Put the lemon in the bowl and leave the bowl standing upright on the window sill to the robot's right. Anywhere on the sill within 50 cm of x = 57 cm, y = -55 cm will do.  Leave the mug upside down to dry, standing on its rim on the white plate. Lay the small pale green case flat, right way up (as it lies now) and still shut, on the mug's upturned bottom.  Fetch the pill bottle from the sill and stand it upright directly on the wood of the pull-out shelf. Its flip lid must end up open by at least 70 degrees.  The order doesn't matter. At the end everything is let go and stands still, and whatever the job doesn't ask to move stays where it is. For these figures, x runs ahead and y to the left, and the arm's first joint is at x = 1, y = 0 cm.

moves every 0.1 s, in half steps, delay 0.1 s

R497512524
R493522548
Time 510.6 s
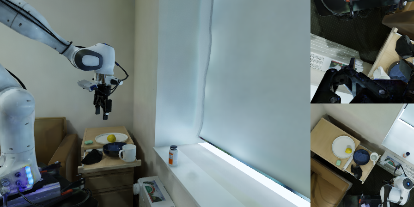C507 R432550467488599509438486577089e345446398

R491534576500506500500
R491542592499512498500
R492546599499514498500
R497536574499512498500
R499534572499516498500
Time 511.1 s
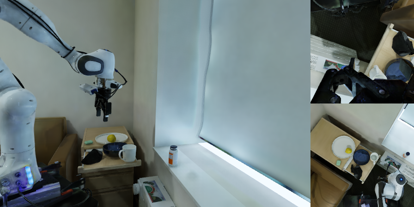C507 R429555479488599509439486578089e350444403

R501532578500520497500
R500532592499524496500
R502526577500518497500
R501528581499518498500
R503530587500520497500
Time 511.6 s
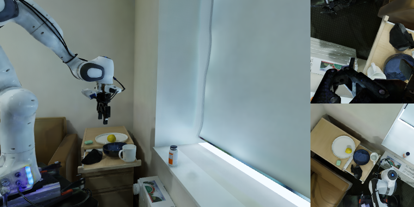C507 R427562491491599508447488584089e357442411

R502534595500524497500
R502528580499520498500
R501532581499520498500
R502532588499522498500
R499536598500524497500
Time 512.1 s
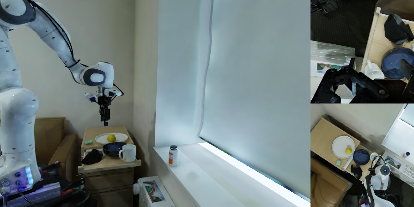C507 R426567503493599507456490589089e364441422

R499528582500518497500
R499530585500518500500
R500532589499522498500
R501534599499524498500
R502528582500518497500
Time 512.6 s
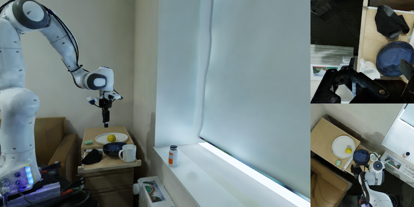C507 R424573517495600507467492594089e370442432

R502532585499518498500
R503534587497520497500
R504536597498522494500
R505528580499516496500
R503530584499518496500
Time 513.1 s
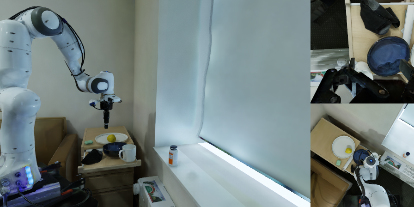C507 R422579531496600506478493597089e376445444

R503532587499520496500
R504534597498522494500
R503528581499516496500
R502530585497516497500
R503532590497518497500
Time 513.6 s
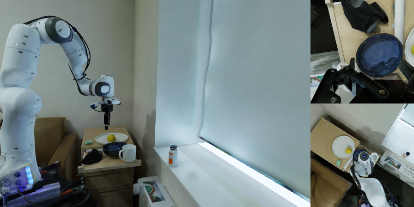C507 R420584544497600505488495599089e381450455

R502534598496522495500
R502526580497518497500
R502528580495518497500
R505530580495520497500
R504530588493522495500
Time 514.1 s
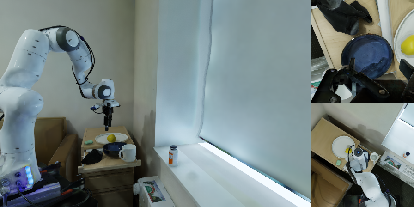C507 R418590558498600505499495600089e384457465

R506524571495516497500
R504528576493516498500
R507530579492518497500
R506534590492522497500
R508528574493516495500
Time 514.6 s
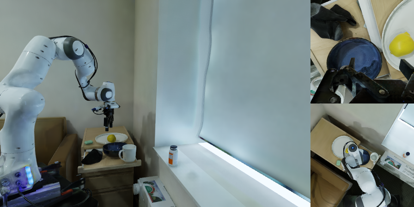C507 R416595571498600503510497600089e385465475

R505532574495514497500
R509530569495512497500
R509528566496510495500
R509524560496510495500
R507520549496508495500
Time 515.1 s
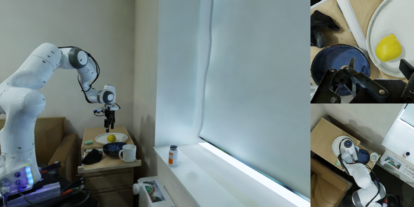C507 R415601583498600502517499599089e385474484

R507518539496506495500
R509516532496504495500
R511512525496504495500
R510510521496504495500
R508510519496504495500
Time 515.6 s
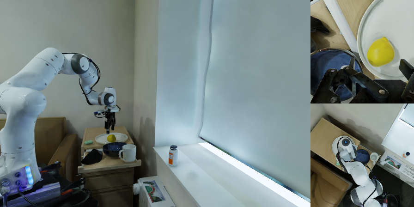C507 R414605589499600501519499598089e385481489

R508510519
R507510518
R509506513
R509502511
R511496507
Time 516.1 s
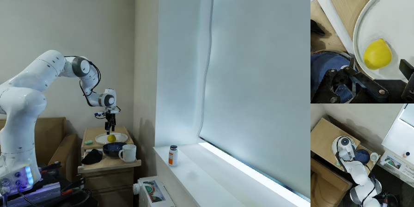C507 R414608592499600501519499598089e385484491

R510494505
R508492503
R507494502
R507496502
R504498502
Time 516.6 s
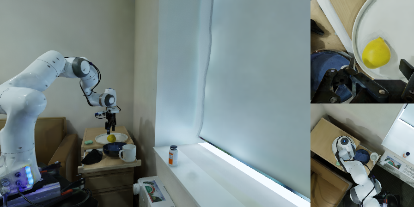C507 R415607592500600500520500598089e385485491

hold
hold
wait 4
R498518501
R498534501
R497534503
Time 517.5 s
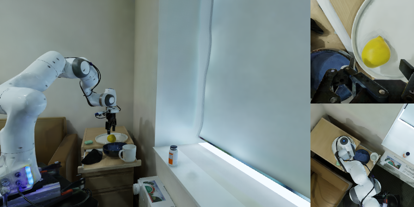C507 R415608592501600499520501598089e385486492

R500538506
R501536510
R502534512
R503532513
R503522513
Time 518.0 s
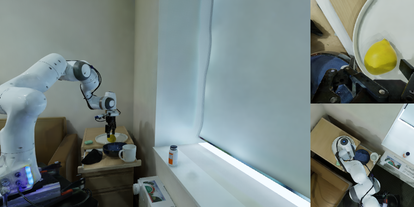C507 R415614591500600497520503598089e385489493

R503520513506500500500
R503518513506500500500
R503520513506500500500
R503522513506500500500
R503520513507500499500
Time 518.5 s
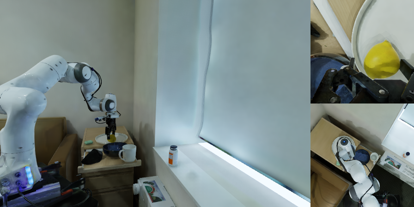C507 R415618591500600497520503598089e386492494

R503514513507500499500
R502508512507500499500
R503504510506500500500
R503502510506500500500
R503502510506500500460
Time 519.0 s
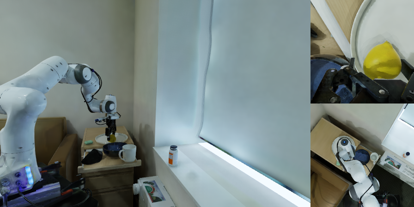C507 R415620592500600497520503598089e386493495

R501502507506500500460
R500504506503500500460
R498502501501500502460
R499502498501500502460
R497504497501500502460
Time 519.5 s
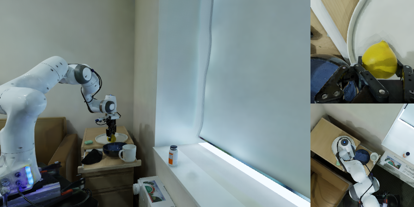C507 R415620593501600500520500598062e386493495

R497504497501500502460
R497504497501500502460
R497502497
R497502497
R497502497
R497502497
R497502497
R497502497
R497502497
R497502497
R497502497
R497502497
R497502497
R497502497
R497480497
R499458496
R504422480498498501490
R510388462498496501490
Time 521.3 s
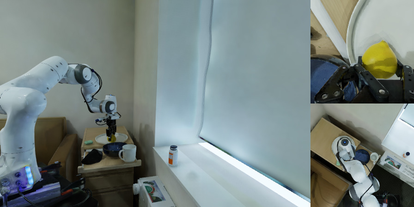C507 R416619594500600500521500598062e386492494

R519386433
R525398405497494503490
R523420391494494502490
R524448383494494502490
R523468386497494503490
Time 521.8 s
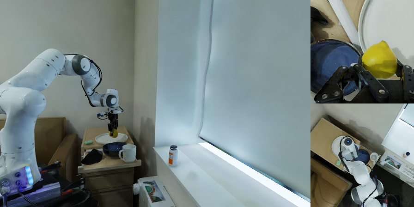C507 R422607585500600501520499598062e387481488

R522480390498494501490
R520494394498492501490
R519504399500492500490
R517508406500494500490
R513524420500494500490
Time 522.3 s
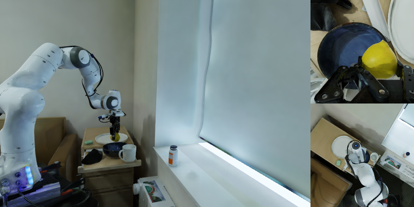C507 R428610568500600500517500599062e390474482

R510534431501494502490
R507538447501494502490
R503526463500494503490
R502526480
R499524493
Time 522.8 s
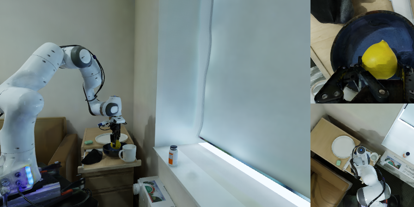C507 R431619556500600500516500599062e393474480

R497524500
R498522501
R500518503
R502508506
R504506507
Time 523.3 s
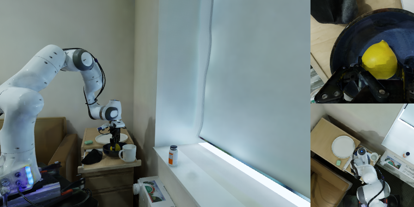C507 R430625555500600499515501599062e394477482

R505504509
R503506510
R505508512
R505504512
R506498513
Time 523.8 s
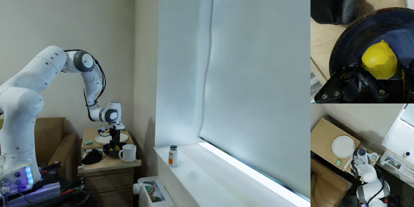C507 R430628554499600499515501599062e394478483

R506496513
R506496513
R506496513
R505496512
R504498507
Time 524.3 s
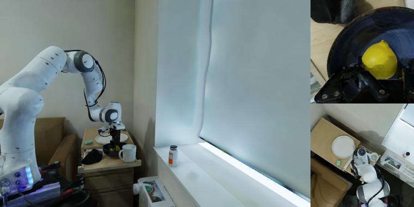C507 R431628555500600500514500599062e394479483

R500498503
hold
R497496497
R496496495
R496496495
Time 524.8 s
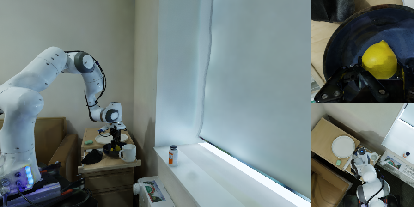C507 R431628556500600500514500599062e395480484

R497496497
R497498497
R499496498
hold
hold
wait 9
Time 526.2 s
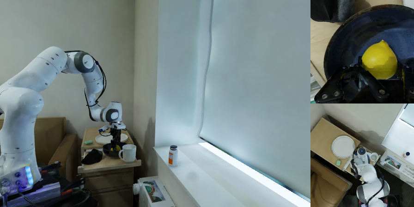C507 R431628556499600500514500599062e395479484

hold
hold
hold
R497502497500500500515
R497502497500500500515
R497502497500500500515
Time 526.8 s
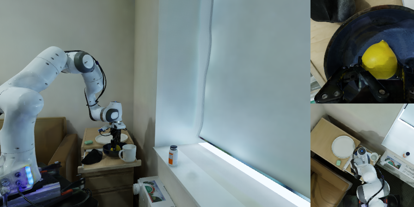C507 R431628556499600500514500599065e395479484

R497502497500500500510
hold
R499502496
R499502496
hold
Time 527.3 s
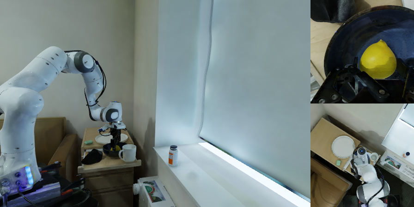C507 R431628556499600500514501599078e395479484

hold
hold
hold
R501474502
R501450502
R500414497506500498500
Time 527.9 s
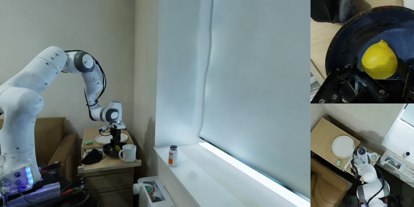C507 R431627556499600500514500599078e394478482

R498386491512500498500
R491378468519498497487
R487382448523498496487
R485422421527500495480
R482460402527500495490
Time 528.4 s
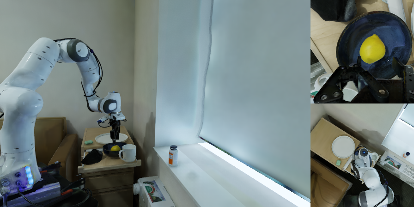C507 R431608554501600509514491599065e392466473

R483488409523500496491
R487510419522500495490
R489516438519500494491
R493520451517500496493
R494518463516500497500
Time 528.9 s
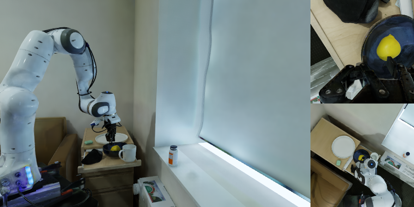C507 R428607538502597523514477596046e393458462

R500512476513500497500
R502514487510500497500
R504516499509500498500
R502520506509500498500
R503524510509502498500
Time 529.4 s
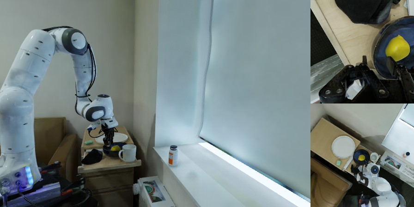C507 R427609531503596528513472595046e397458458

R505528509506502498500
R505530509506502498500
R506526513506502498500
R507520515
R509516516
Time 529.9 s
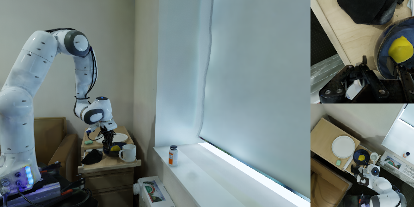C507 R427612530504596529513471595046e400459458

R509512516
R507510518
R506510516
R505508515
R506506513
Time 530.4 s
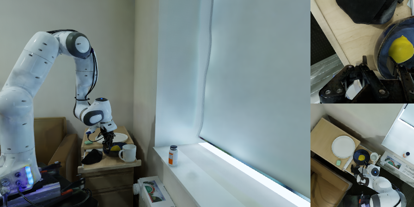C507 R427613531505595531513469594046e401461459

R505502509
R504500505
hold
hold
hold
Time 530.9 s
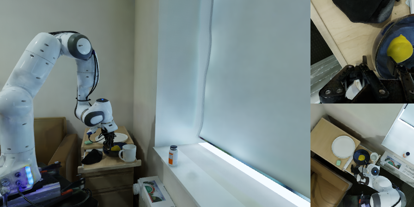C507 R428614532505595531513468594046e402462460

hold
R500516503
R499532508
R499532508
R502538512
R505538515
R506538513
R508534512
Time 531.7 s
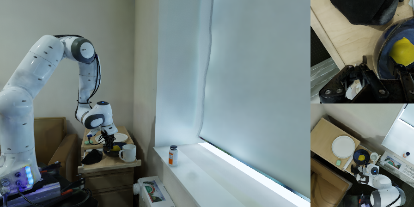C507 R427619533503595532513468594046e405466462

R508530509
R508526509
R506524508
R506524508
R508522506
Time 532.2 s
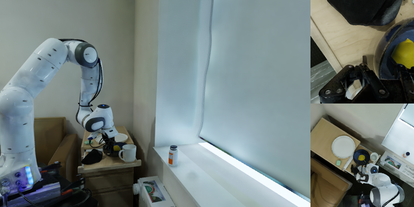C507 R427623535503595532513468594046e407470465

R507516505
R507510502
R506506500
R506504500
R504504499499498498460
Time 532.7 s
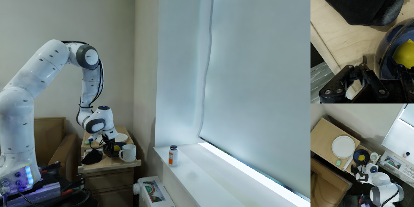C507 R427625536503595532513468594046e408472466

R504504499499498498460
R503502500499500498460
R502502499499500498466
R500500500500500500475
R499500498498500501485
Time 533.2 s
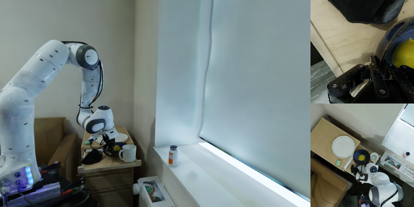C507 R428626536504595531512468594012e407472467

R499502496498500501491
R499500496498500501491
R499500496498500501491
hold
hold
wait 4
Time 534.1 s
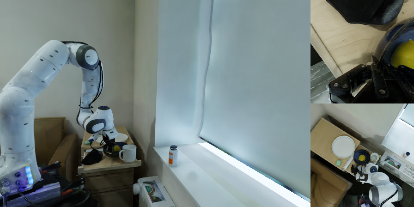C507 R428626536504595531512469594009e407471467

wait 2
R499476498
R499454498
R500410497
R502366499
R510326497505506496491
R507346496506508495491
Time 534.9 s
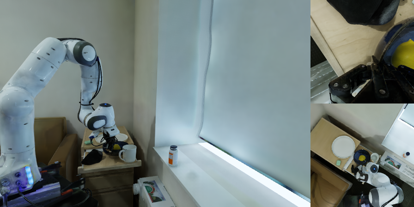C507 R428620535502596528512472595009e404467464

R510336487506510495491
R514338473505522496491
R523328462502532496491
R521362469503528495491
R538368452502534493491
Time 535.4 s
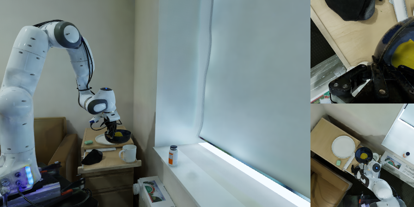C507 R432597533503596528522472593009e391452451

R552378435502540493491
R564406424502542493491
R572428421502538493491
R571450423503536492491
R551464446502524493491
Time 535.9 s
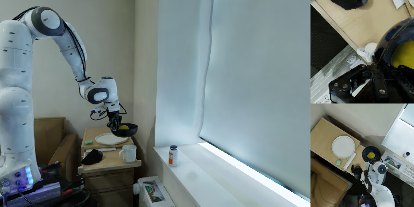C507 R441583520509596525543473586009e380445441

R555476453502524493491
R563482457501526492491
R575486452502528490491
R565484465502522490491
R574492473503524492491
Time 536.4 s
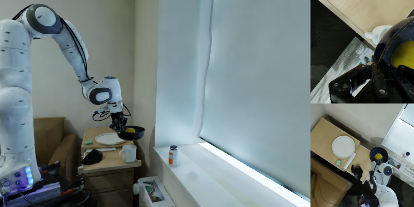C507 R450584508512597521557476579009e380445438

R584496481505526490491
R599502484505530490491
R591498496504522489491
R602500508505524488491
R609502520507526489491
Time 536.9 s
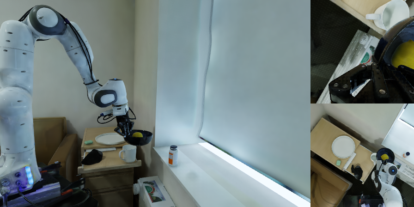C507 R460588500514598517569478569009e386446439

R620506524507528489491
R603502528507522489491
R604504535504522489491
R606506544504524489491
R612506551505528490491
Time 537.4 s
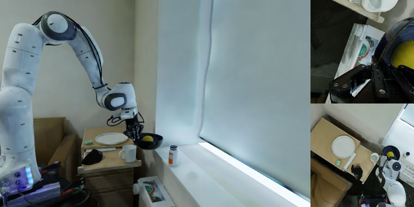C507 R474592498517598514579478558009e395451443

R596502547503520492491
R600504549503520492491
R602506552502522493491
R610508556502524493491
R595504550502518493491
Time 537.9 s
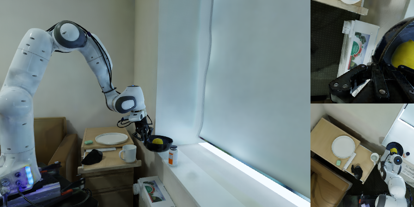C507 R488596503519597511586478545009e403457450

R597508552502514493491
R598512550503510492491
R598514550503508492491
R590510547503506492491
R579512543503504492491
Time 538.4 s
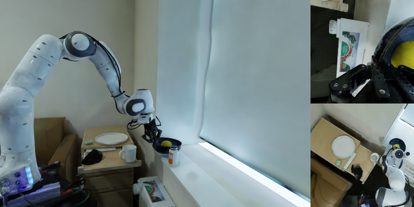C507 R501601507521597509589478539009e410466456

R568510539505504493491
R560508536505502493491
R553504534506502495491
R549498532506502495491
R543494529506502495491
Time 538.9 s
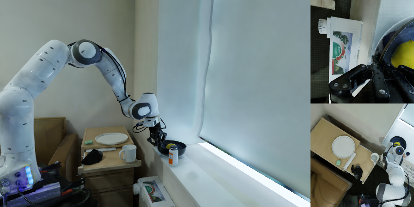C507 R508606511521597508590477538009e415473459

R534500524505502496491
R527504522505502496491
R521510519505502496491
R520512517505502496491
R516512515506502498491
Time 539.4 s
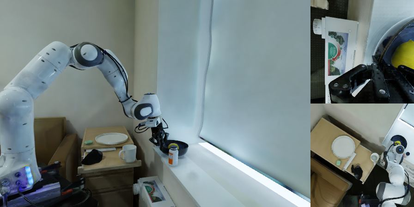C507 R511607512522597508589476538009e416475460

R516512515
R514512514
R514512514
R514512514
R514512514
R513512512
R510512512
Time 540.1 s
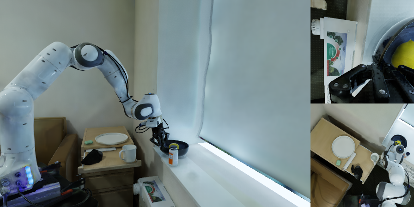C507 R512607512523597509590476537009e417476460

R506510510
R505510509
R501510507
R500508506
R498508504
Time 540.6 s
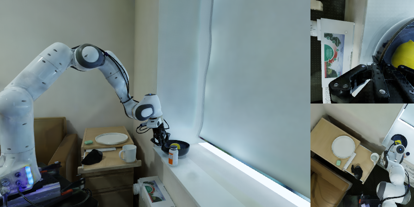C507 R513607513524597510590474537009e418477460

R498508504
R497508503500500500537
R497508503500500500537
R497508503500500500537
R497506503500500500534
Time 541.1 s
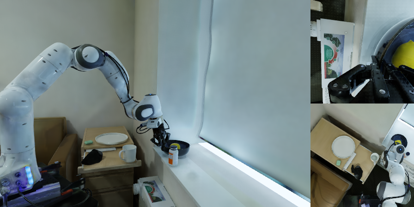C507 R513608514523597510590475536016e418477460

R500498503499500498524
R501488502499500498515
R501486502499500498506
R498488501
R496490498
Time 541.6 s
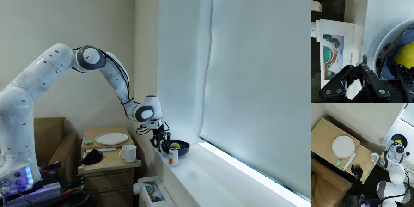C507 R514609514524597510589474536046e418478461

R495492497
R495494494
R495494491
R495496491
R494498492
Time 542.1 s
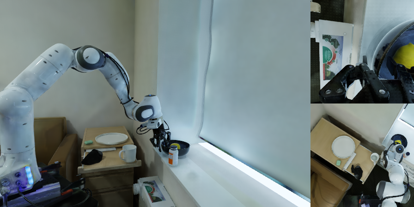C507 R514609515524596510589474536046e418478461

R487474490
R478450487
R461414486501506504500
R443386483504514507500
R420390484508526512500
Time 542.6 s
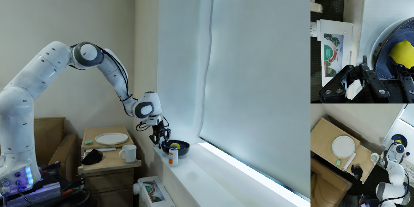C507 R513602514524596510590474535045e415473460

R402406484510536515500
R389440487511540517505
R383466489514542517505
R408488491510532512500
R413500493512534511500
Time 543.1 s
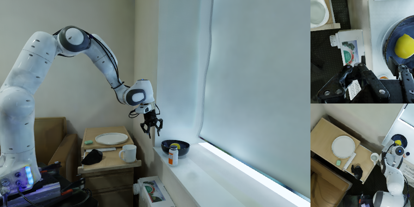C507 R497587513519598511597480513051e403460455

R415506496513536510500
R433506499512530505500
R430510502514532504500
R427512504517536504500
R443510504515530503500
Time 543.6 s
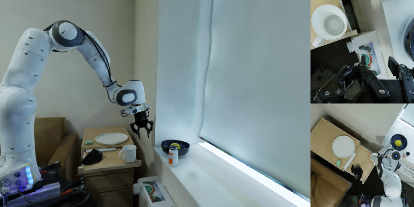C507 R482589512515598513599486491051e397455453

R436514505517532501500
R430518507517536501500
R443514507516528500500
R435518510516530500500
R431520512518536500500
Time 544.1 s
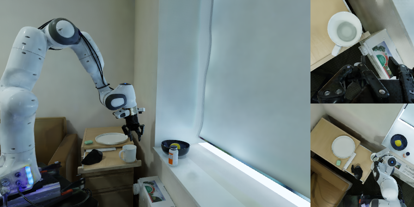C507 R469594512514597517595491470051e392453452

R445514510516530500500
R438518511517532499500
R437522512519536497500
R451516510516530497500
R454522508513526497500
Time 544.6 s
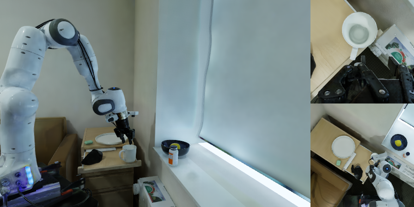C507 R456599514517596523587497451051e391452453

R464524507512524495500
R470526508510524497500
R475530508510520497500
R488524508507516496500
R498526510506512498500
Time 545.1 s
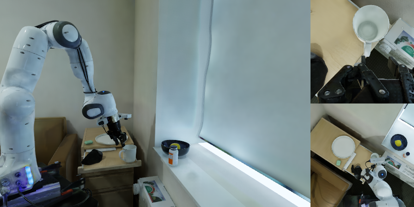C507 R447602514521594526580499439051e392453454

R502524512503508497500
R503524516503506497500
R504524517505506496500
R504524520506506498500
R503526519506506498500
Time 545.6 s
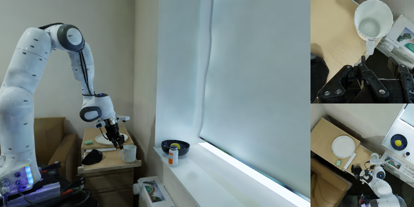C507 R445605514522594526578500437051e395455455

R504526517504506499500
R509520516503504497500
R511512519
R513508521505504496500
R514504522505504496500
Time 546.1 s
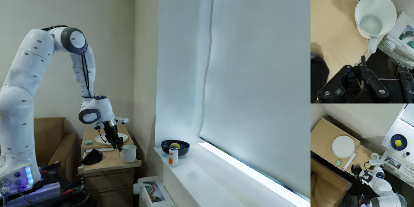C507 R443608514522594526577500436051e397457456

R513506521505502496500
R513506521
R511508519
R510506512
R508504506
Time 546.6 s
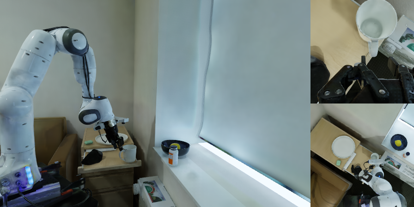C507 R444608516523593527576500436051e398458457

R506502500
hold
hold
R499496498
R499496498
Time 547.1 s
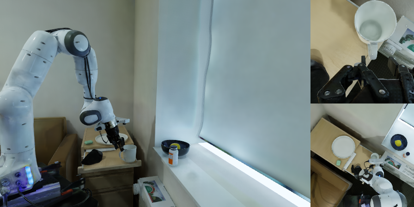C507 R445609517523593527576500435051e400459457

R499496498
R499496498
R499496498
R499496498
R499496498
R499496498
R499496498
R499496498
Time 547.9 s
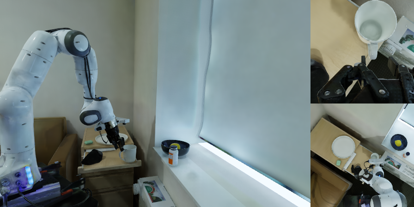C507 R445609517524593527576500435051e400459457

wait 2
R496500498
R496500498
R496500498
R497500497
R499500496
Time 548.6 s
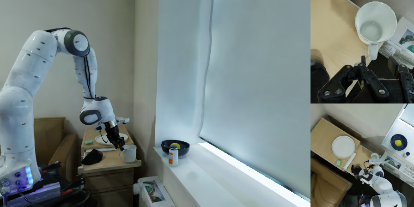C507 R445609517524593528576500435051e400459457

R499502496
R499502496
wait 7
R501510507
R499520514500502503500
R501532517
R504540520
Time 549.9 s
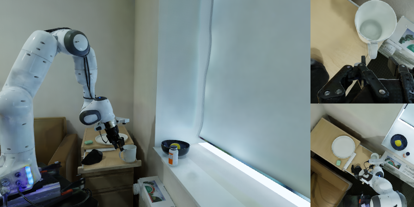C507 R445609517524593527576500435051e400459457

R508544525
R511544525
R512540524
R514536522
R517536523
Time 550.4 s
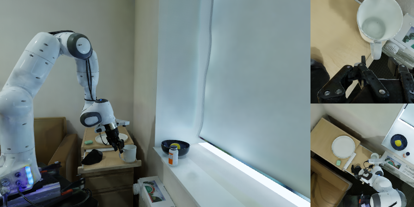C507 R444613518522594526576501435051e402462459

R518536521
R518536521
R517530520
R517526517
R516520515
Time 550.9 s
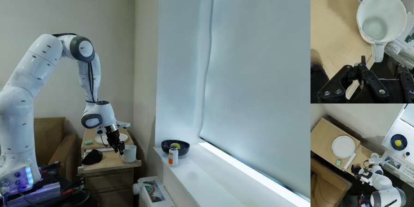C507 R445616519521594526576502434051e404464461

R516518515
R514516514502500496460
R514516514502500496460
R510516512502498496460
R506514510500498497462
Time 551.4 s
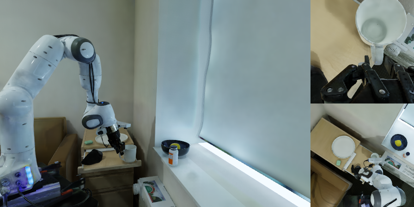C507 R446617520522594527575501434033e405466462

R502510506500498497471
R501502504500500500481
R498500501500500500484
R498500501498500501484
R497500500498500501484
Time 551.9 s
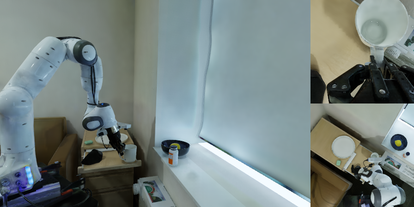C507 R447619521523593527576500435016e407468463

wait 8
R497500497
R497500497
R497500497
R497500497
R499494496497496505490
R500490494494492508490
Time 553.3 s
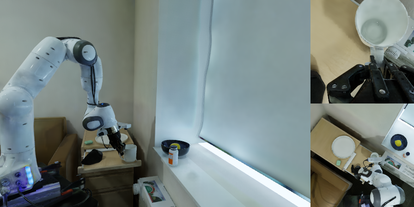C507 R447619521524593527576499435016e405467464

R505478493485482513490
R506468492479474518490
R503460497474470519490
R500454503472466519490
R497454508470462517490
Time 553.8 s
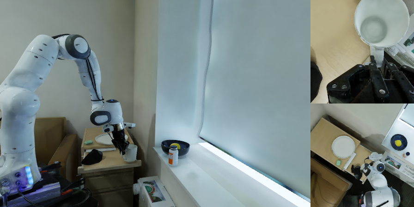C507 R449617520511598517584500446017e395463468

R499456511469464516490
R502458514469466513490
R504460517468468512490
R505464522467468507490
R508470525465468506490
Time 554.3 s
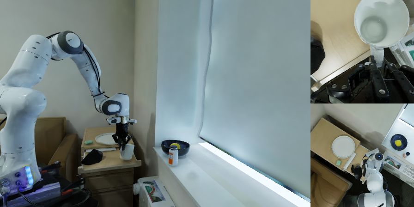C507 R448610522498600498595502469016e387462471

R508476528464466504490
R508478530463466503490
R509480532462466501490
R509480535462466498490
R510480536461464497490
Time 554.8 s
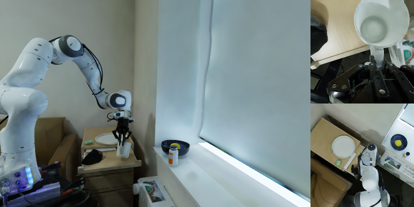C507 R446606527496597474600502492016e384466477

R508482538462464496490
R506484537461464494490
R504486539461462494490
R503488540461460491490
R501492541461460491490
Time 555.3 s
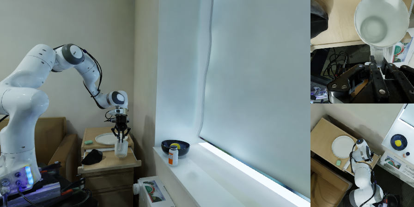C507 R444603533506587452599501514016e380475486

R498494541462460490490
R495496541461460488490
R494500539463460487490
R491502539463460484490
R491506539464460483490
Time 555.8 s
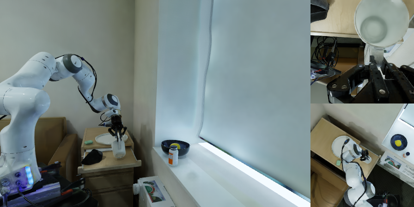C507 R440603540526573437593500537016e373487495

R493508535467464483490
R499504527473472486490
R504504520477476488490
R507506515479478491490
R509508513481478490490
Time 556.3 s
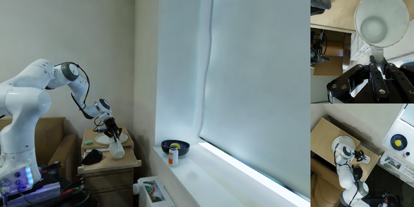C507 R436604545545558432584499554016e366497500

R511510509484482493490
R508512509484482490490
R506516508484480490490
R508514506486484493490
R508514503490488495490
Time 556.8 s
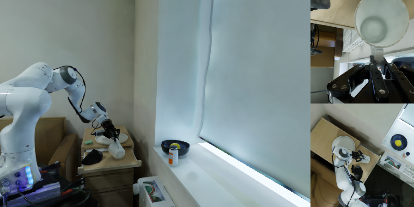C507 R435605547555549433578499563016e362502502

R511514504493490498490
R513514502494492500490
R513512502496494501490
R514512501
R514512501
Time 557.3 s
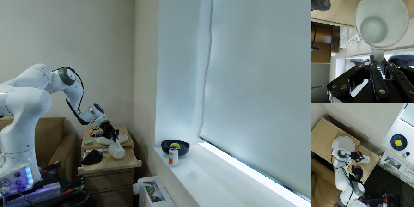C507 R434605547559545433575499566016e360504502

R513512502
R511512501
R510512502
R507510502
R504510502
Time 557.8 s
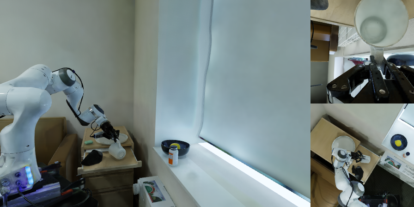C507 R436606547560544433574500567017e360505502

R503510503
R503510503
R500508503
R500508503
R497508503
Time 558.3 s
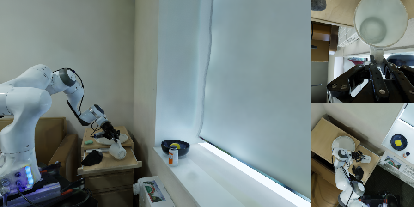C507 R436606547560544433574500567017e360505502

R497508503
R497508503
R497508503
R497506500
R497506500
R497506500
R497504500
R499504498
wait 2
R497502503
R494502508
R493502514
R491502518
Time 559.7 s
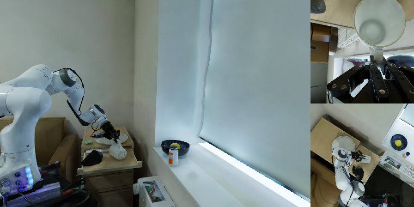C507 R436606548560545434574500567017e361505503

R490502519
R488502520
R488502520
R489502515
R489502509
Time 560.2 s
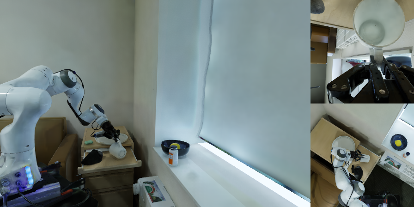C507 R436606551561546435573500568017e361507503

R491502502
R492502499
R492502497
R492502497
R490502495
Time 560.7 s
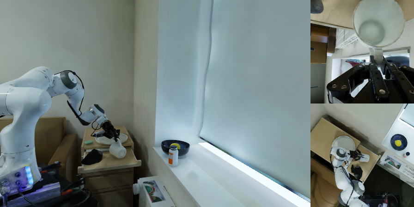C507 R436606553561546435573500568017e361508503

R490502495
R490502495
R490502495497504500514
R490502495497504500514
R490502495497504500514
R492498494499504498506
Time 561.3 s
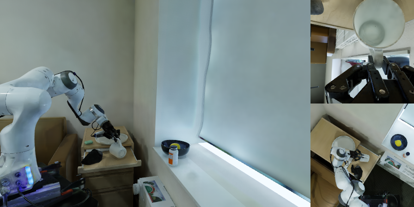C507 R436607553561546435573500569027e361509503

R493490495
R492486497
R493484495
R495486494
R498490494
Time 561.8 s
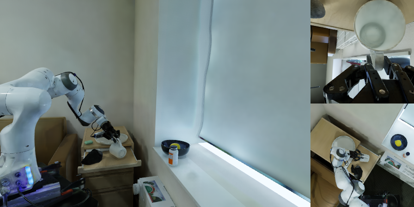C507 R435608553560546434574500568030e362510503

R499492496
R499492496
R499494496504500502500
R499496496507500505500
R500498494514500514509
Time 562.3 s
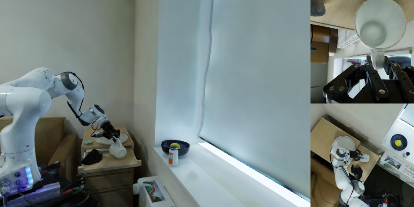C507 R435607552560545434574500567030e362509503

R505502490524500522509
R507504486533498530516
R509504479540500537508
R505504475541500542515
R499504472543498545508
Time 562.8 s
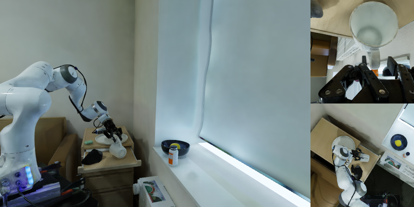C507 R437607553553561442575498566048e364498500

R492506472542496546516
R487508472543494547509
R485508473542494546515
R485508476543494545508
R486506478545492543515
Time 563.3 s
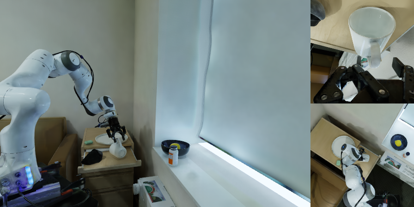C507 R440609551535585460576499565069e373481492

R487506482545492543508
R490506482543492542514
R491504484545492540507
R493504485545492538507
R494504487545492538500
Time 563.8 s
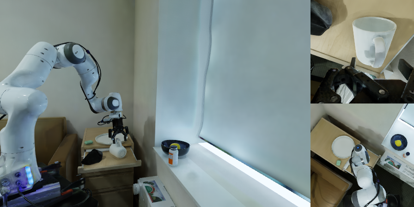C507 R440612548511598485576501565087e385471481

R497506487545492535500
R498506488545494535500
R501508489544494533500
R504508489546494532500
R506512492544494530500
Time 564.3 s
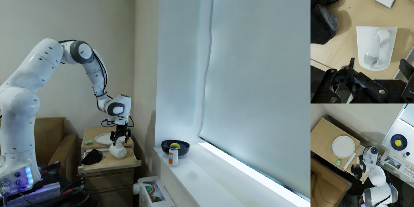C507 R440614546485598512576504565089e400469471

R510516494546496529500
R512526495544496530500
R512532498544496530500
R508534501543496532500
R509530508540496529500
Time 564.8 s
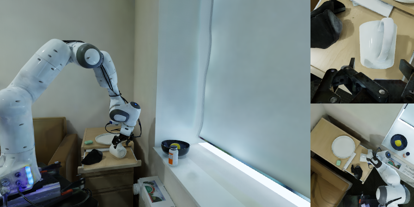C507 R441617542465587536575503566089e416473458

R513524515535498525500
R514520520532498522500
R514518520530498519500
R513516518528498518500
R514514517526500515500
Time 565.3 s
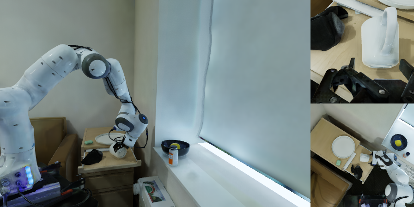C507 R441621541452572550574503567089e427482449

R514512514523500512500
R513508515518500509500
R512504514512500505500
R510500515510500502500
R509498513508500501500
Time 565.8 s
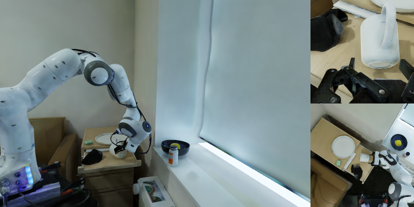C507 R442623541448565555574503567089e432488446

R509498511507500499500
R511498509507500499500
R510500505
R507502505
R504502502
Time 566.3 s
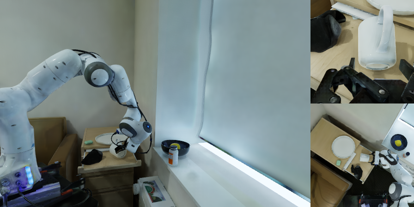C507 R443622543448563557574501567089e432489446

hold
hold
hold
hold
hold
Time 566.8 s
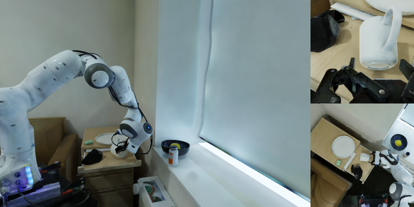C507 R443623543448563558574500567089e433490445

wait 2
R498508507
R496516514
R494522521
R494522521
R496524520
R496524517
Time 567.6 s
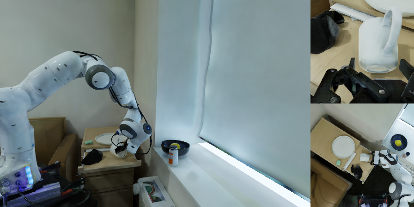C507 R442624545447562558574500568089e433492446

R497524515
R497524515
R496526517
R499522514
R503520510
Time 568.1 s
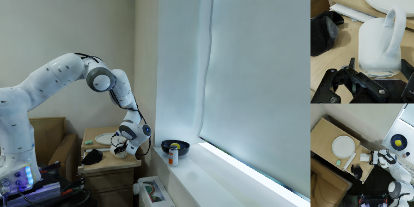C507 R440626547446561558573501568089e434494447

R506516508496502495500
R507514505496502495500
R507514505496502495500
R505514503496502495500
R504514502
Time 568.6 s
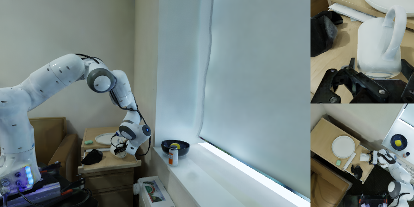C507 R440626548446561558573500568089e434494448

R503510500
R502506499
R503504497
hold
hold
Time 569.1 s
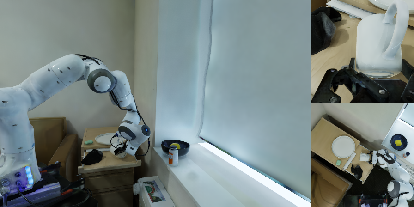C507 R440628548448563557574500568089e434495449

hold
hold
hold
hold
R498498501500500500460
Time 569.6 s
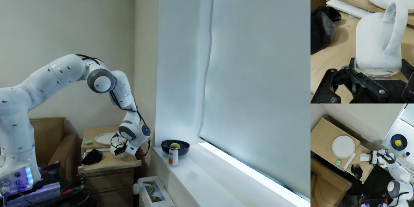C507 R441628548448563557574500567089e434495449

R498498501500500500460
R498498501500500500460
R500498500500500500460
R500498500500500500460
R500498500500500500460
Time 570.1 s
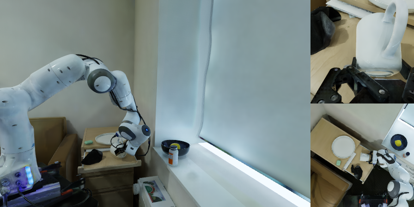C507 R441628548448563557574500567081e433495449

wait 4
R498474501
R498450501
R494418508491492492490
R488388513484484485490
R476384518475476477490
R466392513467468470490
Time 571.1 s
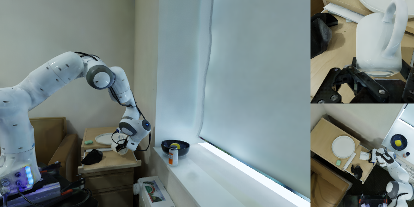C507 R442621552449567555573499568081e430490452

R460410508464466467490
R461424504465466465490
R464438504466468463490
R469446503468468462490
R472450508470468462490
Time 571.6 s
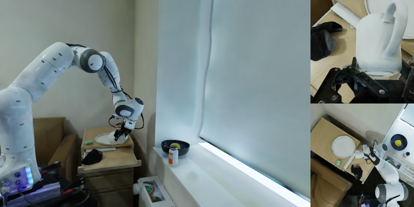C507 R436607561458585532559498581081e414476463

R476452512470470462490
R480454520472470461490
R484456524473470460490
R485460529475470458490
R486462530476470457490
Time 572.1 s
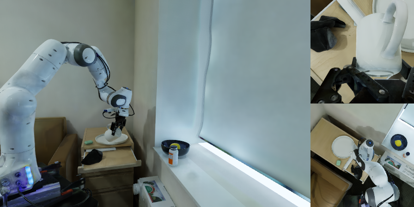C507 R429600568478597512543498590081e401470472

R489466533478470456490
R490466535480470454490
R491468536482470455490
R493470538484472453490
R495474541485472452490
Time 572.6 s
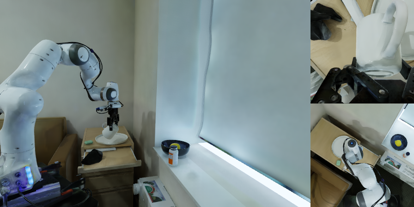C507 R423594578504600501525498597081e388470479

R497478542485472452490
R496484548487472451490
R499488551488472449490
R499494554491472450490
R498498557493472448490
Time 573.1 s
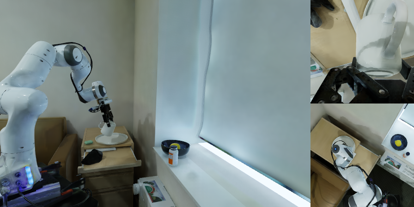C507 R417590587532595500507498600081e377471484

R500504558496472449490
R501510560497472447490
R502526558500472448490
R505538556501472449490
R512534545499478462490
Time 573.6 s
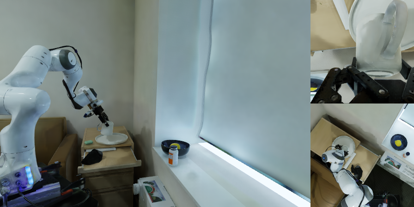C507 R411592597557582507490498599081e366477491

R517540535499484472490
R525538529502488480490
R528534523501490483490
R527532519501490486490
R523526517500490487490
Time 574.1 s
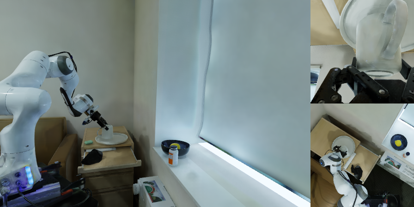C507 R409600601567573512483499599081e360485495

R521518516499490490490
R520516514499492490490
R520514512498492491490
R522516510499494493490
R521518509499494493490
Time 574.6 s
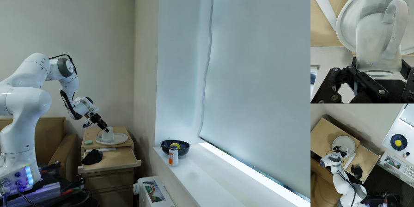C507 R410604602568572513482499598081e359488497

R521516509499494493490
R521510509499494493490
R521506509499494493490
R521502509499494493490
R521502509499494493490
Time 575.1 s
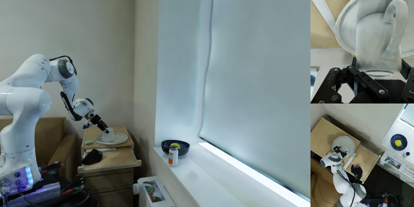C507 R410606602568572513482499598081e359490498

R521502506499492493490
R518502506498494494490
R513502502
R505502503
hold
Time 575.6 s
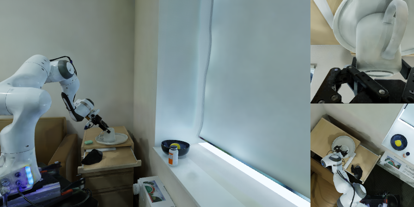C507 R412606603570570515479500598081e359491498

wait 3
R500502497
R500502497
R500502497
R500502497
R500502497
R500502497
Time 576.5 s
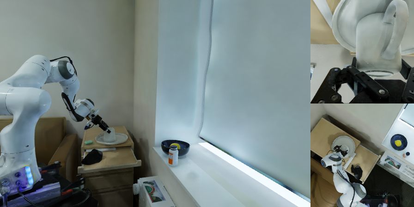C507 R412606604570570515479500598081e359491498

R497502497
R497502497
R497502497
R497502497
R497502497
R497502497
R497502497
R497502497500502500514
R497502497500502500507
R497502497500502500507
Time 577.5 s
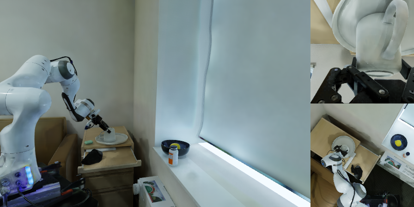C507 R413606604570570515479501598083e360491498

hold
hold
hold
hold
hold
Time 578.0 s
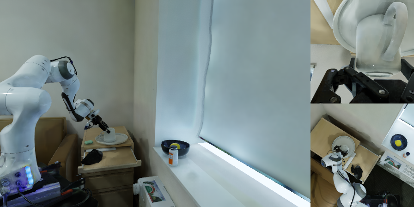C507 R412606603570570515479501598088e360491498

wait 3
R482480497
R462462493
R440448485499496508500
R422436477497492515500
R417444461491486526500
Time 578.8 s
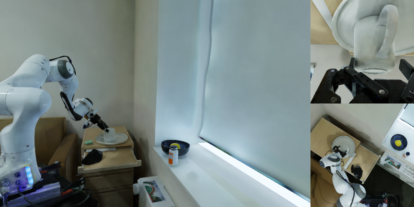C507 R408604604569570516479499598088e359489497

R419456448486480536500
R421476441484476543492
R424490441485472547492
R428502440483472548490
R428508440482470547500
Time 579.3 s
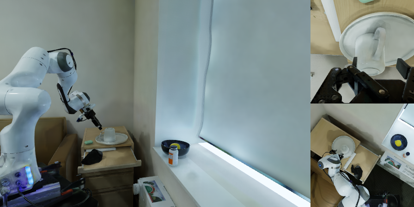C507 R394599600552584515470501595080e362479492

R425512443484470546493
R425514446484470546500
R427520449482470544494
R434524454483470541500
R455516465489476530500
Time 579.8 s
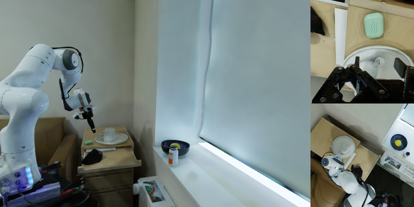C507 R381604591524597509456503590071e371475488

R464520470491480526500
R468526475490480525500
R468530478488482523500
R479526484491486518500
R487524490493490511500
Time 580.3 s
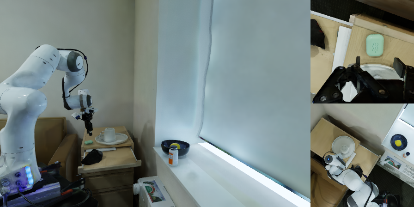C507 R375608587507600503447501585070e377476488

R489520496497490508500
R492520499497492505500
R491518502498492507500
R493520504498494507500
R495520504498494507500
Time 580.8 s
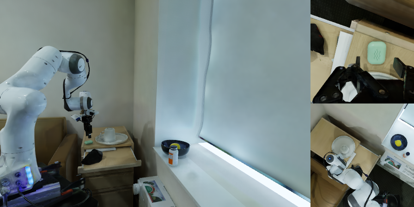C507 R373613585504600501445501583070e379478489

R495518504498494507500
R497512505498494504500
R497506505500494503500
R497500505
R497498505
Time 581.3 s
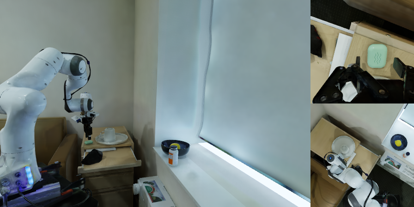C507 R372615585502600500444501583070e380480490

R500498506
R500498506
hold
hold
hold
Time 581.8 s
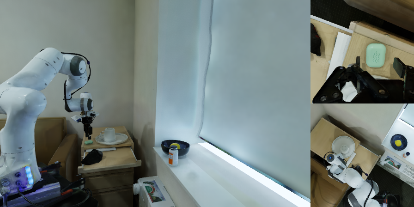C507 R372615586501600500442501582070e380480490

hold
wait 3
R500514500
R500526503498498501500
R501534504
R501530507
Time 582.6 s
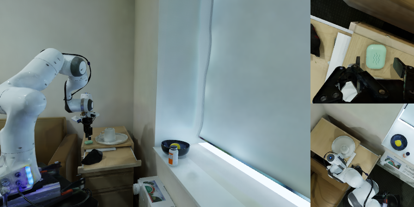C507 R372617585500600499442501581070e380481491

R504528507
R504522507
R504520507
R505520506
R505522506
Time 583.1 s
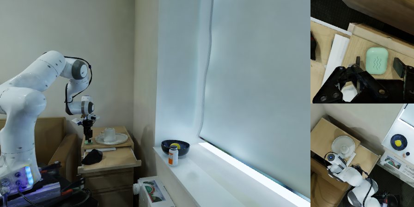C507 R372621585499600498442501581070e381485493

R505520506
R506514508
R506510508
R508506509505498496500
R508504509505498496500
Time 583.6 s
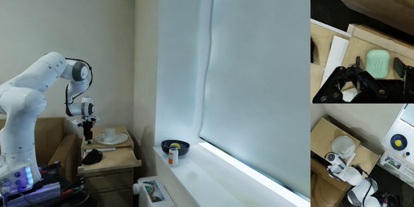C507 R371624585499600497442501581070e381486493

R508502509505498496460
R506502508505498496460
R506502508505498496460
R504502505505500496460
R501502502503500497460
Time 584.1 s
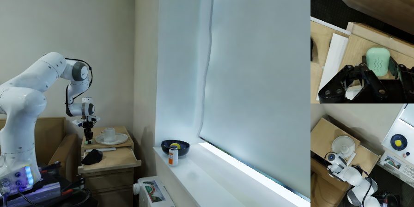C507 R372624586499600498441501581046e381487494

R500502500502500499460
R500502497502500499460
R500502497502500499460
R502502496
R500502494
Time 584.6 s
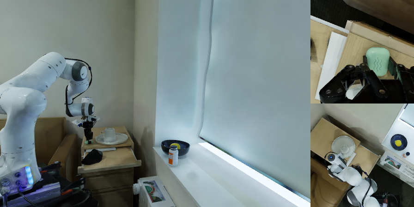C507 R372624587500600500441500581045e380486494

R500502494
R502502493
R502502493
R502502493
R502502493
R502502493
R502502493
R502502493
R502502493
R502502493
R502476493
R503452495
R520408502500492500490
R535366507498482501490
R559342510496474501490
R574334513494468502490
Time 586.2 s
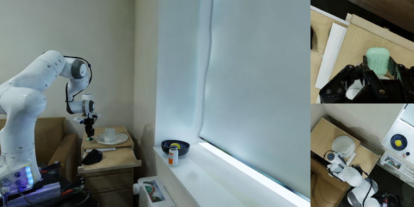C507 R376615590502600502437499577045e381483492

R588344520493466504490
R591358527492464506490
R595380535492464506490
R599394542494464508490
R589434543492468509490
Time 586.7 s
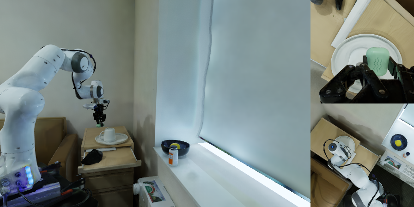C507 R395590596505600502422502562045e385476486

R576472543493472511490
R547500536495480512490
R522530526495486512490
R506540519495490512490
R498538513496492511490
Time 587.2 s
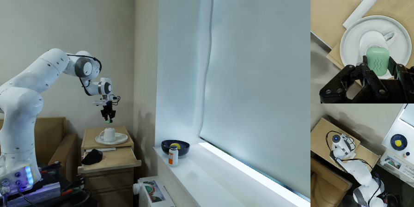C507 R409587601505600501414503550045e389482488

R499528511497494508490
R499518511498494507490
R500506513498496507490
R499502511500496506490
R501502510500498506490
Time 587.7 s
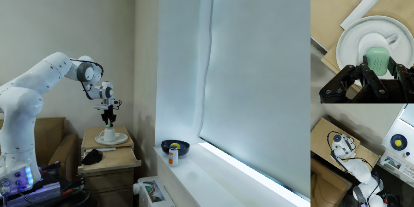C507 R409595602503600500412502548045e391487490

R499504508
R499506508
R501508510
R501502510
R501498510
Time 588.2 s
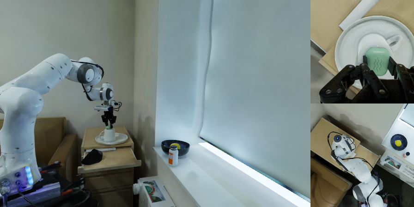C507 R409597602502600499412502548045e391489491

R501498510
R501498510
R501498510
R499498508
R498498507
R495498504
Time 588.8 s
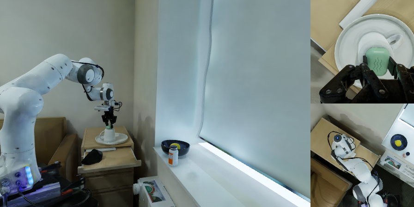C507 R410597603502600500412502547045e391490491

R496498501
R493498498
R493498495
R493498495
R495498494
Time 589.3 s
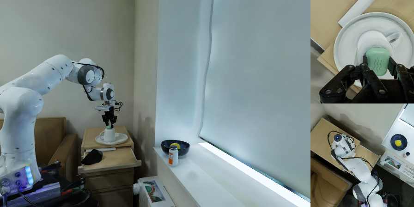C507 R410597604501600500412501547045e391491492

R496498495
R499498496
R502498496
R503498497
hold
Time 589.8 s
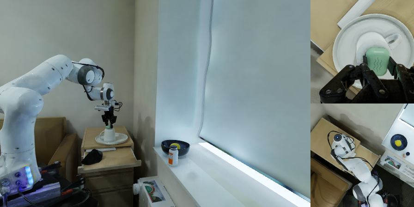C507 R409597603500600500412500547045e391491492

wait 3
R502498499500500500519
R500498500500500500519
R500498500500500500519
R500498500500500500513
hold
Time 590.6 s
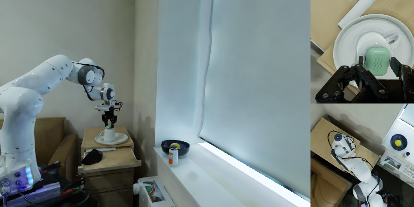C507 R409597603500600499412500547062e392491492

hold
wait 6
R500472497
R502446496
R523416475502494499500
R544396452502488499500
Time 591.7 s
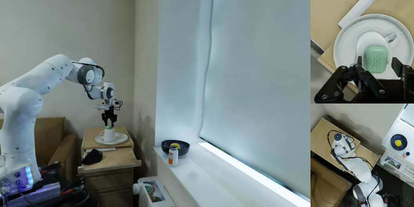C507 R410594603500600500412500547064e392489491

R560412428499480498500
R565438410499476498500
R563466401499474498500
R539486419499480498500
R537498424500476500495
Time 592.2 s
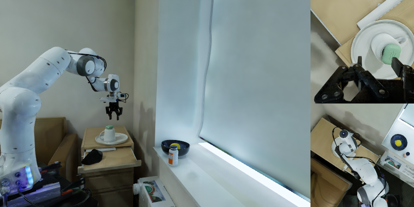C507 R422580594500600499406500535064e395479483

R538502428502470499495
R547502426504466499500
R556504421506466498500
R561504417506464498500
R558504417506464498500
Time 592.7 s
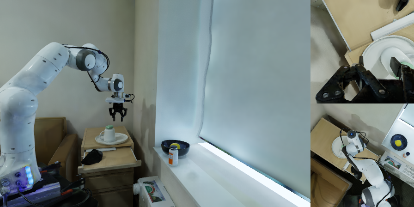C507 R432580582499600498401499517058e399473475

R556506418506464498500
R555506419506464498500
R554508422506464498500
R554506422506462498500
R556506424506462498500
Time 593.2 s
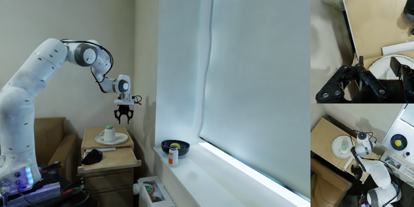C507 R445582568498600498400498493058e404469467

R554504425506464498500
R554502425507464496500
R556500426507464496500
R554500428507464496500
R556498426506464498500
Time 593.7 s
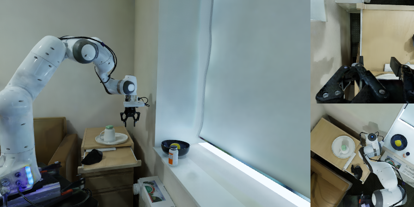C507 R458583554498600498405498470058e407466460

R556498426506462498500
R555498429507462496500
R555496429507464496500
R555496429507464496500
R555494432507464496500
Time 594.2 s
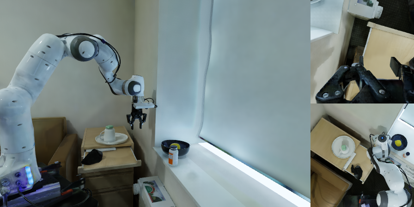C507 R470583540497600499415497448058e410465453

R558494432506464495500
R558492432506462495500
R556492434505464496500
R558492432505464496500
R558490432505462496500
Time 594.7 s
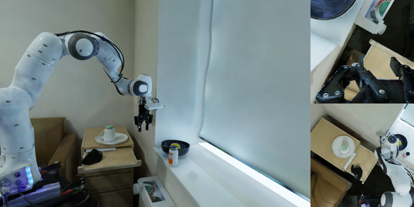C507 R483583527497600499429497430058e413464447

R559488434505462496500
R561486432505464496500
R562484434503464497500
R565482437503464497500
R565482437502464499500
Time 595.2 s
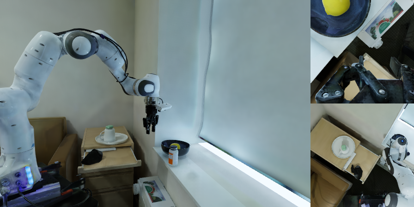C507 R494582513498600500448499415058e416464441

R566486439502462499500
R567490440503464500500
R570496440503464500500
R573502441503466500500
R574506442503468500500
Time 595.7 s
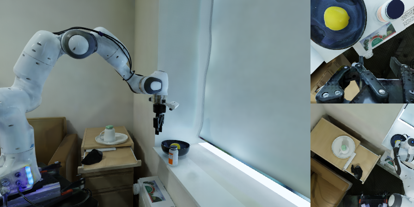C507 R506578499498600500469499405058e418465436

R558508461503476500500
R557514462502482499500
R552518466502486499500
R552520466502488499500
R551520464499488498500
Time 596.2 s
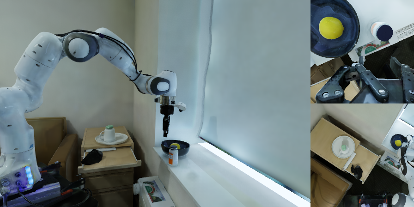C507 R515579490497600501482500402058e422468432

R545518470499490498500
R539522478497494497500
R533524483497496497500
R527526485
R525526486
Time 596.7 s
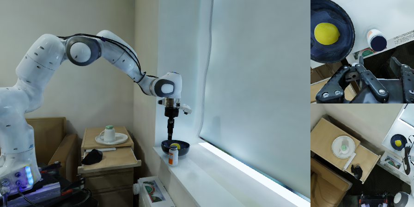C507 R520581486496600502486501401058e425471430

R525526484496498495500
R525526484496498495500
R527524485498498494500
R525520489498498494500
R523516491498498494500
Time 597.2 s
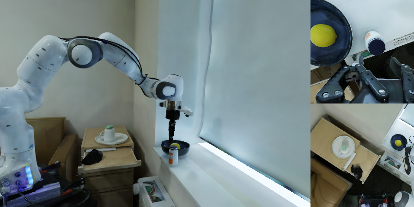C507 R521584484495600502487501401058e426473430

R522512495498498494500
R522510495498498494500
R519510494498498494500
R519510494498500494500
R517510496
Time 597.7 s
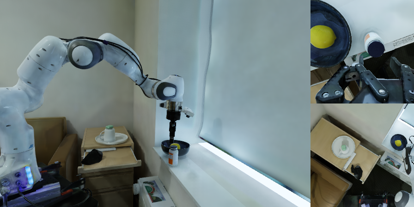C507 R522584483495600501488501401058e427474430

R514508498
R510504502
R505502503
hold
hold
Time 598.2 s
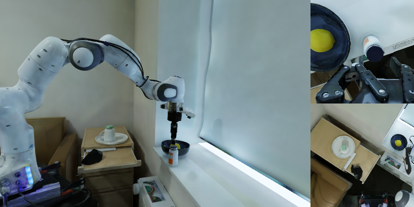C507 R524586483497600501488501401058e427475430

hold
hold
hold
hold
hold
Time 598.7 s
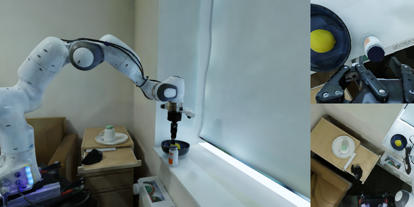C507 R524586483498600501488501401058e427475430

hold
R500508497499498498500
R502514496
R503520495500496500500
R500522497
R500524497
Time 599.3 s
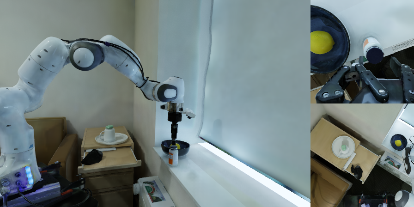C507 R525587482498600500488500401058e428475430

R500524500
R500524500
R498524501
R500518503
R500512503
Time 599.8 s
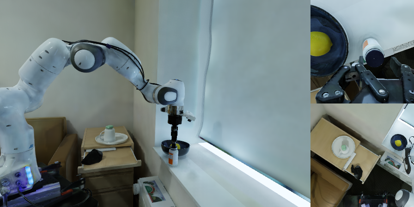C507 R525590482498600500488500401058e429477430

R498506501
R500504500
hold
hold
hold
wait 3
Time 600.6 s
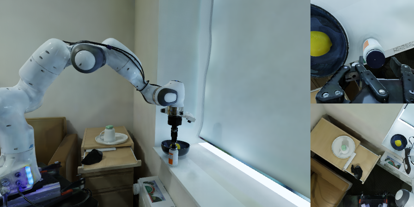C507 R525592482498600500489500401058e429477430

hold
hold
R500500500500500500460
R500500500500500500460
R500500500500500500460
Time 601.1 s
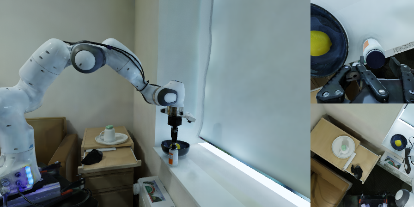C507 R525592482498600500489500401051e429478430

R500500500500500500460
R500500500500500500462
R500500500500500500462
R500500500500500500462
hold
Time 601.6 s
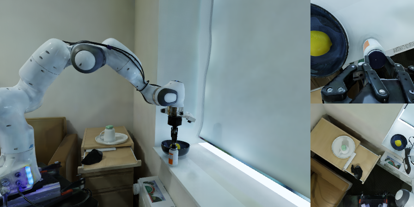C507 R525592482498600500489500401038e429477430

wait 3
R498476501
R497452503
R475438516500500494490
R448428529501500489490
R431432533501500489490
R408450537502502480490
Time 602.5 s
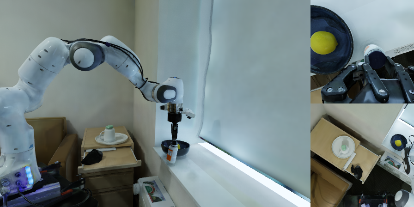C507 R525586485502600502491502400038e427474431

R395468534502504472490
R391482530502504469490
R383490526501504465490
R383492523502506462490
R397492514501506465490
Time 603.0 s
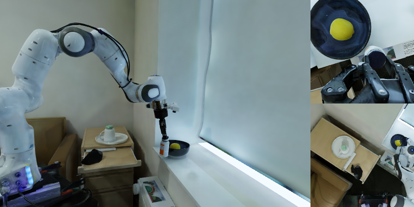C507 R512583496520598506494507400038e416463433

R398492516504506465490
R401490519506508461490
R411490518507508465490
R415488520508508467490
R431484514508508475490
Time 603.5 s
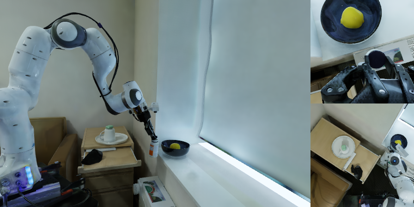C507 R497586503543590508498510401038e406456439

R439482515510508475490
R454480511510508478490
R455480512510508478490
R446484520511508472490
R434484527511508464490
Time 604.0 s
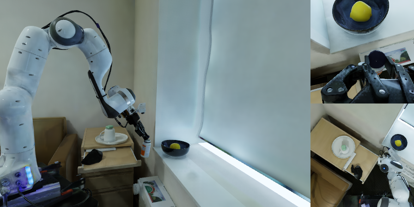C507 R486587508555583512500514401038e401454445

R437482528510510462490
R433478536512508458490
R430476538514508454490
R436474533513506457490
R432474534515506456490
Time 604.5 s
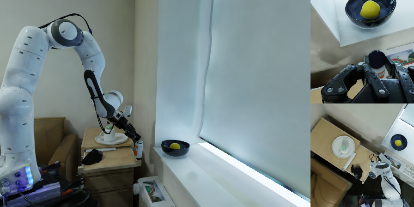C507 R473591516571569514503517401038e395454450

R432474534516504454490
R439476531516504457490
R436482536516502457490
R434488540515502456490
R442492537515502459490
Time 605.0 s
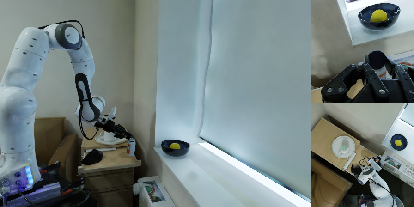C507 R460590524585549518508520402038e390455458

R436500539515504459490
R435504537516504457490
R442504534514506461490
R440514538514506464490
R441522542515506466490
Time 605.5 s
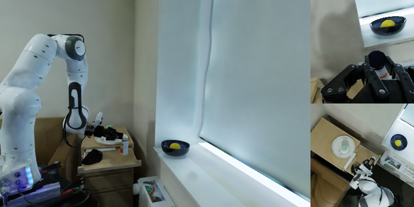C507 R446592531594526522517522404038e388463472

R444526542515506469490
R461520531513506476490
R474526522511508482490
R489524515511508485490
R495522510511510488490
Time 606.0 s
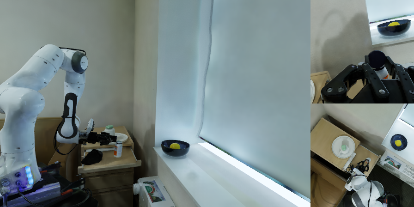C507 R436599538596513524521523405038e385476486

R497518508511508491490
R498512504511508491490
R501506502509508492490
R503502497509506492490
R500502494509506495490
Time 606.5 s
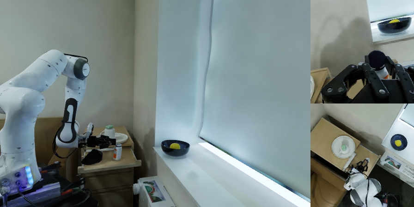C507 R434604539597510523521523405038e385483490

R499500493509506495490
R494498492507506496490
R489498491507506496490
R488498489509506498490
R492496491509506498490
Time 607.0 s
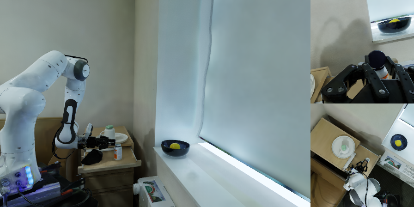C507 R433605539597509523521523405038e384485491

R495496491509506498490
R496496493507506496490
R496496493507506496490
R496496493507506496490
R496496493507506496490
R498496494506504498490
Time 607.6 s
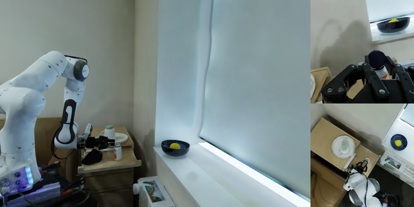C507 R433605539597508522520524405038e384485492

R499496496
R502496499
R503496500
R503496500
R503496500
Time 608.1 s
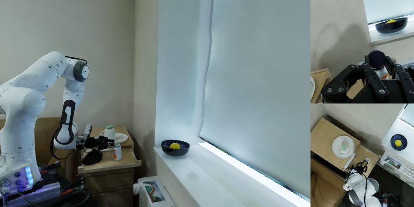C507 R432605538597507521519526405038e383486492

R503496500
R501496502
R503496500
R503496500
R503496500
R503496500
R503496500
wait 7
R498498501500500500520
R498498501500500500520
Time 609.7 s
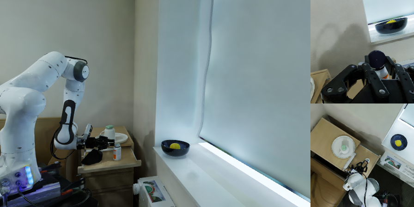C507 R432605538598507521518526405038e383486492

R498498501500500500520
R498500501500500500513
hold
hold
hold
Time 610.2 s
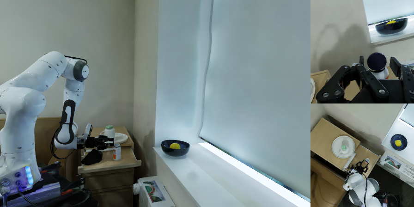C507 R433604538598507521518526405057e383485492

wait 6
R474500494
R447496487
R436464484
R436432484
R457390487
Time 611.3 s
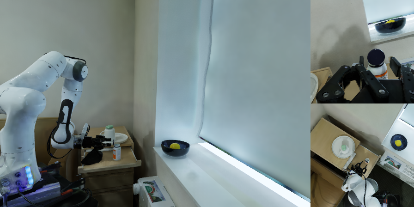C507 R427604538598507521518526405057e381484492

R480358488
R495356488
R501368486
R503414485
R503454482495498507500
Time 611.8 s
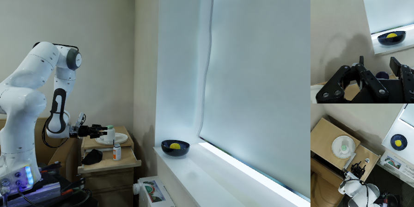C507 R422583538598504521519528406057e376470484

R504482483495498507500
R504498486494500505500
R502502490495500504500
R500502494495500504500
R502500496
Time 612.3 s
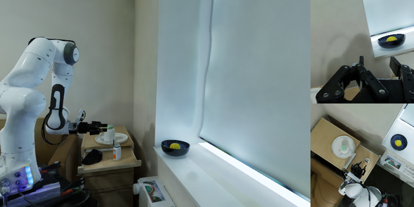C507 R423579536598505521519527406057e375465479

R500496497
R502494499
R500496500
hold
hold
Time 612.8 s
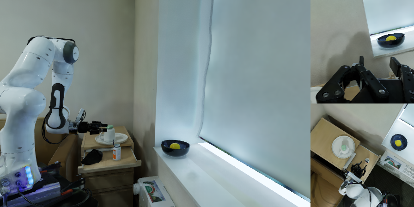C507 R423579536597507521519526405057e375464478

hold
hold
hold
hold
hold
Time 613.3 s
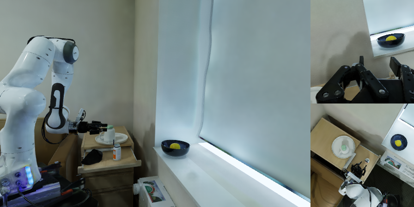C507 R423579536597507521519526405057e375464478

hold
hold
hold
hold
hold
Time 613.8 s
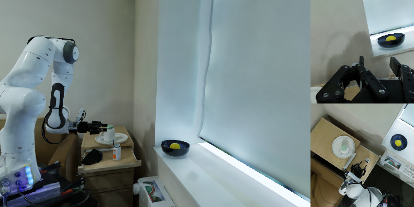C507 R423579536597507521519526405057e375464478

hold
hold
hold
hold
hold
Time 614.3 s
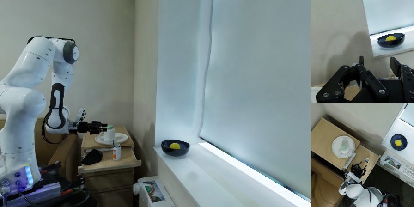C507 R423579536597507521519526405057e375464478

done
